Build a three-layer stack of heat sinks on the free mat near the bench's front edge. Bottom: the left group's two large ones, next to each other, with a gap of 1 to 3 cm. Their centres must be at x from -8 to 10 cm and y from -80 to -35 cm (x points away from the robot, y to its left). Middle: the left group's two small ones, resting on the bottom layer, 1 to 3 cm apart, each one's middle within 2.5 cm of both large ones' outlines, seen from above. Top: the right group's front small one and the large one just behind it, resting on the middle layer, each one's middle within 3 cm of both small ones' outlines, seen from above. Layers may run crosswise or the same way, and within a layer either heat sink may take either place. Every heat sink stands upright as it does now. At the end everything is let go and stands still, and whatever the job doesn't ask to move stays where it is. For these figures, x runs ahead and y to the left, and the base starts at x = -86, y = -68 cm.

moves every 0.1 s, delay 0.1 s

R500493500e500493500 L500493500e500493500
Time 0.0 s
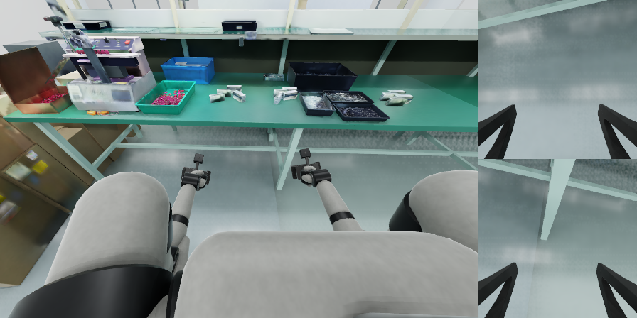C545 R584655387515565574597478500089e572601270 L443661386486570570597524495089e452602271

R499487500e500486500 L501486500e500486499
R499481500e500480500 L501480500e500481499
R499479499e500479500 L501478500e500479500
R499479499e500478499 L501478500e500478500
R500479499e500478500 L500479500e500478500
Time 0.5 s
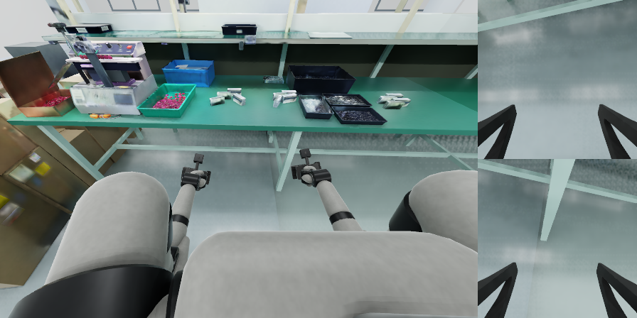C546 R586655384514565575597478502089e576602266 L445661380485570570597524497089e456603266

R500478500e500478500 L501478500e500478499
R499478500e500478500 L501478500e500479499
R499479500e500478500 L501479499e500479499
R499479500e500478500 L500479499e500479499
R500478500e500478500 L500478500e500478500
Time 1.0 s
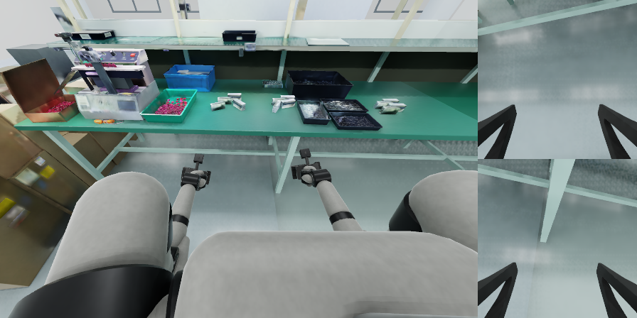C546 R584657386514565575597478502089e574603269 L443663382485570570597524497089e454604268

R499479499e500478500 L500478500e500478500
R499479499e500478500 L500478500e499478500
R499478500e500479500 L500478500e499479500
R500478500e500479500 L501478500e500479500
R499479500e500478500 L501479500e500479500
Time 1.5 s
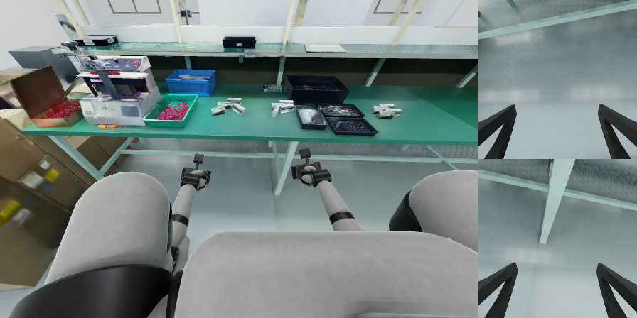C546 R587656383513565575597478502089e578603266 L446662379485570570597524497089e457604265

R499479500e500478500 L501478500e500478500
R500479500e500478500 L501478500e500478500
R499478499e500478500 L501478500e500478499
R499479499e500478500 L501478500e500479499
R499479500e500478500 L501478500e500479499
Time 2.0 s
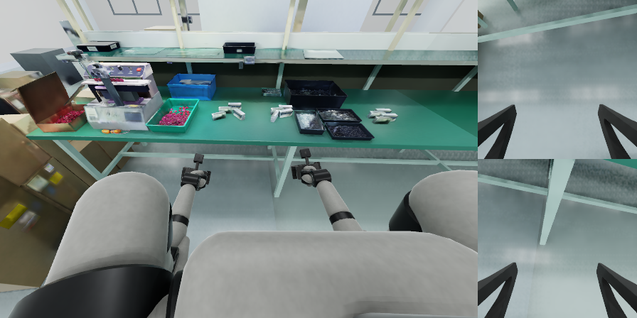C546 R588654380513565575597478502089e578601262 L447660375485570570597524497089e458601261

R500479500e500478500 L501479500e500479499
R500478500e500478500 L500479499e500478499
R499479499e500478499 L501478500e500478499
R499478499e500478500 L500478500e500478500
R499478500e500478500 L501478500e500478500
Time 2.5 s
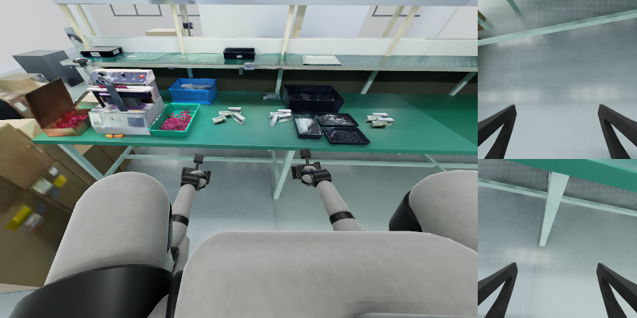C545 R586656387513565575597478502089e576603270 L444662382485570570597524498089e456603268

R500479500e500478500 L500478500e500479499
R500479500e500478500 L501478500e500479499
R499479499e500478500 L500478500e500479499
R499479499e500478500 L500478499e499478499
R499478500e500478500 L500478499e499478499
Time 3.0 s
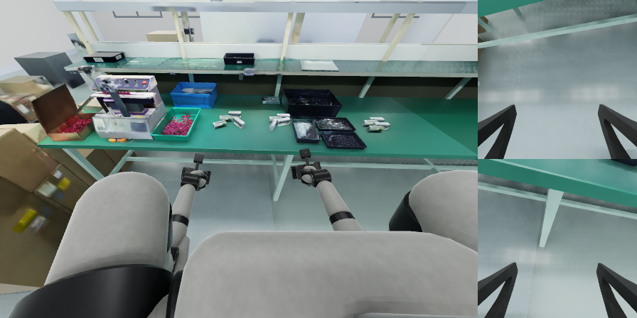C545 R584656386514565575597478502089e574603269 L443662383485570570597524497089e454604268

R500478500e500478500 L500479500e500478500
R499479500e500478500 L501479500e500479500
R499479500e500478500 L501478500e500479500
R499479499e500479500 L501478500e500479500
R499479499e500478499 L501478500e500478500
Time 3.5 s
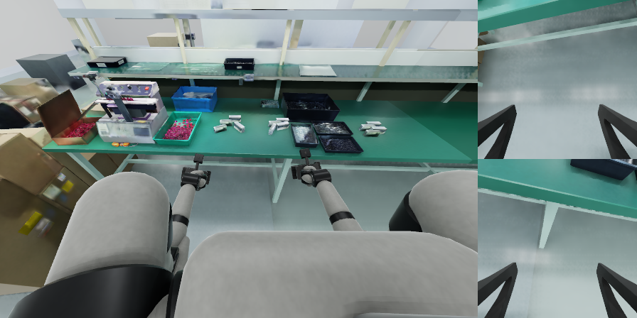C546 R585655386514565575597478502089e575602269 L444661383485570570597524497089e455602268

R500479500e500478500 L501478500e500478500
R500478500e500478500 L501478500e500478500
R499482500e500483500 L501483500e500483500
R499490500e500490500 L501490500e500490500
R499496500e500495500 L501496499e501495500
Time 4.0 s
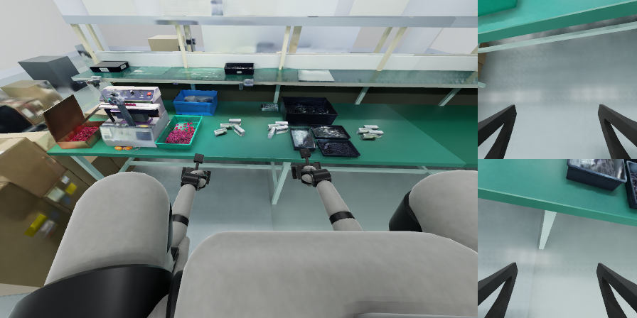C546 R586655382513565575597478502089e576602265 L445661378485570570597524497089e456603263

Re500496500 L501499499e501497500
Re500497500 L502499500e501497500
Re500497499 Le501497500
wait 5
R499498496499495498500 L504497497499504501500
R498497492498490496500 L507495494497508503500
R498495489497485494500 L511494490496512504500
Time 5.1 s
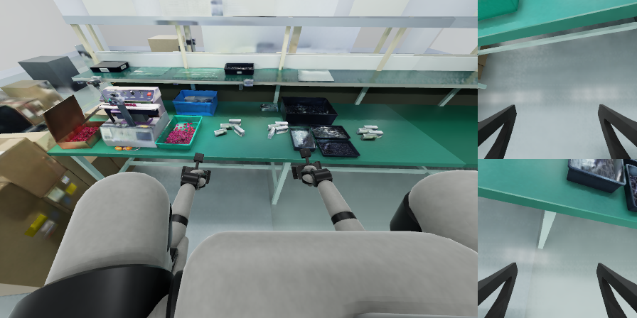C546 R586654382512565575597476506089e579602264 L445660377486570570597525495089e454603263

R498497485496482492500 L512494487495514505500
R499498481495479490500 L513493484494517507500
R500496480495476488500 L514492483493519508500
R500494479495473487500 L515490482492522509500
R499493477495471487500 L516489482492523510500
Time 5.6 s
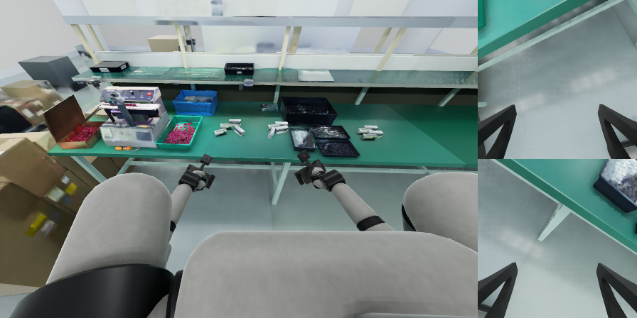C546 R583651374495570571583464541089e595594258 L454657370500576565588530464089e442598259

R499493475494470486500 L516484484493524511500
R499492475494468485500 L516483483493525511500
R499492474493466484500 L516483481492526511500
R500488476494466484500 L516483481492527512500
R500486477494466484500 L517481481492527512500
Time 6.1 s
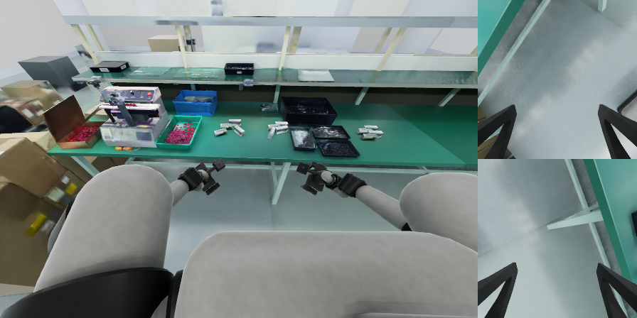C546 R581650360477581554538456582089e613577255 L466651359513586549557534425089e427583262

R499489474494465484500 L518480482493527511500
R499490473494465484500 L519480484493528511500
R499489474493466484500 L519481484493528511500
R499489475493467484500 L519480485493527510500
R499489477494467485500 L519480486493526510500
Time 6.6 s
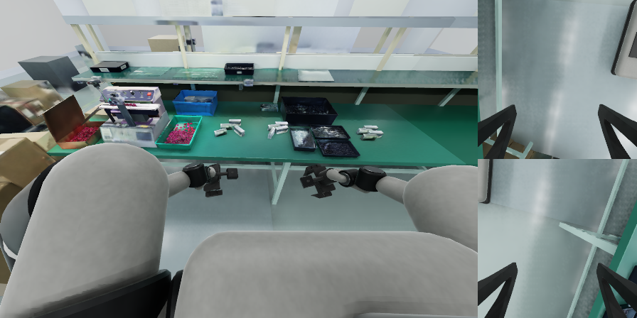C546 R580646348474592530478464590089e620561257 L476646348515595529514527405089e421567269

R499490477495469486500 L518482486494524509500
R499491478495471487500 L519483486494524509500
R498492480495473488500 L518485486494522508500
R499492482495475488500 L519485488495521507500
R499492485496477489500 L515487490496518507500
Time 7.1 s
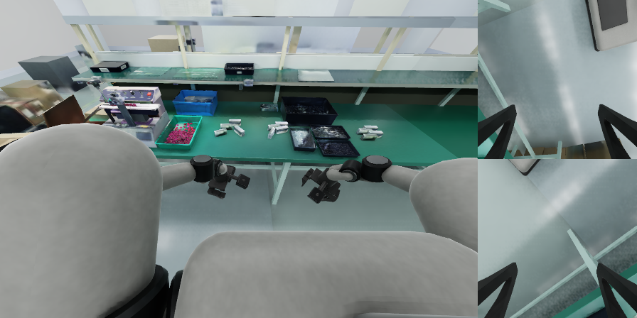C546 R579642336486599509427484567089e621554259 L486639339509599510469512406089e422557276

R497492487497479491500 L514489490496516506500
R498494490498484493500 L511491493496513505500
R498495492498487494500 L508493494497511504500
R499497496499492496500 L504496498499507503500
R499498500500497498500 L501498499500503502500
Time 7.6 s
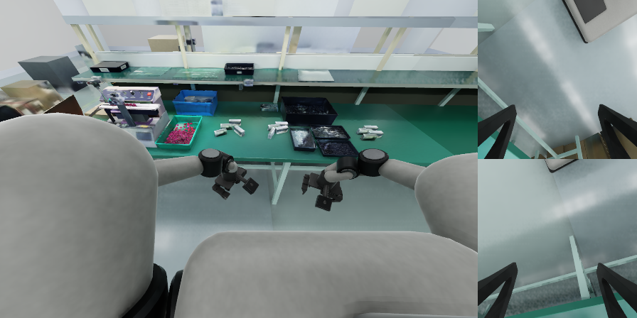C546 R578639329499600500408499540089e621553261 L493634333502600500445501417089e425553280

hold
hold
B505500500
B510500500
B515501500
B518501500
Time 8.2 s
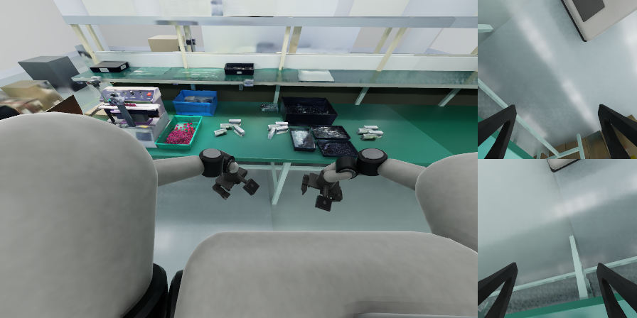C546 R581637332500600500407500537089e624552265 L496632335500600500444500417089e428551282

B519501500
B519501500
B519501500
B519502500
B519502500
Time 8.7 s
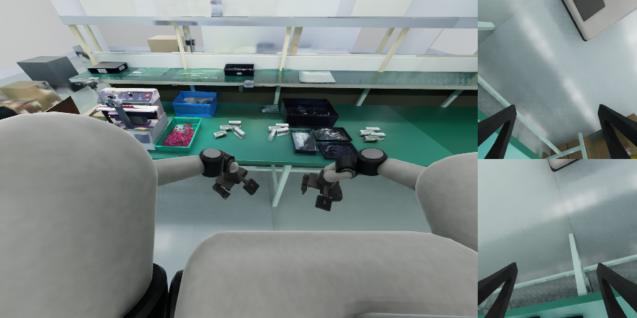C546 R579639331501600500407500537089e622553264 L494634335500600500444500417089e426553282

B519502500
B519502500
B519501500
B519501500
B519501500
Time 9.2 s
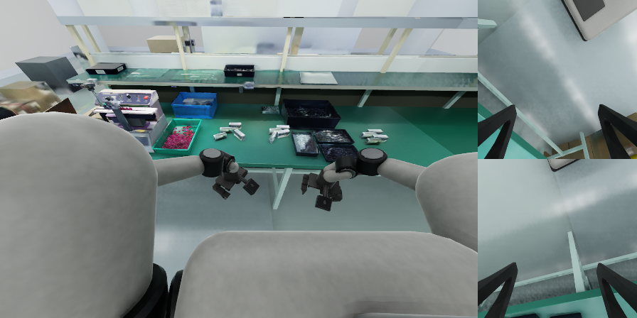C546 R578640332501600500407500538089e621554264 L493634336500600500444500417089e425554283

B519502499
B519502500
B519502500
B519502500
B519502500
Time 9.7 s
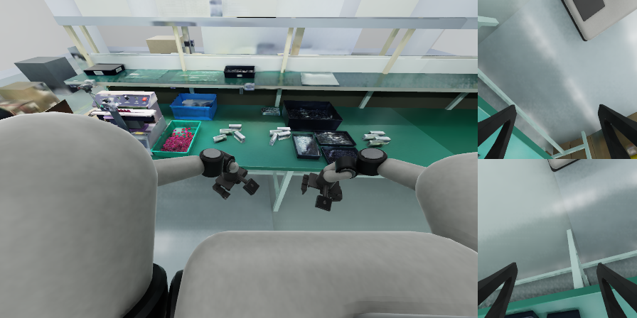C546 R577639330501600500408500539089e619554262 L492634335500600500443500418089e424553283

B519502500
B519502500
B519501500
B519501500
B519501500
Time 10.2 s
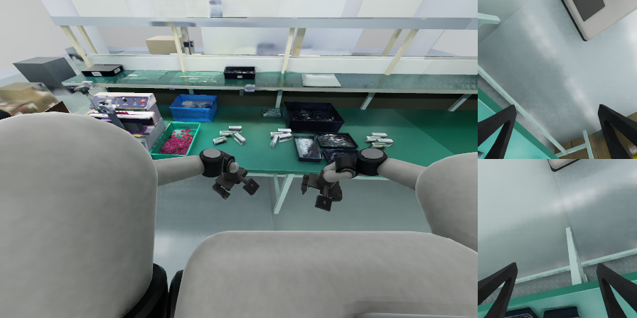C546 R577640332501600500407500537089e620554264 L492635336500600500444500417089e424554282

B519502500
B519502500
B519502500
B519502500
B519502500
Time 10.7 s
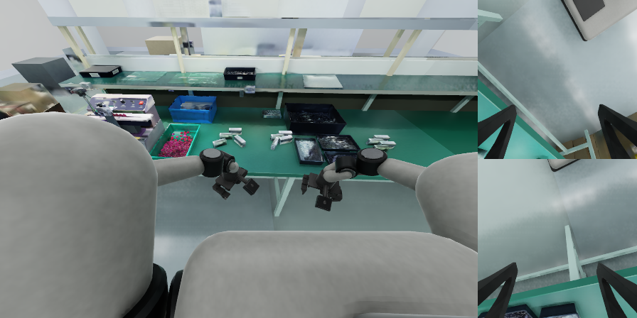C546 R577641330501600500408500538089e620556262 L493636335500600500443500418089e424555283

B519502500
B519502500
B519501500
B519501500
B519501500
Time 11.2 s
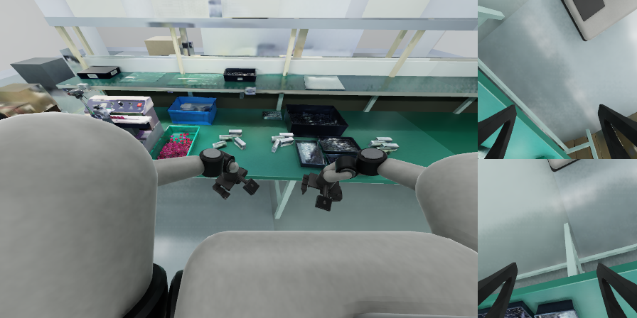C546 R579639333501600500407500538089e621553265 L494634337500600500444500417089e426553284

B519502500
B519502500
B519502500
B519502500
B519502500
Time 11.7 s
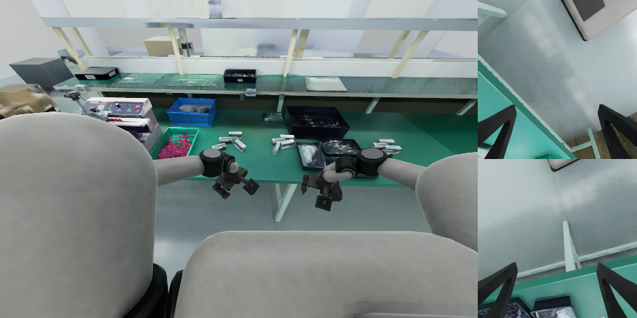C546 R578640330501600500408500538089e620555262 L493635335500600500443500418089e425555283

B519502500
B519502500
B519501500
B519501500
B519501500
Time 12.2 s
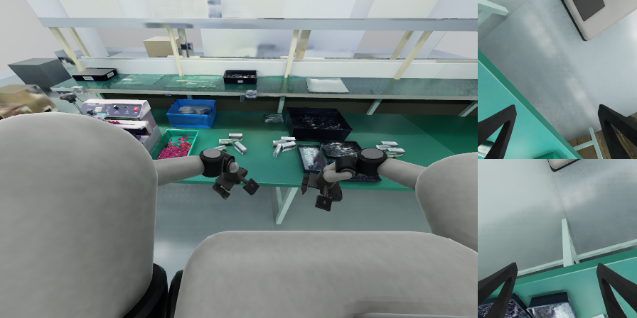C546 R580641332501600500407500538089e622555264 L495636336500600500443500418089e427555284

B519502500
B519502500
B519502500
B519502500
B519502500
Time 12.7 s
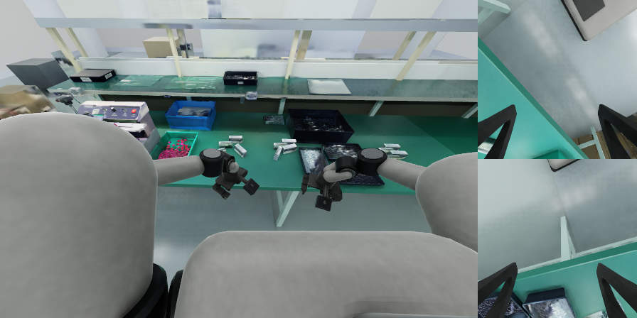C546 R574641331501600500407500537089e617555264 L489635335500600500444500417089e422555281

B519502500
B519501500
B519501500
B519501500
B519502500
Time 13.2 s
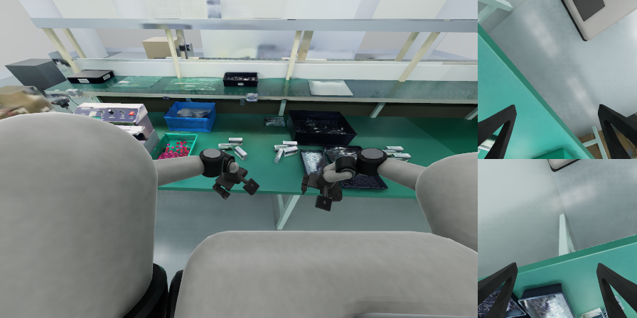C545 R580640331501600500407500538089e623554263 L495635336500600500443500418089e427554283

B519502500
B519502500
B519502500
B519502500
B519502500
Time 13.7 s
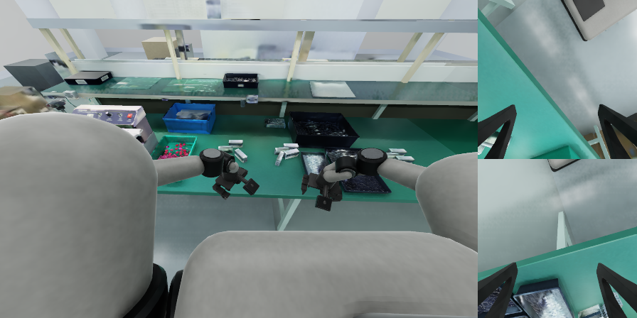C547 R579646329501600500408500539089e621560261 L494641334500600500443500418089e426560282

B519502500
B519501500
B519501500
B519501500
B519502500
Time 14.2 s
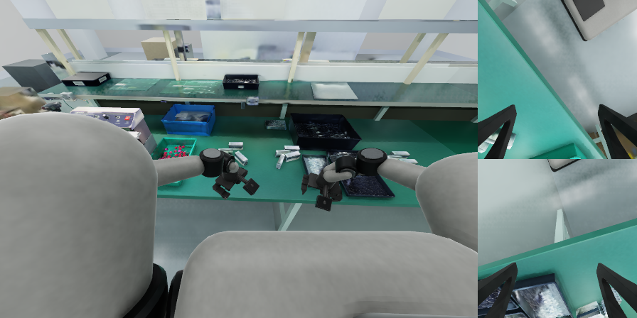C545 R578640332501600500407500537089e621554265 L493634336500600500444500417089e426554283

B519502500
B519502500
B519502500
B519502500
B519502500
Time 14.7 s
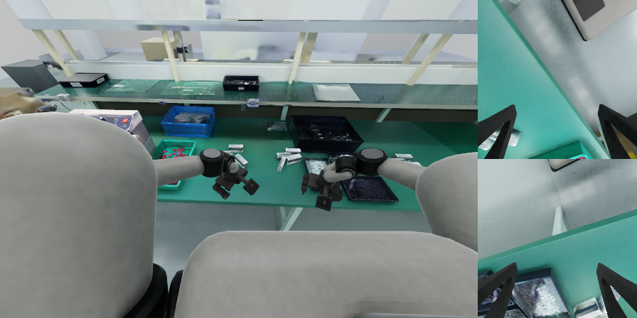C546 R578638334501600500408500539089e620552265 L493632339500600500443500418089e425552287

B519501500
B519501500
B519501500
B519502500
B519502500
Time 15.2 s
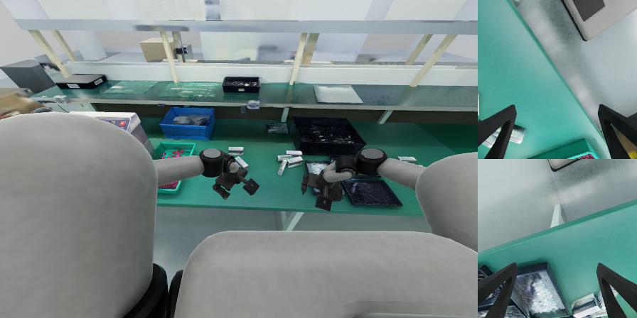C546 R581640327501600500407500537089e624554259 L496635330500600500444500417089e428554277

B519502500
B519502500
B519502500
B519502500
B519502500
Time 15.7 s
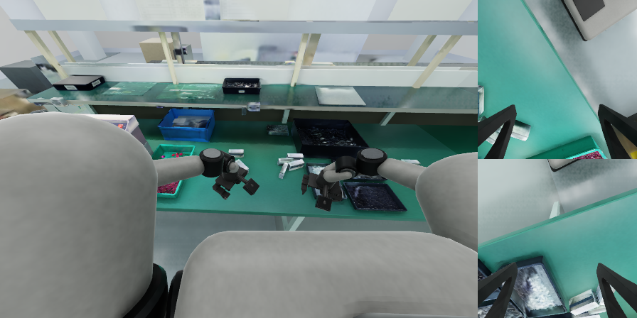C546 R577641330501600500408500540089e618555261 L492635336500600500442500419089e423555284

B519501500
B519501500
B519501500
B519502500
B519502500
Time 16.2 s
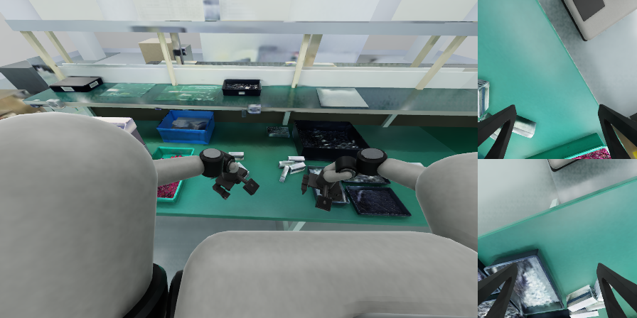C545 R576639333501600500407500537089e619553265 L491634337500600500444500417089e423553284

B519502500
B519502500
B519502500
B519502500
B519502500
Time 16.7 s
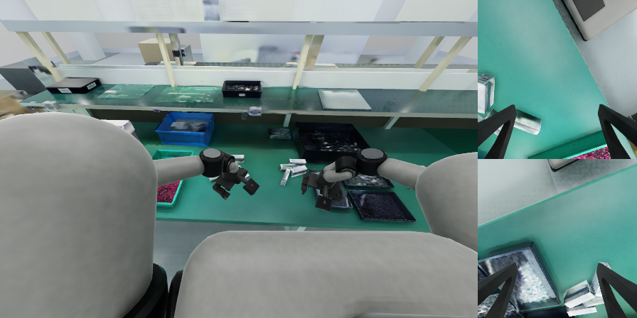C546 R578640330501600500408500539089e619554261 L493635335500600500442500418089e424554284

B519501500
B519501500
B519501500
B519502500
B519502500
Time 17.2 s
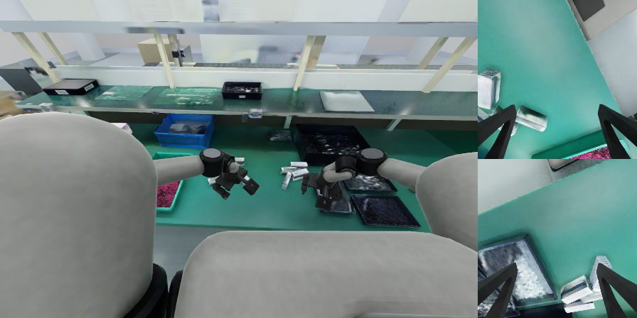C546 R579641332501600500408500538089e621555264 L494636337500600500443500418089e426555285

B519502500
B519502500
B519502500
B519502500
B519501500
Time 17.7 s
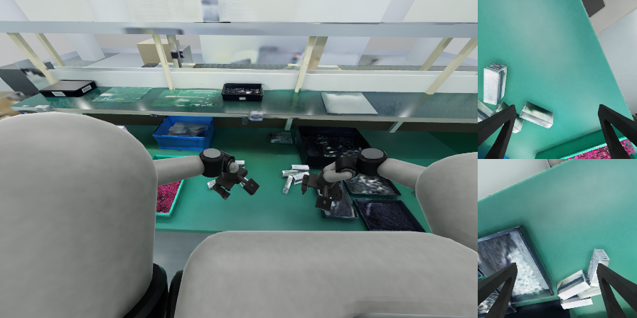C546 R576641334501600500407500537089e619555267 L491635338500600500444500417089e424555284

B519501500
B519501500
B519502500
B519502500
B519502500
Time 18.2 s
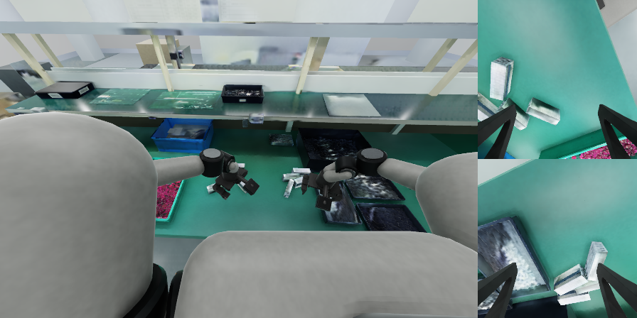C545 R583639331501600500407500538089e625554263 L498634336500600500443500418089e430553283

B519502500
B519502500
B519502500
B519502500
B519501500
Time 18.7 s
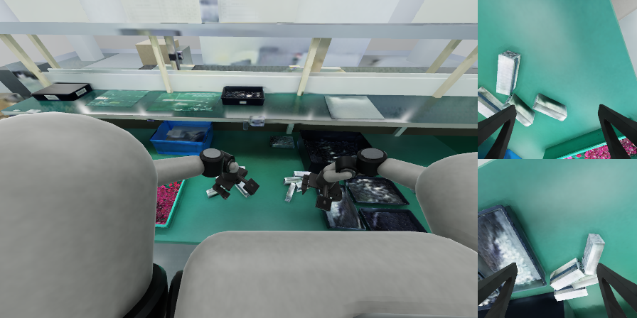C546 R577639332501600500408500538089e619553264 L492634337500600500443500418089e424553285

B519501500
B519501500
B519502500
B519502500
B519502500
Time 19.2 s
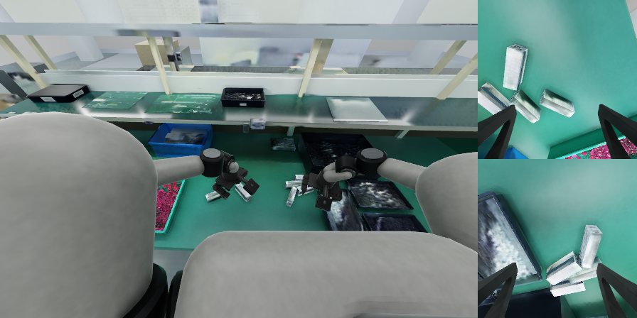C545 R580635329501600500408500538089e622549261 L495630334500600500443500418089e427549282

B519502500
B519502500
B519502500
B519501500
B519501500
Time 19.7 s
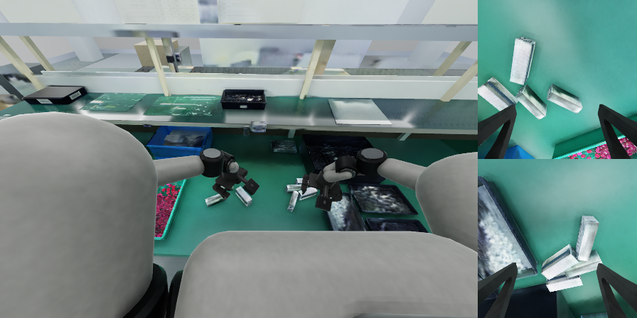C546 R580636330501600500407500538089e622550262 L495630334500600500443500418089e427550282

B519501500
B519502500
B519502500
B519502500
B519502500
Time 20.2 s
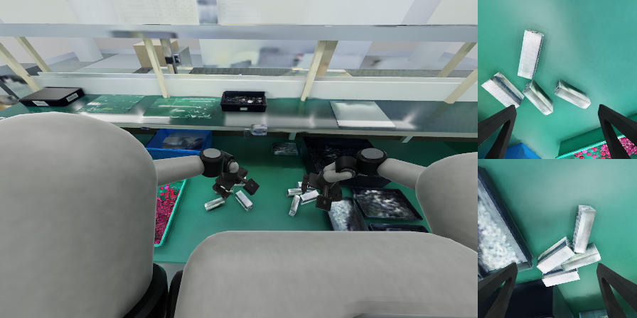C546 R578640333501600500408500539089e619555264 L493635339500600500442500419089e424554287

B519502500
B519502500
B519502500
B519501500
B519501500
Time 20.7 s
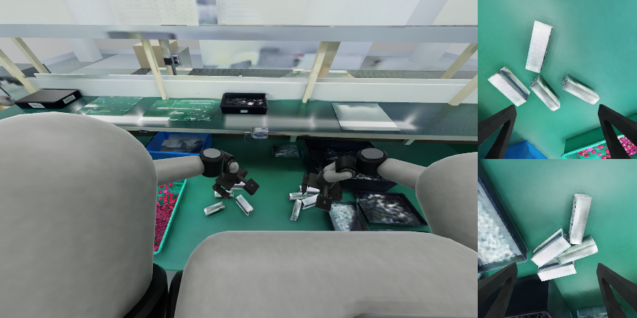C546 R576639333501600500408500539089e618553265 L491634338500600500443500418089e423553286

B519501500
B519502500
B514502500
B509501500
hold
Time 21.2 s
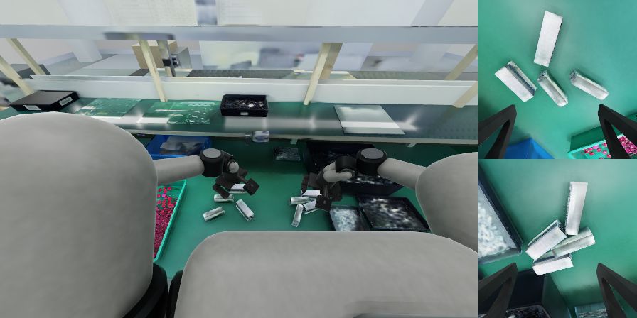C546 R577640332501600500408500538089e619554264 L492634337500600500443500418089e424554285

hold
hold
hold
L506509498500504500484
L512518496500508499484
L523530491500513499471
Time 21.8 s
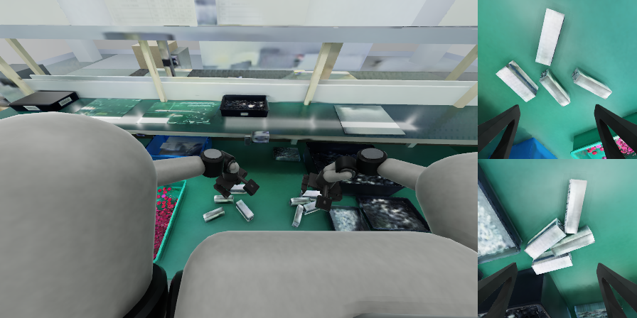C546 R577640332501600500408500538089e619554264 L493636337499600500440500420077e425555285

L530540488500517499480
L531537488500516499491
L527530491500513498500
L519519495500509498500
L513512497500505499500
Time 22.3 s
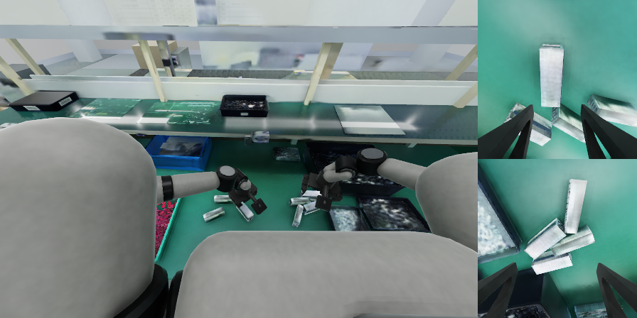C546 R577640332501600500408500538089e619554264 L503652332499600500423499436051e432565288

L508505498
L505502498
L502501499
hold
hold
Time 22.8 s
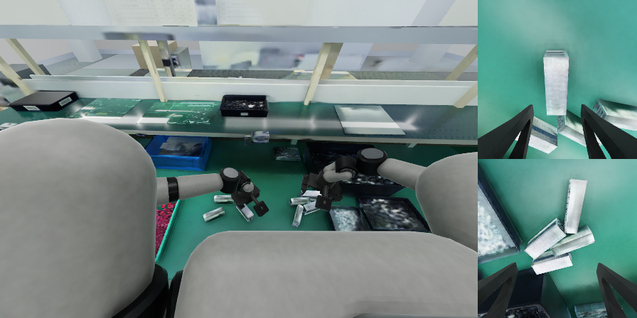C546 R577640332501600500408500538089e619554264 L506655332499600500421499439051e434567289

hold
hold
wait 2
L501507499
L502515499
L501522497500501500500
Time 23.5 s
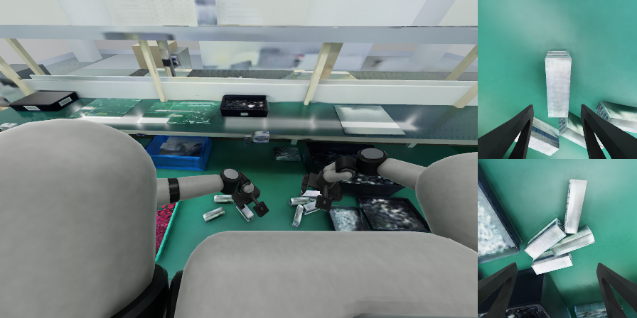C546 R577640332501600500408500538089e619554264 L506657332500600500420500439051e435568289

L502523497
L502520498
L502516499
L502510501
L501506502
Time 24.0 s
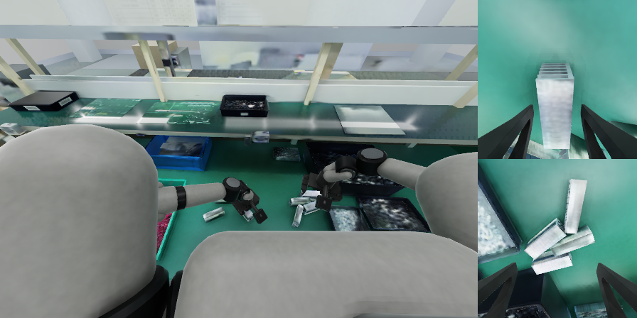C546 R577640332501600500408500538089e619554264 L506668331500600500420500441051e438573289

L501502502501499500460
L501499502501499500460
L500498502500499499463
L500498503500499499469
L500498502500499500469
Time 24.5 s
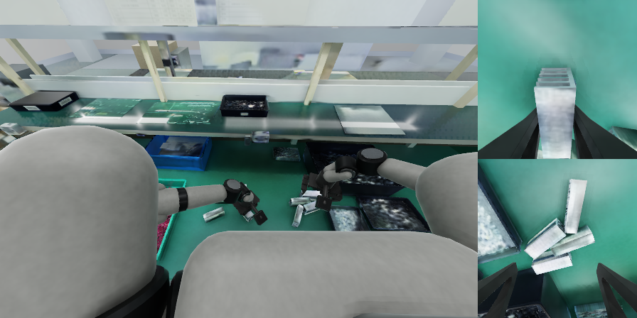C546 R577640332501600500408500538089e619554264 L507670330500600500419500441032e439574288

L500498503501499500469
L500498502
L500498501
L500498501
L499499502
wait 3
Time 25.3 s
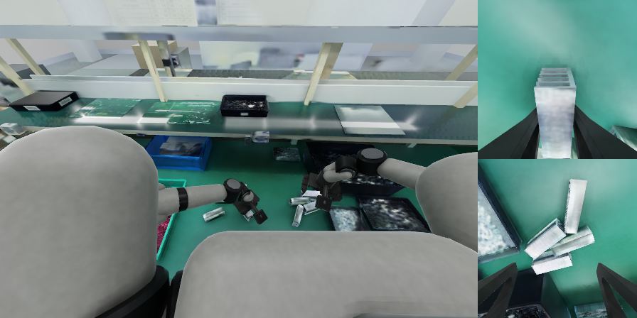C546 R577640332501600500408500538089e619554264 L507669331500600501420501440032e439574289

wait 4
L500488499
L500477499499500500490
L500458495499503500490
L495448491499505501490
L492465468500517501490
L490488447500526502490
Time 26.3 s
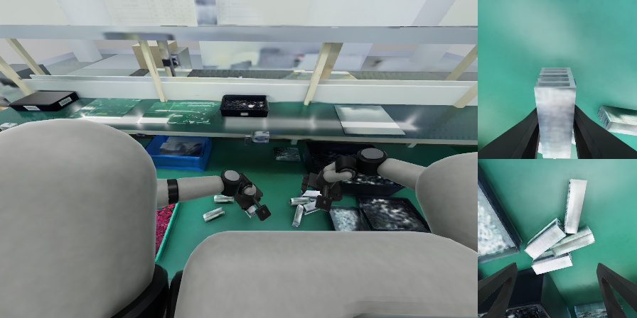C546 R577640332501600500408500538089e619554264 L508653328502600501415502447032e433566288

L488504431499530502490
L491504436500530500490
L494506452501527499490
L495512460501524500490
L497520476501515500490
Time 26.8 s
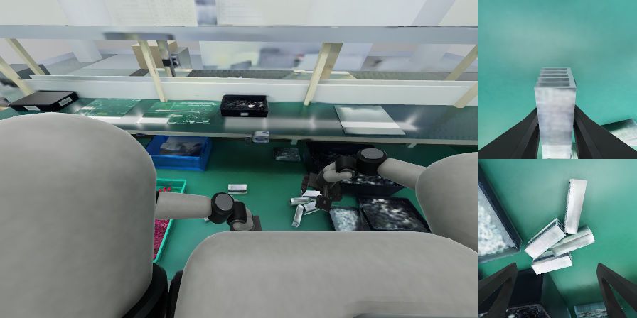C546 R577640332501600500408500538089e619554264 L505654299500600499400500490032e427559284

L499526489500508500490
L501521501501503500490
L505512499
L505504501
L503500502
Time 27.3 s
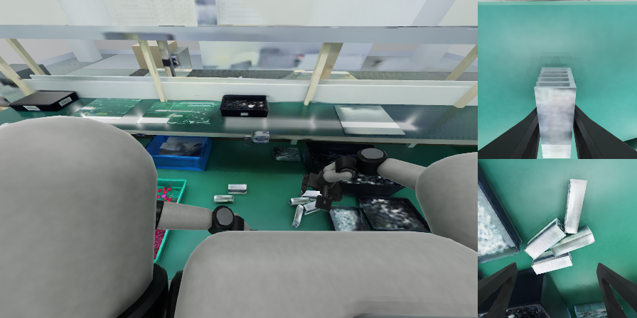C546 R577640332501600500408500538089e619554264 L502665292499600500400499505032e429563284

L501499502
L502499501
L502499502
L502499501
L501499501
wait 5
L500503500
L500506499
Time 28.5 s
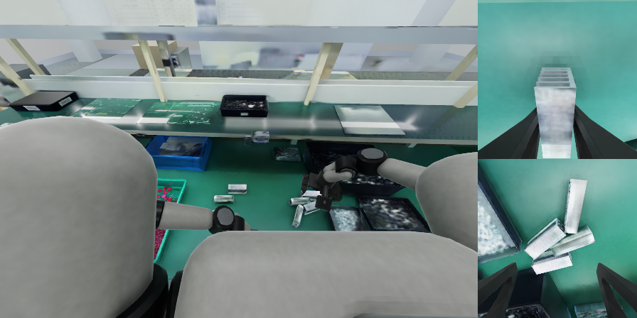C546 R577640332501600500408500538089e619554264 L503665293500600500400499505032e429563284

L501507498
L502504499500500499490
L502504500
L501505500
L500505500
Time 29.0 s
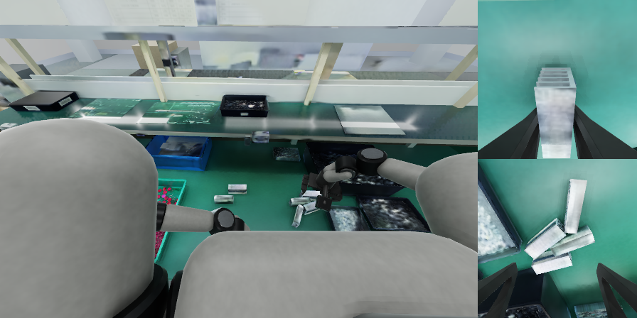C546 R577640332501600500408500538089e619554264 L503668292500600500400500505032e430565283

L501502500500500500522
L501499501500500500522
L501498500500500500520
hold
hold
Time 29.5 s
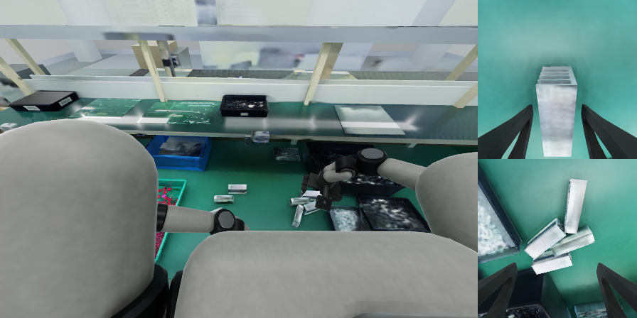C546 R577640332501600500408500538089e619554264 L503669292500600500400500505053e430566283

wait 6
L500494500
L500488500
L500479500
L496473500
L494472515500488501500
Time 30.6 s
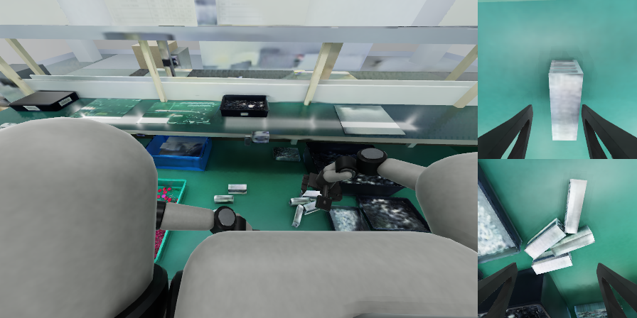C546 R577640332501600500408500538089e619554264 L505663293502600501400502506053e429564284

L494473532500477501500
L492484550501468502500
L492495555500465501500
L493501552499464500500
L493504548498463501500
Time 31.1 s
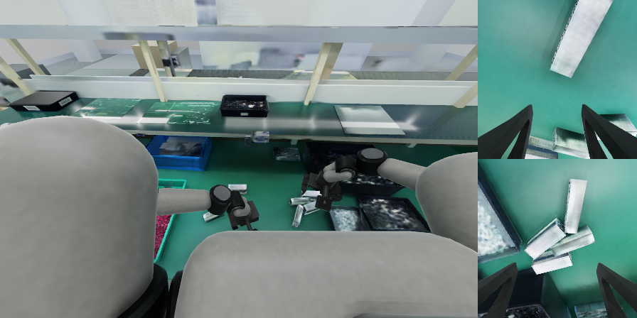C546 R577640332501600500408500538089e619554264 L503654311501600503406502465053e426560283

L498502548498464500500
L498501550499464499500
L498502549499464499500
L499502548498465499500
L501502543498469499500
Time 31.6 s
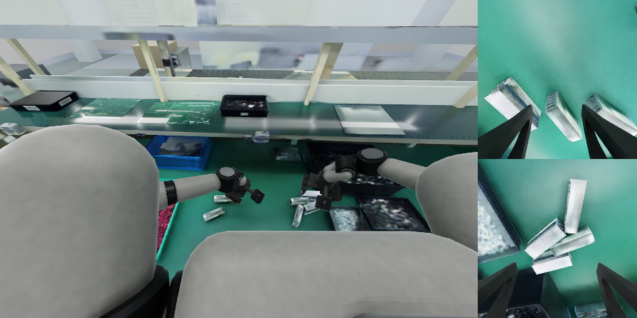C546 R577640332501600500408500538089e619554264 L498655340500600503449503414053e433570287

L503500539498472499500
L504501528498478499500
L504500522499483499500
L503501512499489499500
L502500507499493499500
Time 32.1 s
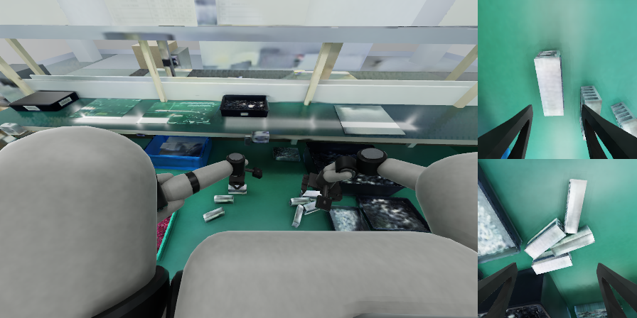C546 R577640332501600500408500538089e619554264 L498655360499600503494502400053e446577293

L501500502498496499500
hold
hold
L500500498
hold
hold
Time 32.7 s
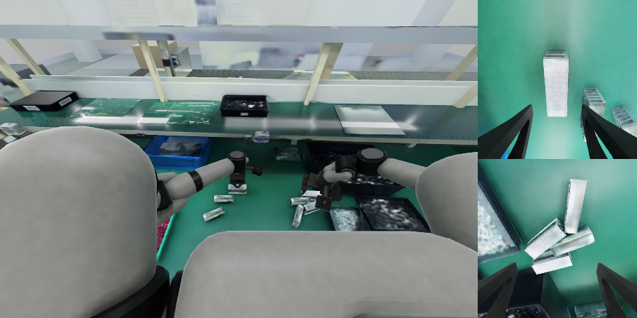C546 R577640332501600500408500538089e619554264 L498656361500600501498501400053e449577294

hold
L501508500
L501516501500499501500
L501522500
L504522501
L502518504
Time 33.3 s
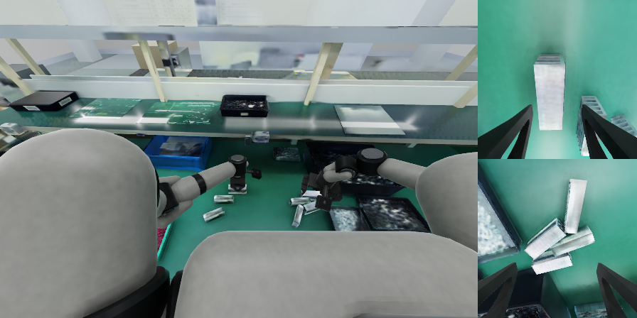C546 R577640332501600500408500538089e619554264 L498663360500600498501498400053e451580294

L501515504
L501510504
L501506504
L501502504502501500460
L500499505502501500460
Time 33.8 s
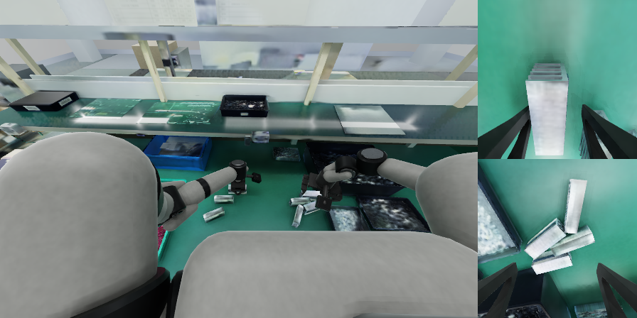C546 R577640332501600500408500538089e619554264 L498669360500600498501498400053e455582293

L500498504502501501462
L500499503502501501469
L500499503502501501469
L500498504502501501469
L499498503
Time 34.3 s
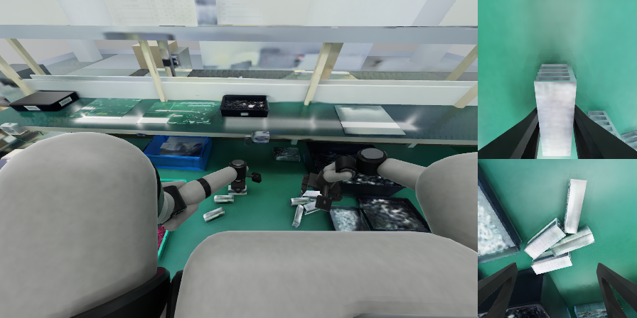C546 R577640332501600500408500538089e619554264 L498669360500600498501498400032e455583293

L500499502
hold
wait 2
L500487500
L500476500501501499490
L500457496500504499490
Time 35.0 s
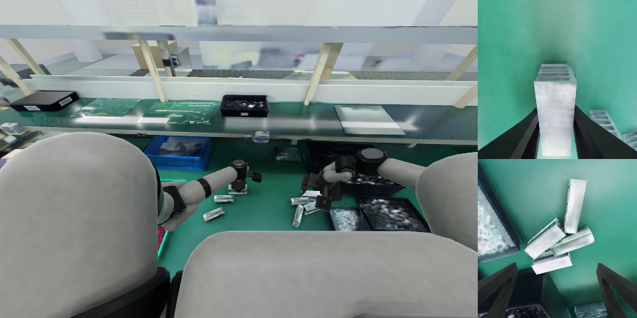C546 R577640332501600500408500538089e619554264 L499667361500600501500501400032e453581293

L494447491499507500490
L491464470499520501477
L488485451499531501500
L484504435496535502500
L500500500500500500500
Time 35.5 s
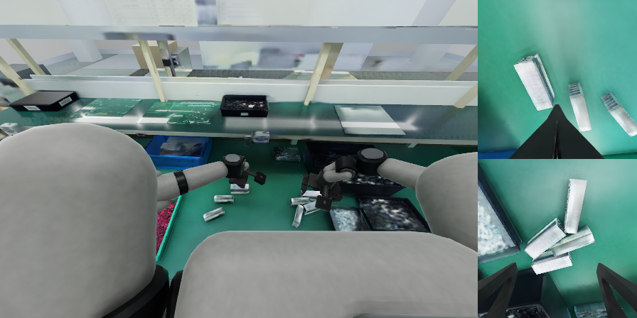C546 R577640332501600500408500538089e619554264 L500650348501600503465503407000e438571291

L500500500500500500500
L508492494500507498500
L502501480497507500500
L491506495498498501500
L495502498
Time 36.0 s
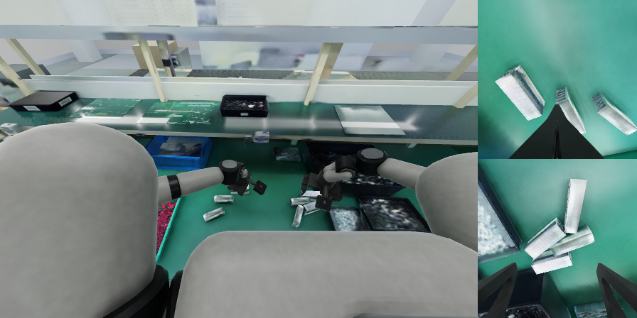C546 R577640332501600500408500538089e619554264 L500651344502600502457503410000e435569289

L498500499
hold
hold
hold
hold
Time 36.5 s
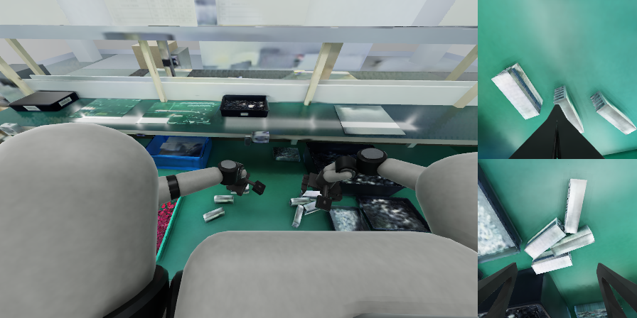C546 R577640332501600500408500538089e619554264 L499651344501600502458502409000e435570289

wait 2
L500502506498495502522
L499506512496489503522
L501510521497481502540
L505511526499477500532
L505513521499479500520
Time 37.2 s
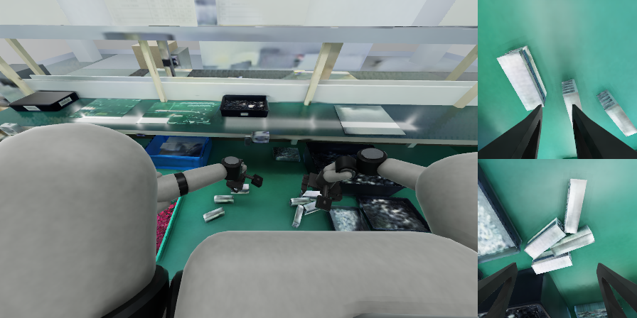C546 R577640332501600500408500538089e619554264 L497654352498600500478500402039e440572291

L506512516499482500506
L506507512500488499500
L505504508500492499500
L503502504500496500500
L503501501
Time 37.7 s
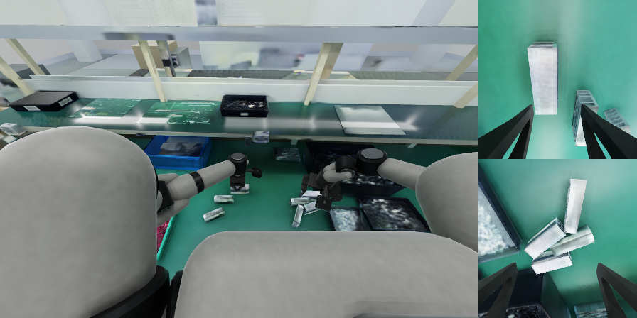C546 R577640332501600500408500538089e619554264 L497658358499600497503497400051e449578294

L502500500
hold
hold
hold
hold
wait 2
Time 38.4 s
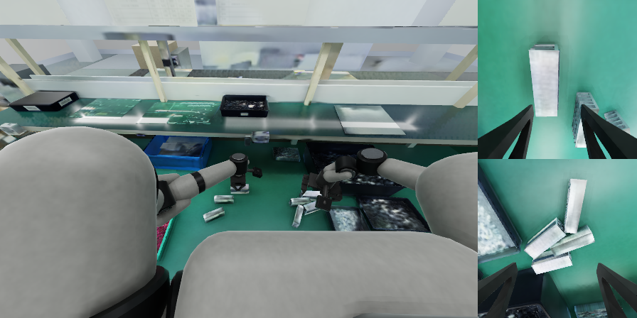C546 R577640332501600500408500538089e619554264 L498658358499600497504497400051e450578294

hold
L505503505502501500500
L510506511504501499500
L511513509
L509518507
L505518502
L504515500
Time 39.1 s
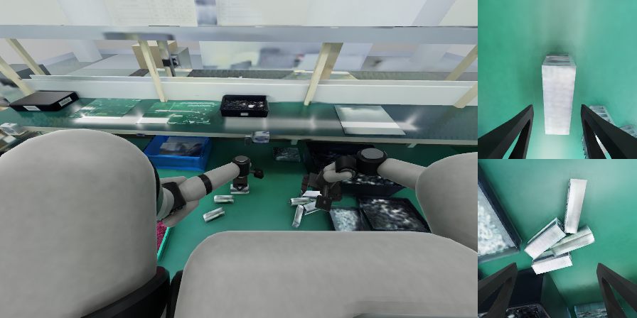C546 R577640332501600500408500538089e619554264 L500664362499600501504501400051e455581295

L502510501
L501506501
L501502501500501500460
L502500501500501499460
L501498502500501499463
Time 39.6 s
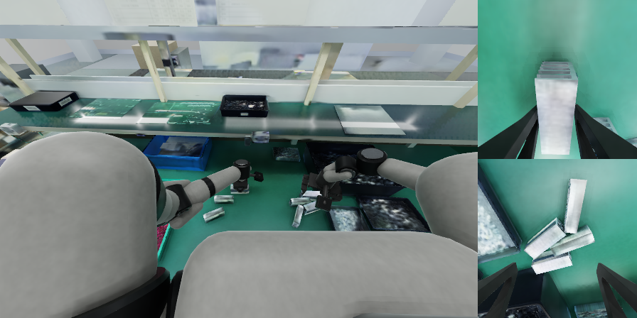C546 R577640332501600500408500538089e619554264 L501670362499600501504501400035e458583294

L501498501500501499469
L501498501500500500469
L501498501500500500469
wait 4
L500487500499500499490
L500476500
L499457496499504499490
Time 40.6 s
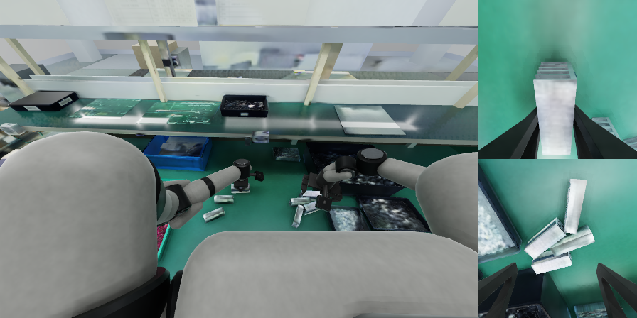C546 R577640332501600500408500538089e619554264 L502667362500600501502501400032e456581294

L495448490499508500490
L489465470499521501490
L484485452500532502490
L481503437498536502490
L480507437498535502490
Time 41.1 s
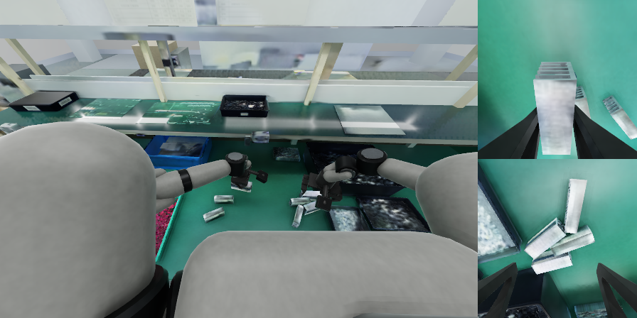C546 R577640332501600500408500538089e619554264 L503649353502600503473503404032e441572293

L481504444500535501490
L484500447501536501490
L485499447501536501490
L485500446501536501490
L486500446501535500490
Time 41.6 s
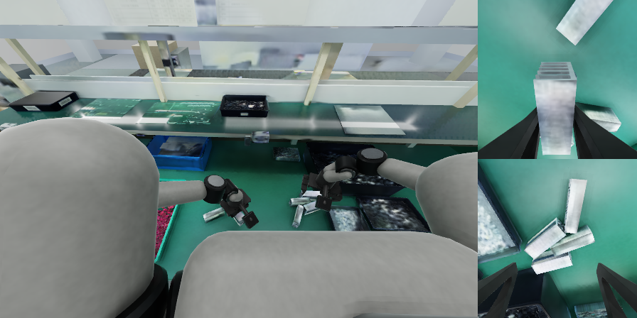C546 R577640332501600500408500538089e619554264 L496653318501600499415500447033e424559282

L487500446500535500490
L489508456500532500490
L491515465501528500490
L494522481501517500490
L497526490499507500490
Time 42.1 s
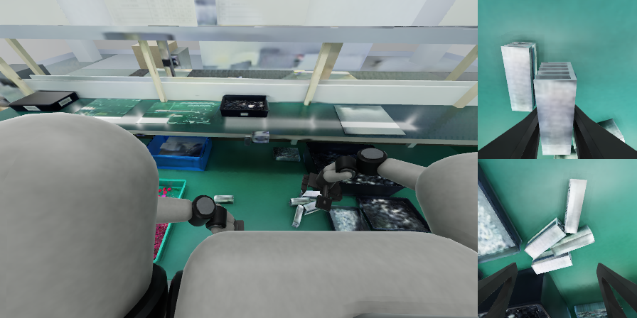C546 R577640332501600500408500538089e619554264 L490658296500600500400500501033e421552278

L502519499
L504510498
L502503499
hold
hold
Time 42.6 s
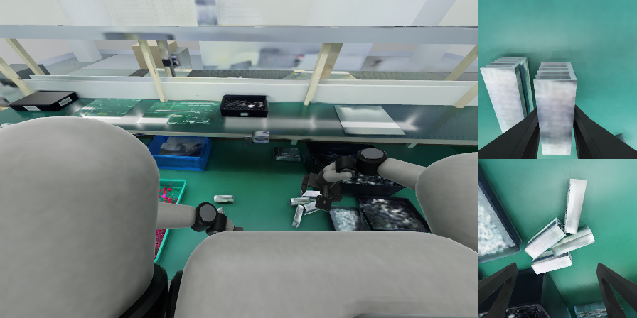C546 R577640332501600500408500538089e619554264 L490664294500600500400500504033e422557279

hold
L499504500
L499508499501500500490
L500508498
L502506497
L501506499
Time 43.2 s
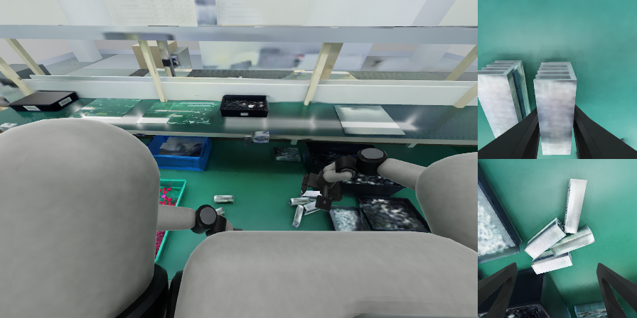C546 R577640332501600500408500538089e619554264 L489667294500600500400500505033e423558279

L501506500
L501506500501499500490
L501503501501499500516
L501501501500499500516
L501500501500499500515
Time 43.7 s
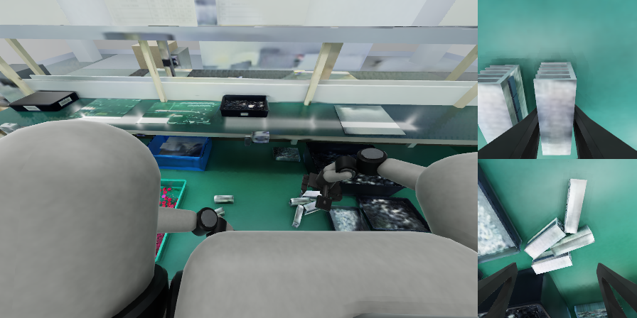C546 R577640332501600500408500538089e619554264 L489670293500600500400500505038e423560279

hold
hold
hold
hold
hold
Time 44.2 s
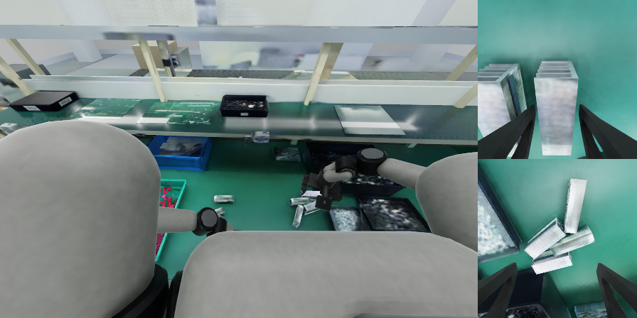C546 R577640332501600500408500538089e619554264 L489670294500600501400500505047e423560279

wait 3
L500494500
L501489499
L501479498
L497474500
L494471509499489502500
L493471518499479501500
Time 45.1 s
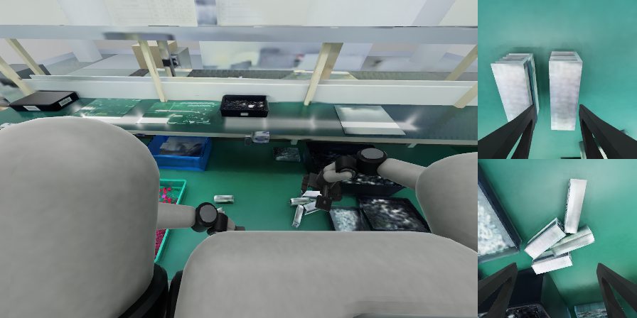C546 R577640332501600500408500538089e619554264 L492662295501600501400501502047e422556278

L490482533500470501500
L488493540500465502500
L488500540500463501496
L491503533498464500500
L492503534498465500500
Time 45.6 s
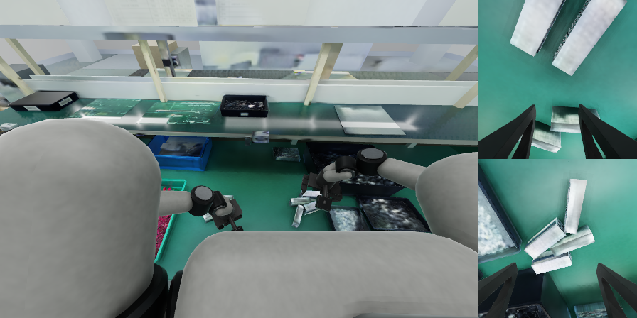C546 R577640332501600500408500538089e619554264 L487655314500600503416502446045e420555277

L495502536498465500500
L496502535498465500500
L496502535498465499500
L498502530499469499500
L498502526499473499500
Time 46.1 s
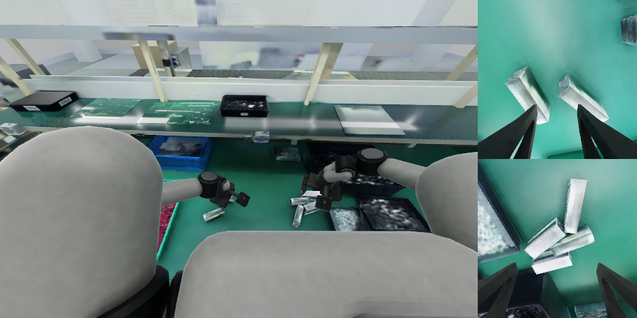C546 R577640332501600500408500538089e619554264 L482655335499600503466502406044e424564281

L500503518498479499500
L500502516498483499500
L502501508498489499500
L502501504498494499500
L502501499498498499500
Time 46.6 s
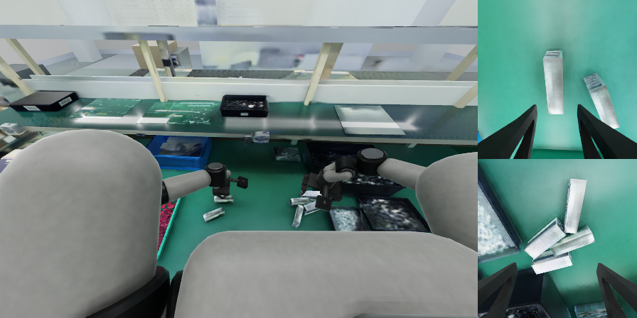C546 R577640332501600500408500538089e619554264 L481655345499600503497503400044e429570284

L500501498
L501501497
L500501497
L500500498
L501500498
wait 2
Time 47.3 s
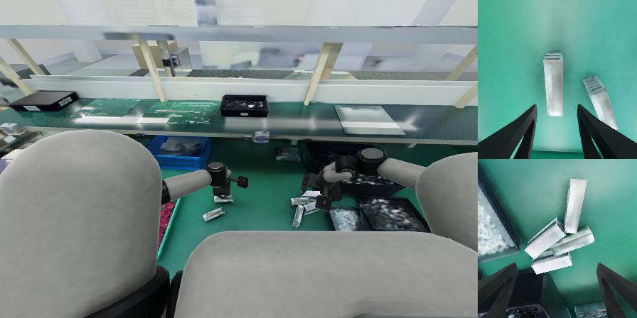C546 R577640332501600500408500538089e619554264 L482655345500600502498502400044e430571284

L501508501499499500500
L501517502
L501524502
L503525502501500500500
L503521503
L503516504
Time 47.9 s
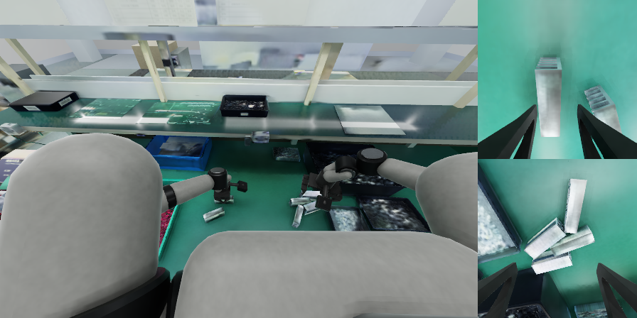C546 R577640332501600500408500538089e619554264 L481666344500600498501498400044e434576284

L501511504
L500507505
L500503505502501500460
L501500505502501500460
L500499504502501501472
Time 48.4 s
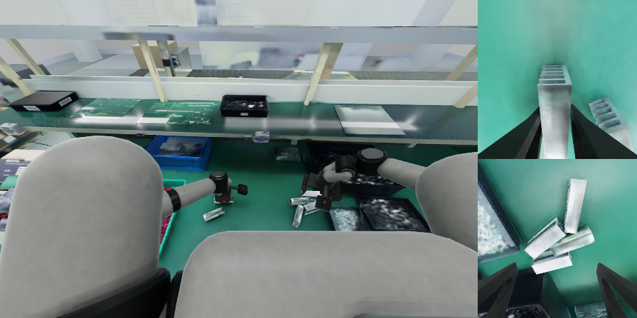C546 R577640332501600500408500538089e619554264 L482670344500600498501498400028e436579284

L500498504502500501478
L501498504502500501478
L501499503502501500478
L499499503
hold
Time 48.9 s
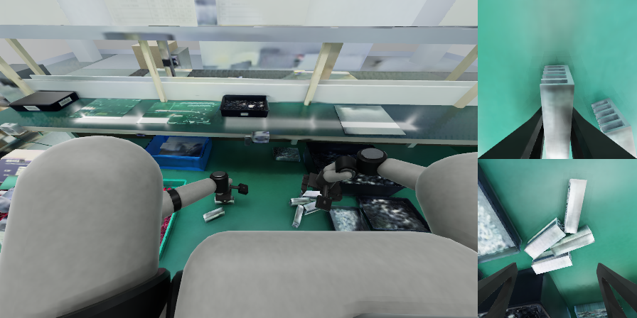C546 R577640332501600500408500538089e619554264 L482670345500600499501499400024e436578284

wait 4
L500487500
L500476500
L501458495
L501446489
L507463465
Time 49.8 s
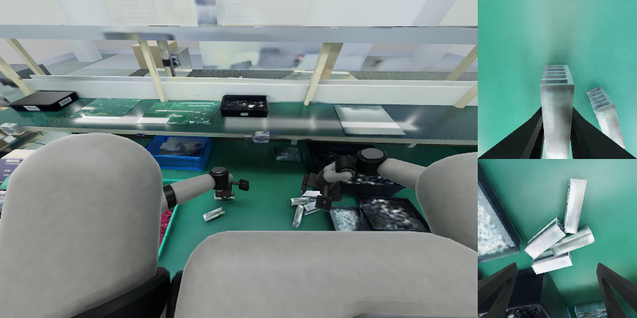C546 R577640332501600500408500538089e619554264 L483659345500600502500502400024e432574283

L511484444499501501490
L514502427497502500490
L514504430
L511501439
L514500438500501501490
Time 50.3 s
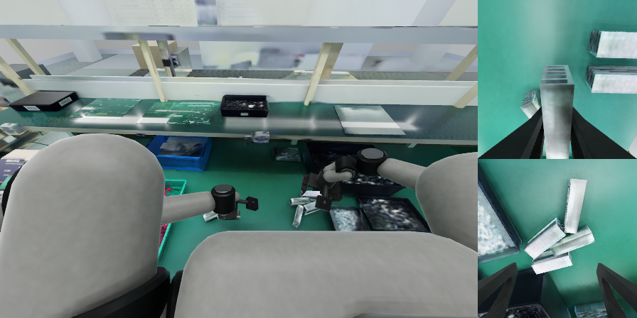C546 R577640332501600500408500538089e619554264 L490652316500600500498500400024e426570277

L514500442
L514500448
L511501463500501499490
L510504469
L505506483
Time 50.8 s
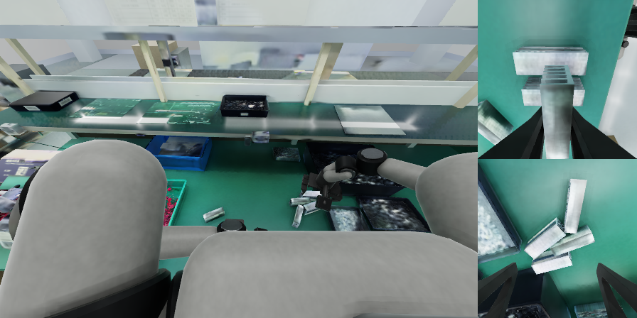C546 R577640332501600500408500538089e619554264 L494653292499600500496500400024e426574272

L503507491
L502504498
hold
L502499502
hold
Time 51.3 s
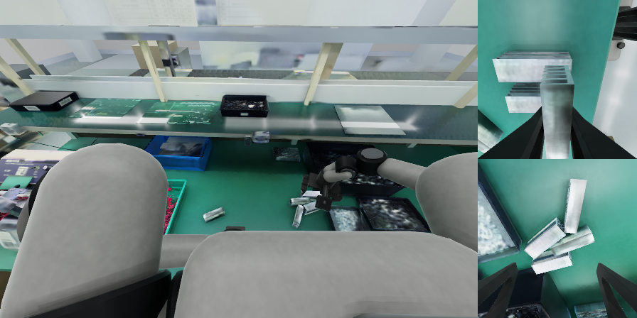C546 R577640332501600500408500538089e619554264 L496656287499600499496499400024e427576270

hold
hold
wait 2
L501503501
L502505502
L504506502
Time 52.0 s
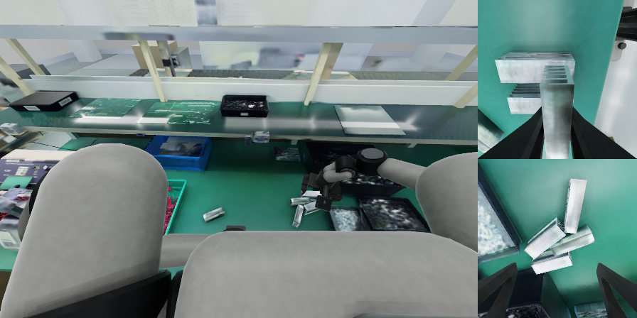C546 R577640332501600500408500538089e619554264 L496657288499600500497500400024e427577270

L504504502
L503505501
L502506499
L501506498
L501503498500501500522
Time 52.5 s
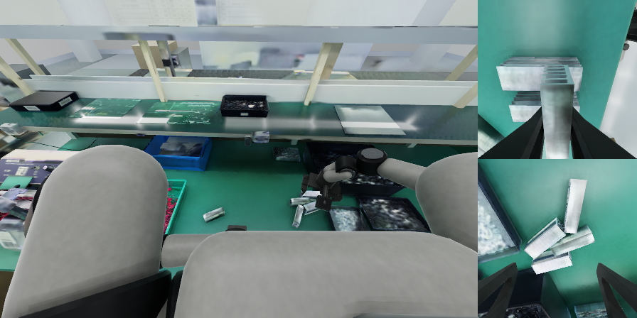C546 R577640332501600500408500538089e619554264 L497660289499600501496500400024e428579270

L501500499500501500522
L500500498499501500519
L500500497
L500500497
L499500497
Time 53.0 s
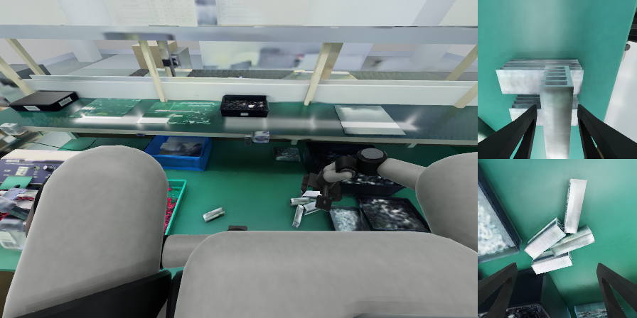C546 R577640332501600500408500538089e619554264 L498660289499600501496501400044e429579270

L499500497
L500499498
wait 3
L499494500
L500489500
L501481501
L500476499
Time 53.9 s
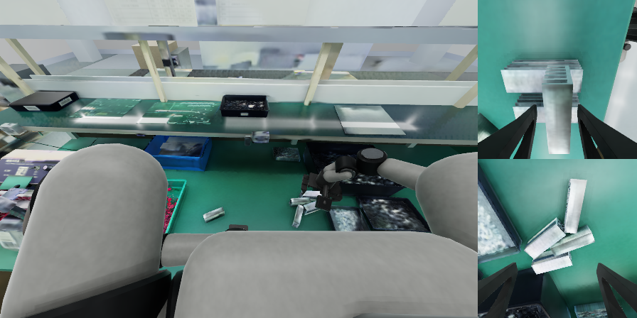C546 R577640332501600500408500538089e619554264 L498658290500600502494502400044e428578270

L493469510499495500500
L484465520499491500500
L471477538500487501500
L463492547500484501500
L459505547499483501500
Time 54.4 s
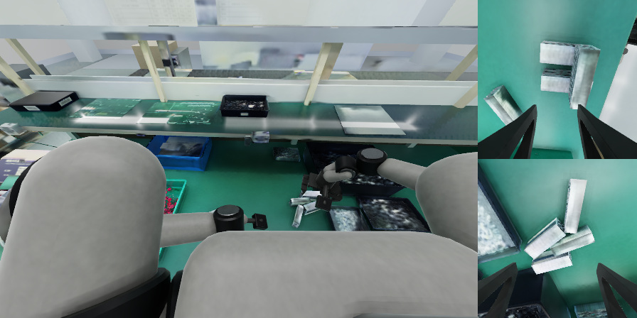C546 R577640332501600500408500538089e619554264 L491644302500600503509503400044e424570273

L464512538497484500500
L470520531497486500500
L476523527498488499500
L483522518497490499500
L489517515498492499500e505508502
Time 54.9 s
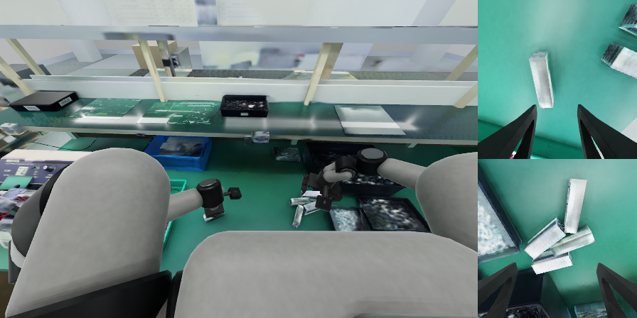C546 R577640332501600500408500538089e619554264 L473651322498600502534503406044e421573270

L496510510499495498500e504504503
L495505511501497499500
L498501507
hold
hold
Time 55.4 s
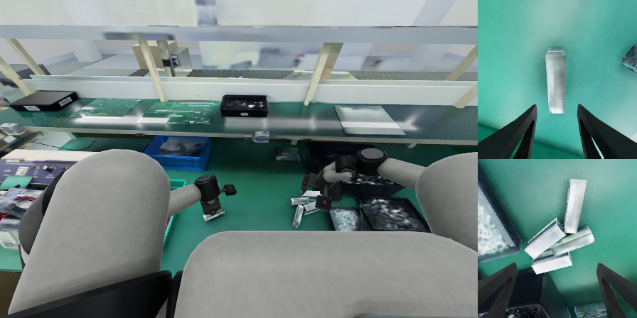C546 R577640332501600500408500538089e619554264 L470655326499600500540500408044e422575270

hold
hold
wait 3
L501508502
L503516503500499501500
L504523502
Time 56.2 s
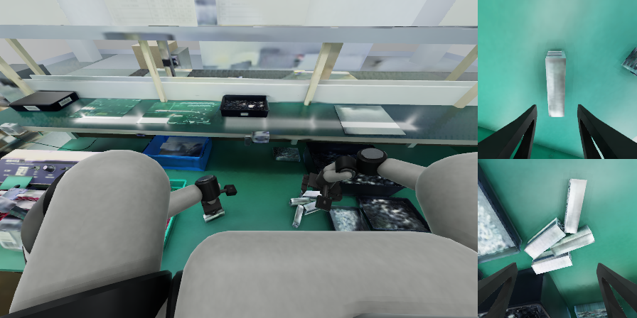C546 R577640332501600500408500538089e619554264 L471658327500600500541500409044e423576270

L504525502
L502522501
L500518501
L500511503
L499508503
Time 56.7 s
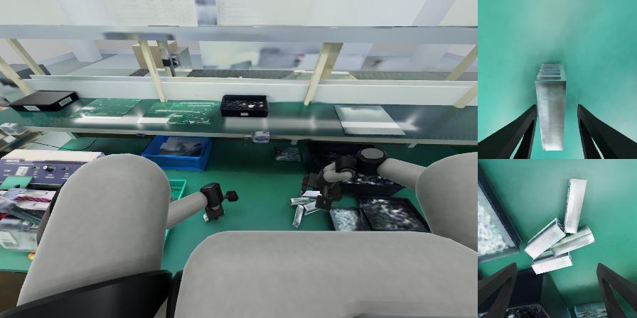C546 R577640332501600500408500538089e619554264 L472669326500600498541499409044e428582270

L499503502501500500460
L499500503501500500460
L500499501501500500472
L500499500501500500478
L499500500500500501478
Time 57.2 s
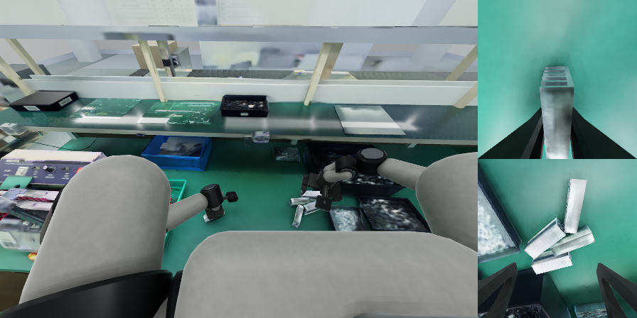C546 R577640332501600500408500538089e619554264 L472670327500600499542499409024e429584269

L499500500500500501478
L500499501
hold
L500498501
L500498501
L500499501
hold
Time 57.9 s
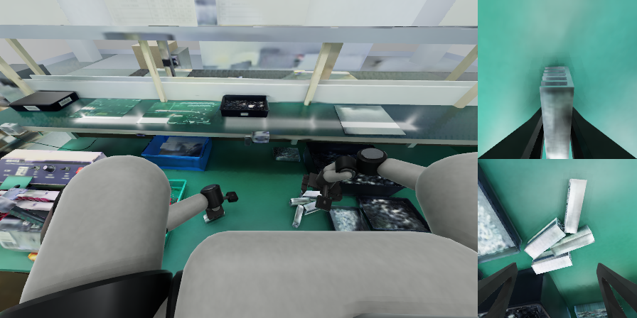C546 R577640332501600500408500538089e619554264 L472671327500600499542500409024e428583269

R496506496500501500481 L500488500
R491513493500502501481 L500476500
R482524487500503501464 L503455499501503500490
R476533481499505501474 L502443495499504500490
R475531481499504502487 L517449479499512500490
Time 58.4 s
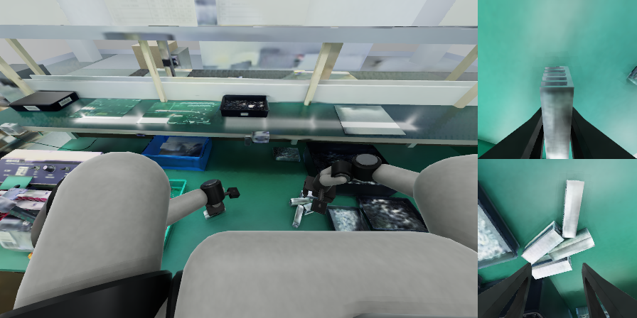C546 R574645330502600502409501542048e618557263 L474659327500600502539502408024e426579271

R480524486499503501500 L529461465499518500490
R487516491 L540478453498520500490
R490511494500501500500 L540487456499520500490
R496506496 L538498466501518500490
R498502497 L535506471502516500490
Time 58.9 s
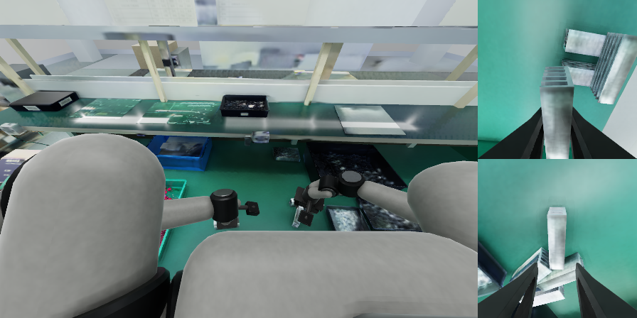C546 R566655325500600501411500546042e616566261 L491646306500600498508498400024e424568276

L521518485502510500490
L508526494500505500490e509508503
L501521502e504504501
L500513498
L503504501
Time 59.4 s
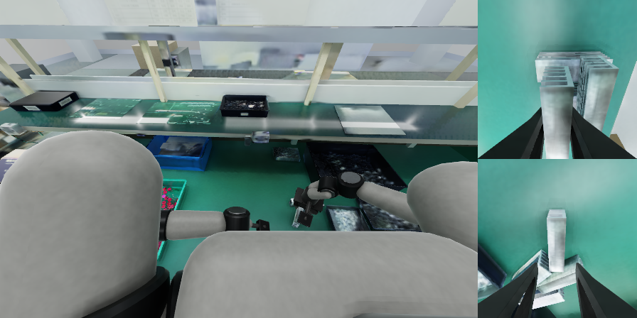C546 R566655325500600501411500546042e616566261 L497655300498600499495499400024e430572279

L502501500
hold
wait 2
L500503502
L501506502
L502507502
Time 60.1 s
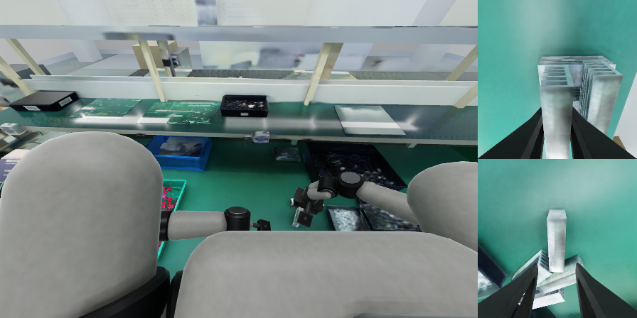C546 R566655325500600501411500546042e616566261 L498657300499600500494500400024e430573279

L503504500
L502504501
L501506501
L501505501
L501502500500500499516
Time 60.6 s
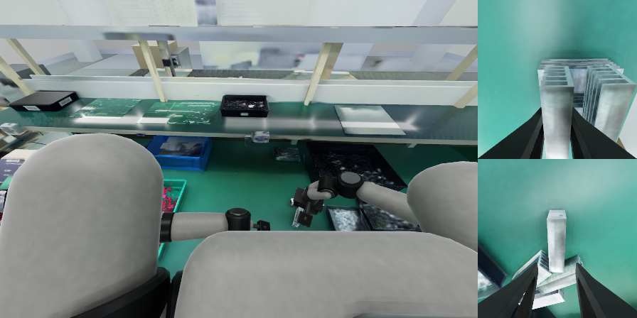C546 R566655325500600501411500546042e616566261 L498660300499600499494499400024e431575278

L501499501501500499516
L501499501501500499514
hold
hold
hold
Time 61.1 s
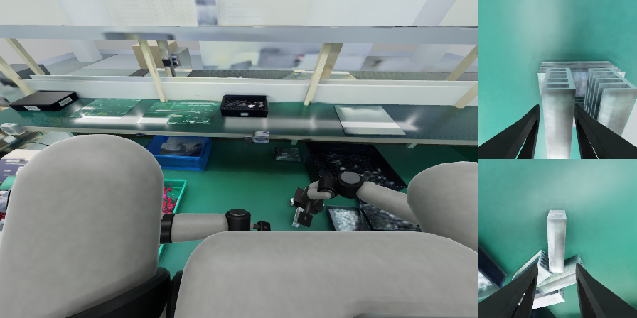C546 R566655325500600501411500546042e616566261 L499660301500600500494500400038e431575278

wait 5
R500509500 L500494500499500501500
R501518500 L500489499
R501526499 L499482499
R498528499 L499478496
R496523500 L487471499
R496518500 L475466502
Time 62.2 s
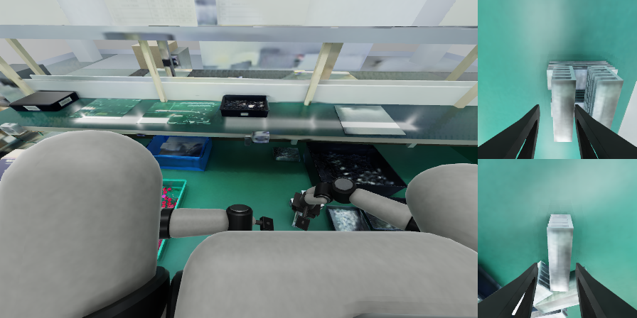C546 R567665325502600501411502546042e612573261 L500652302501600502494502400038e429571279

R497512501 L454476507
R498509501 L441489510
R498504501500500501460 L431495513498498503500
R498501500500500501460 L432496510497498503500e477446476
R499500500500500501474 L437494509e485448479
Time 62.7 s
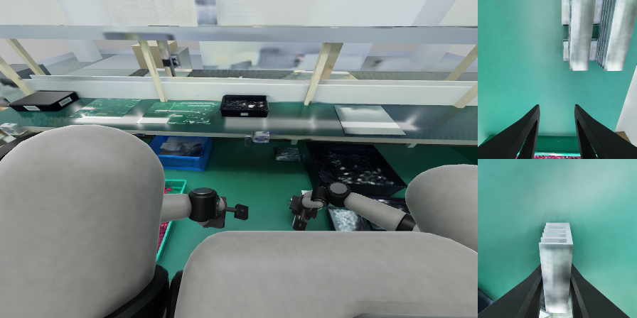C546 R566671325502600501411501546025e610577261 L477643308501600501493501400038e416551271

R500500500500500501478 L436493515
R500500500500500501478 L442493515
R500500500500500501478 L449495510
L462496506
L468496505
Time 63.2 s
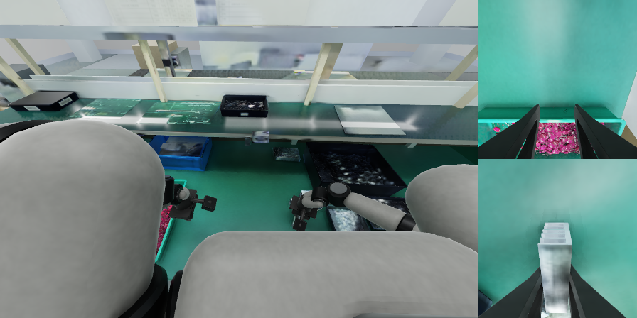C546 R566671325501600501411501546024e610577261 L453641314500600500493500400038e411534263

L479497503
L486498502
L494499499
L497499499
L498499499
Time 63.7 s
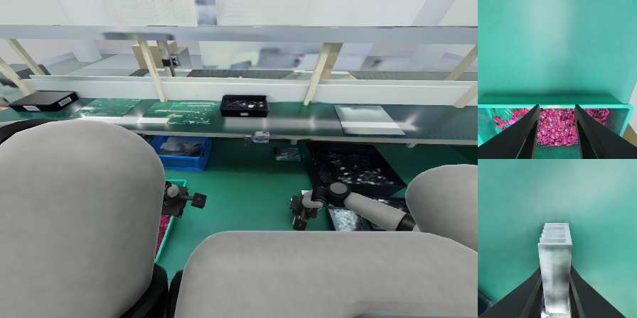C546 R566671325501600501411501546024e610577261 L444640317499600501493501400038e410530261

L498499499
L498499499
L498499499
L498499499
L499499499
hold
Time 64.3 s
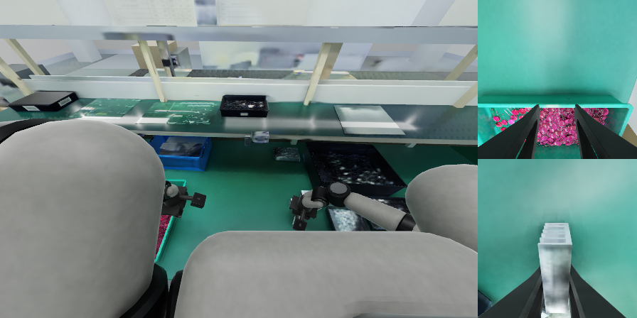C546 R566671325501600501411500546024e610577261 L444640317499600500494500400038e410530261

hold
hold
R500488500
R500476500
R499456501
R500444500500498499490
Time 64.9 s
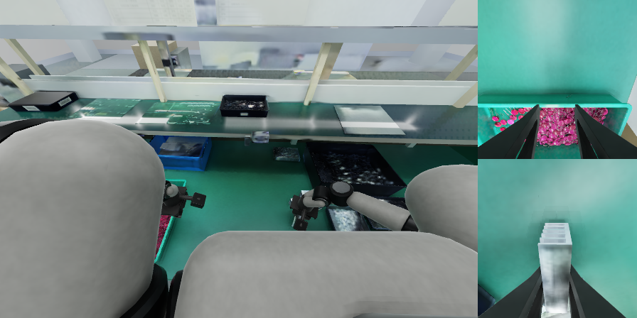C546 R565668324499600500411499546024e611575260 L444640316499600500494500400038e410530261

R481450495501494498490
R462465486501492497490
R443478477500490500490
R440484476500490500490
R441487480501491500490
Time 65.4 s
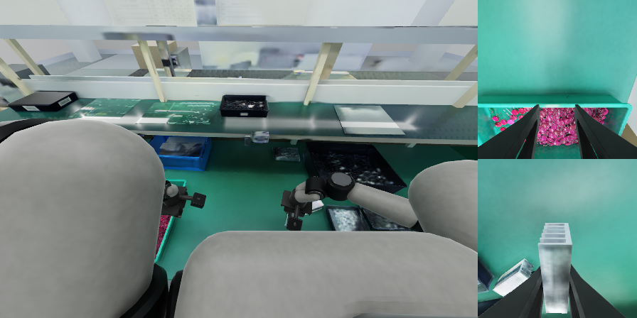C546 R548648317500600500406501535024e613569262 L444640316499600500494500400038e410530261

R438488479501490501490e478520516
R438490479501490500490e474518521
R442489485502490499490
R443489490503492499490
R440492481501491500490e462518523
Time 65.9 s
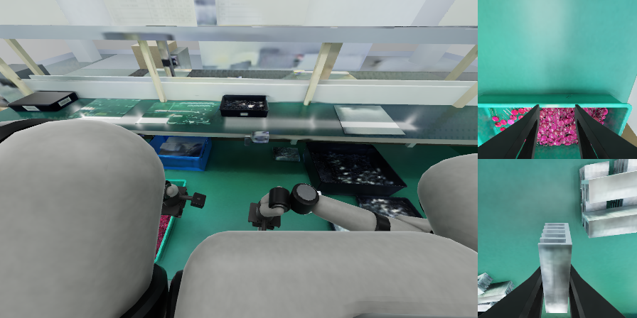C546 R517645304500600499402501518024e600582268 L444640316499600500494500400038e410530261

R445492483501492501490e465508527
R455490491503493500490
R466494498504497499490
R472499492e478499518
R486503497e489489520
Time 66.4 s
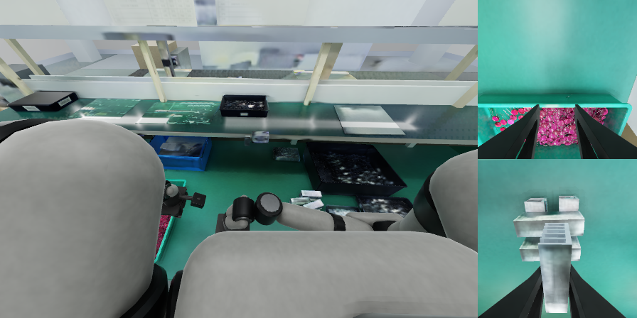C546 R493644295500600500400500506024e585589276 L444640316499600500494500400038e410530261

R496503504
R499499508
R499497503e500494506
R499497502e500494505
R499497502
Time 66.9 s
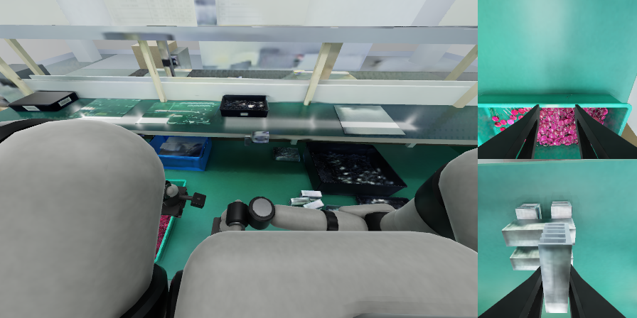C546 R491646295501600500400501507024e582587280 L444640316499600500494500400038e410530261

R499497501
R499496501
R500497501
R500498501
hold
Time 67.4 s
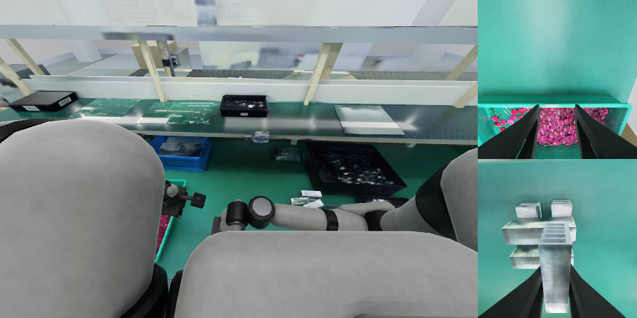C546 R491646295501600501400501507024e582586281 L444640316499600500494500400038e410530261

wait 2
R498502499500499500490
R497505498
R496506497e497491510
R498507497e498487513
R499505502501499500490
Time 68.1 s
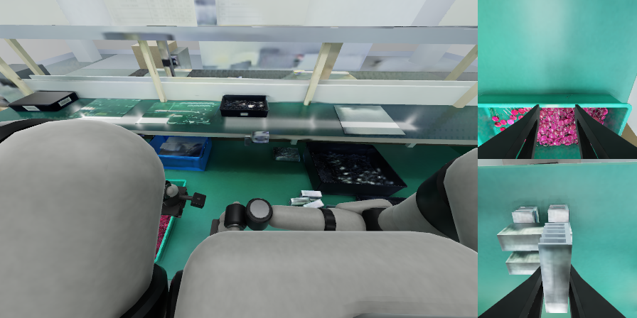C546 R490648293501600500400501505024e581585283 L444640316499600500494500400038e410530261

R499505504
R499506501500499501490
R499503501500499501522e499492508
R500501501500500500522e499491508
R501502501500500499519
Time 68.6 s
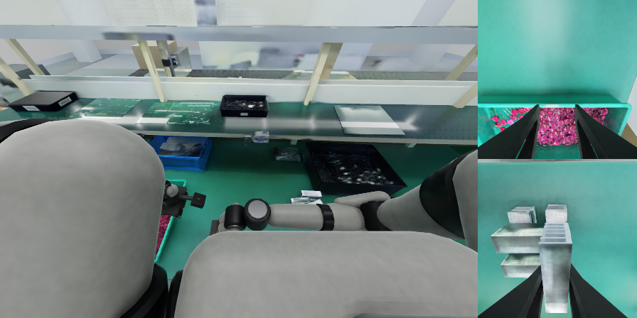C546 R489650294500600500400500504025e580583286 L444640316499600500494500400038e410530261

hold
hold
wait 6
R500493499
R500488499
R501478500
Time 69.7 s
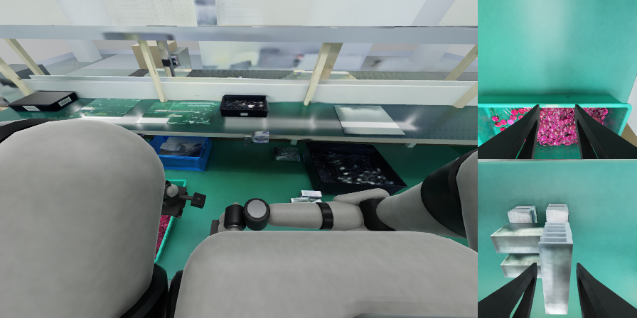C546 R490650294500600500400500505044e580582287 L444640316499600500494500400038e410530261

R504474501e504476516
R518470508501506500500e517465515
R531468517502510500500
R549481524501516499500
R560496527500519498500
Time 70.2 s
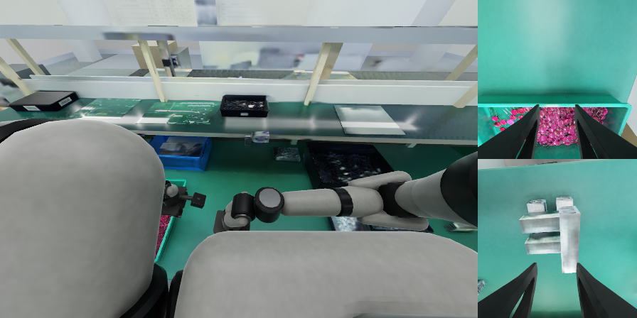C546 R494636295498600500401498510044e586571291 L444640316499600500494500400038e410530261

R566503528500520498500e543456482
R564501527500520499500e537454482
R563496530501519499505
R562497527501520499505
R562500525500520499500
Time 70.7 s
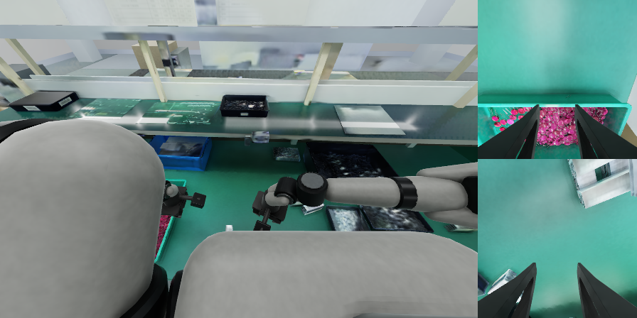C546 R527636310500600500411500546046e607552280 L444640316499600500494500400038e410530261

R561499525500519499500
R561505526501519499500
R562513523500519499500
R559521522499519500500
R556526520499519500500
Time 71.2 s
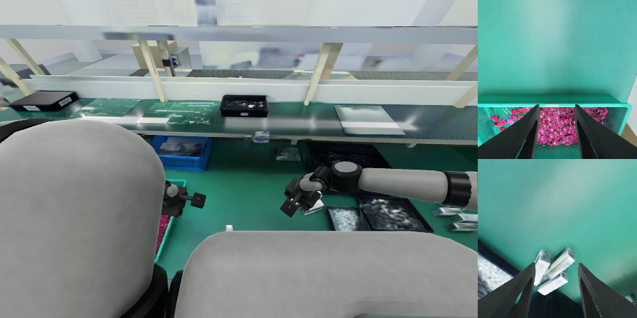C546 R557638323500600501432499573048e615542271 L444640316499600500494500400038e410530261

R552527519499519500500
R550526518499518500500
R543522517500516500500
R536520514500514500500
R524515510500510501500
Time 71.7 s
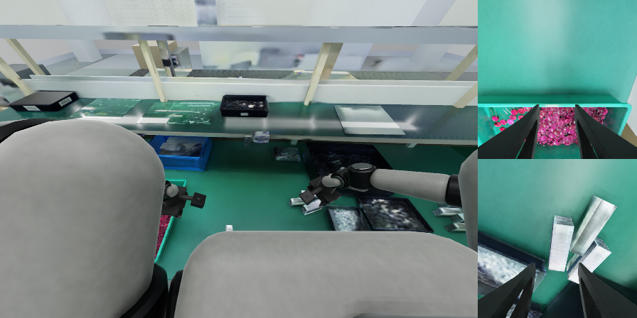C546 R584651333501600501459500591048e616545270 L444640316499600500494500400038e410530261

R518512509500507501500
R511507506500504501500
R506503504500503501500
R500500502
R498499502
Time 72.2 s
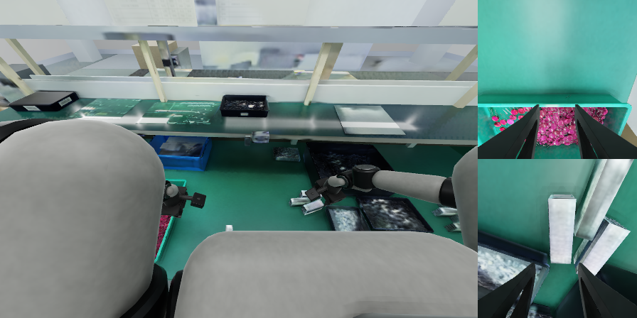C546 R592656336501600500468500595048e615548270 L444640316499600500494500400038e410530261

hold
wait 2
R500507502
R501516503501500499500
R500523500
R499525499
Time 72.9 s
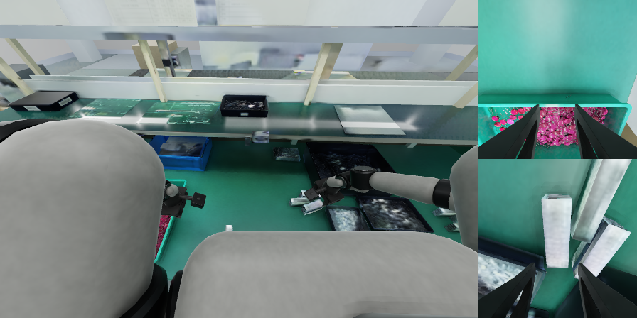C546 R592660337500600501469500595048e614551271 L444640316499600500494500400038e410530261

R500520501
R500516501
R499511501
R499508501
R500504501500499500460
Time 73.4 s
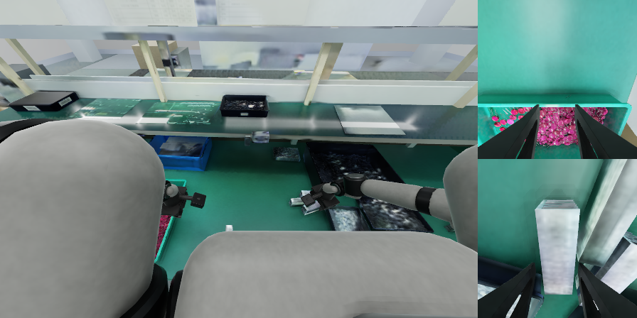C546 R591669337500600500469500595048e612558273 L444640316499600500494500400038e410530261

R500500502500499500460
R501499502501499499468
R501499501501499499469
R501499501501499499469
R501499501500499499469
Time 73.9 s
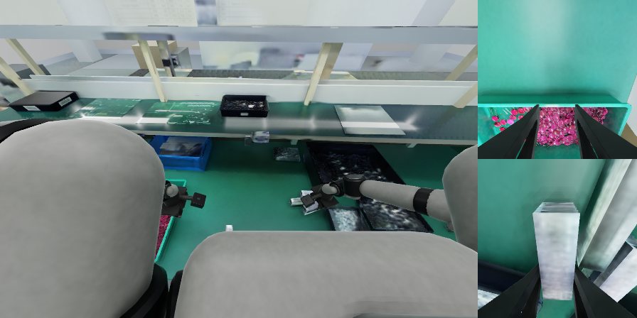C546 R591669337500600500469500595032e612559273 L444640316499600500494500400038e410530261

hold
hold
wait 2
R500488500
R500476500
R500456498499498500490
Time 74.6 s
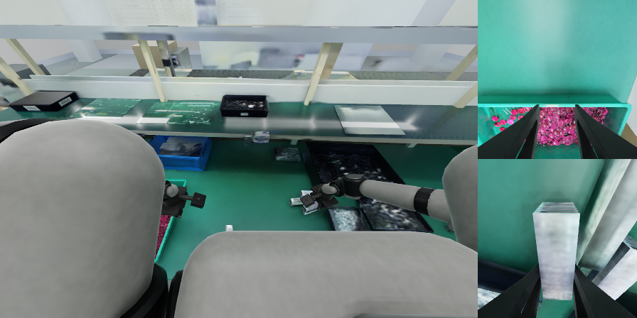C546 R590668337500600501467499595032e612557273 L444640316499600500494500400038e410530261

R501441499499497500490
R484444492500490500490
R466456483500483499490
R450467475499479500490
R448473473499479500490
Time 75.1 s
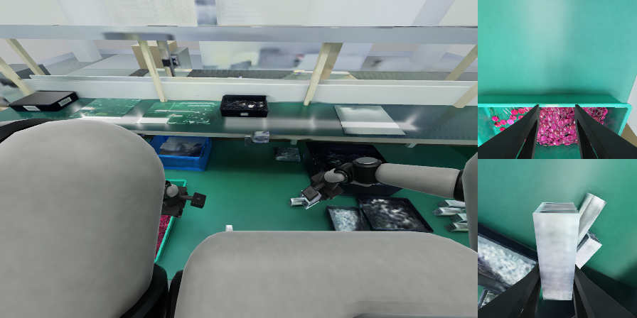C546 R579644333500600501450499587032e616541269 L444640316499600500494500400038e410530261

R450474474499480499490
R450472478500480499490
R446480476500479500490
R442488474500479501490
R440495472499479501490
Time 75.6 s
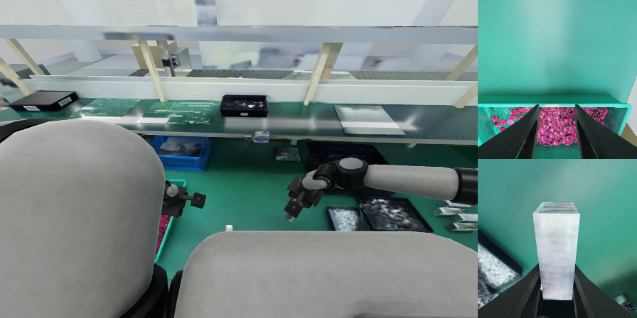C546 R552634320501600501422500563032e614540271 L444640316499600500494500400038e410530261

R439497472499478500490
R438498473499478500490
R437497472499478501490
R438497472499479501490
R441499471499479500490e462520533
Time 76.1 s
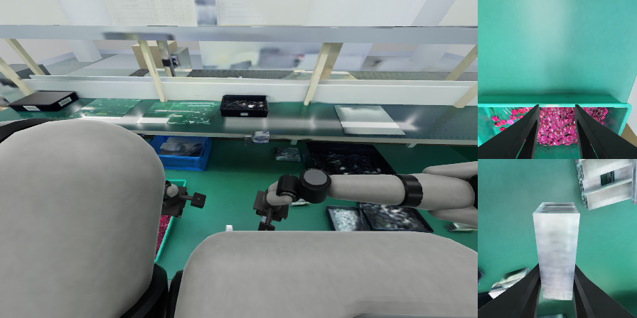C546 R521633307500600501404500530032e605552282 L444640316499600500494500400038e410530261

R453509478500481500490e463515529
R464516485500483500490
R482522495501491500490
R493524494500497500490
R499518493
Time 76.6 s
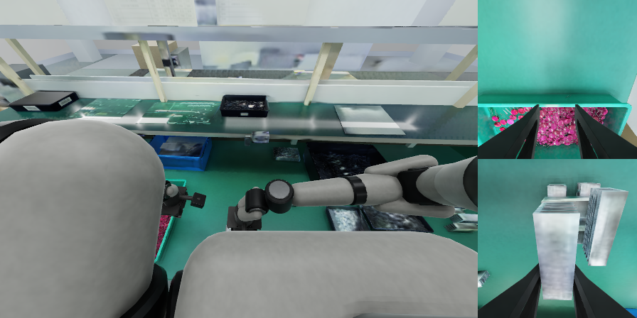C546 R503640300500600502400500505032e591561292 L444640316499600500494500400038e410530261

R499511496
R498503497
R498501497e497496503
R500501497e498496503
R501500497
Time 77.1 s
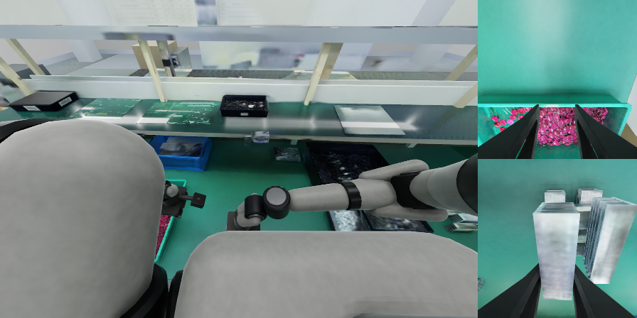C546 R503644299500600502400500504032e590564292 L444640316499600500494500400038e410530261

hold
hold
hold
hold
hold
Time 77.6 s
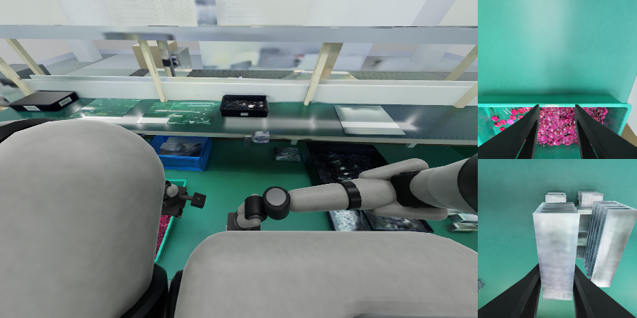C546 R503644298500600501400500504032e589563292 L444640316499600500494500400038e410530261

R500503501499500500490
R500506502
R500507503
R497503502499499500490
R497504501
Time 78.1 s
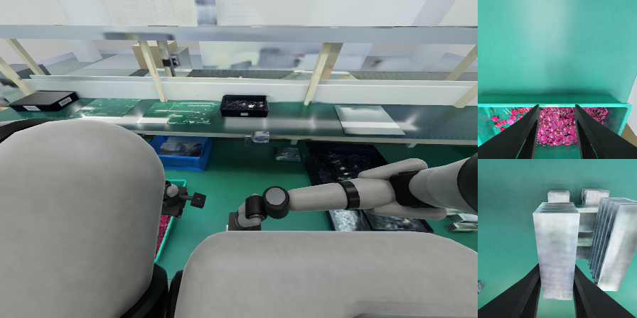C546 R504647299501600501400501504032e589564293 L444640316499600500494500400038e410530261

R498506500
R498505499
R498501499500500501520
R498499499500500501520
R499500499500500500519
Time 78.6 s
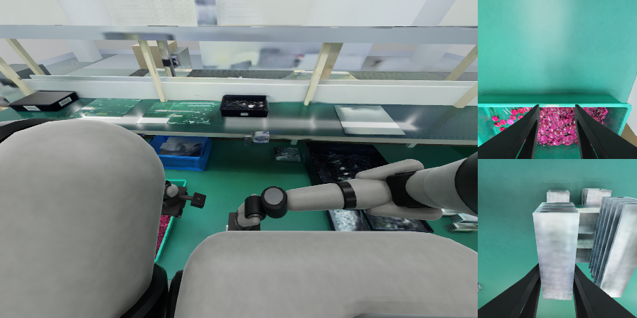C546 R503648300501600500400501504040e588564293 L444640316499600500494500400038e410530261

hold
hold
hold
hold
hold
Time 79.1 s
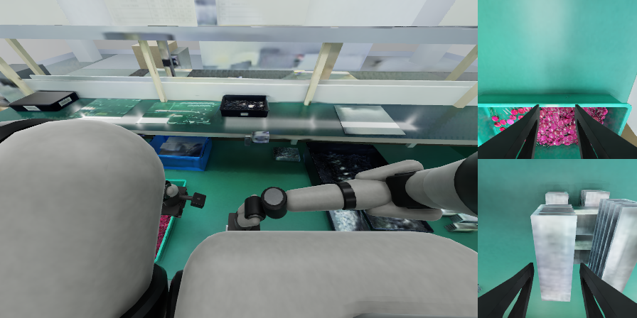C546 R503649299501600499400501504051e588564293 L444640316499600500494500400038e410530261

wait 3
R501494500
R502490500501500501500
R502482500
R504478502
R503468506
R502460508
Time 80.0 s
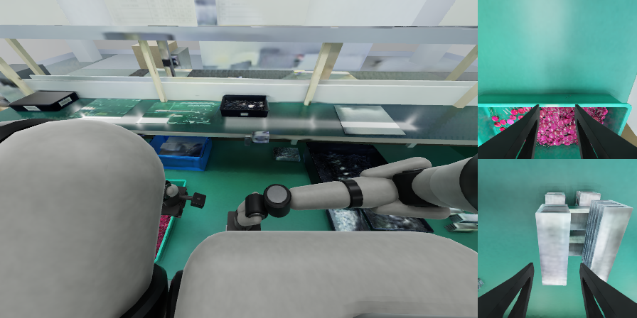C546 R503643298499600500400499503051e590563292 L444640316499600500494500400038e410530261

R502464513
R503472517
R504483514e499478507
R503488509e497479507
R501494505
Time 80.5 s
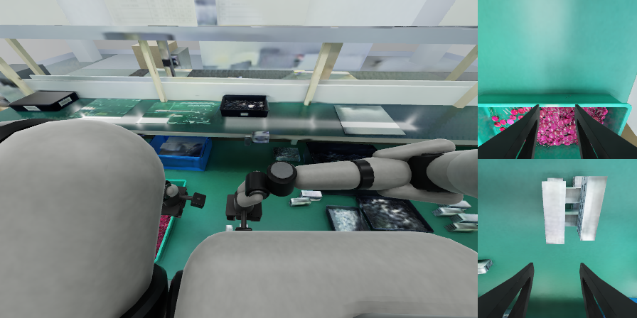C546 R503627305500600501400500504051e592553295 L444640316499600500494500400038e410530261

hold
hold
R500500498
R500500498
hold
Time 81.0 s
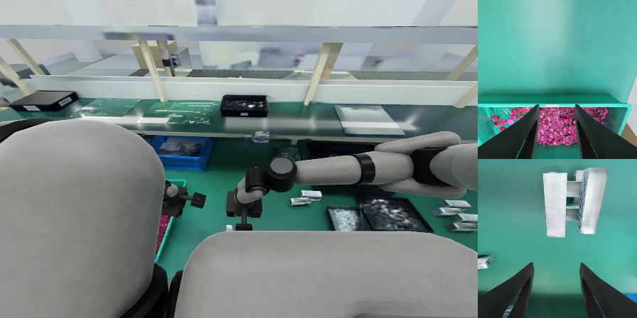C546 R503626306500600502400500504051e591550296 L444640316499600500494500400038e410530261

hold
hold
hold
hold
hold
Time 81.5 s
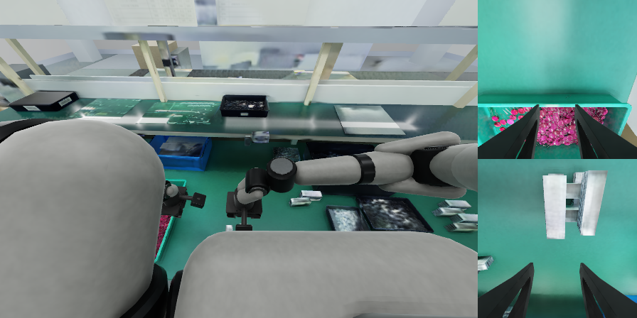C546 R503626306500600501400500504051e591550296 L444640316499600500494500400038e410530261

hold
hold
hold
hold
hold
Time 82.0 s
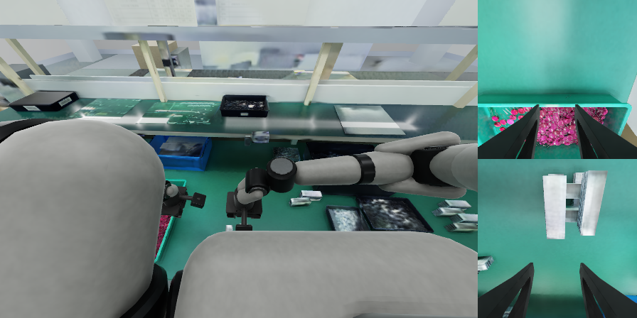C546 R503626306500600501400500504051e591550296 L444640316499600500494500400038e410530261

hold
hold
hold
hold
hold
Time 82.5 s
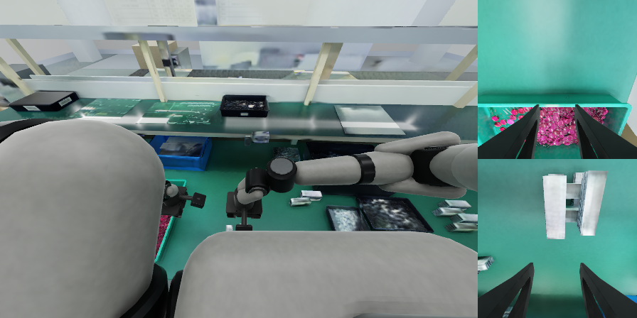C546 R503626306500600501400500504051e591550296 L444640316499600500494500400038e410530261

done
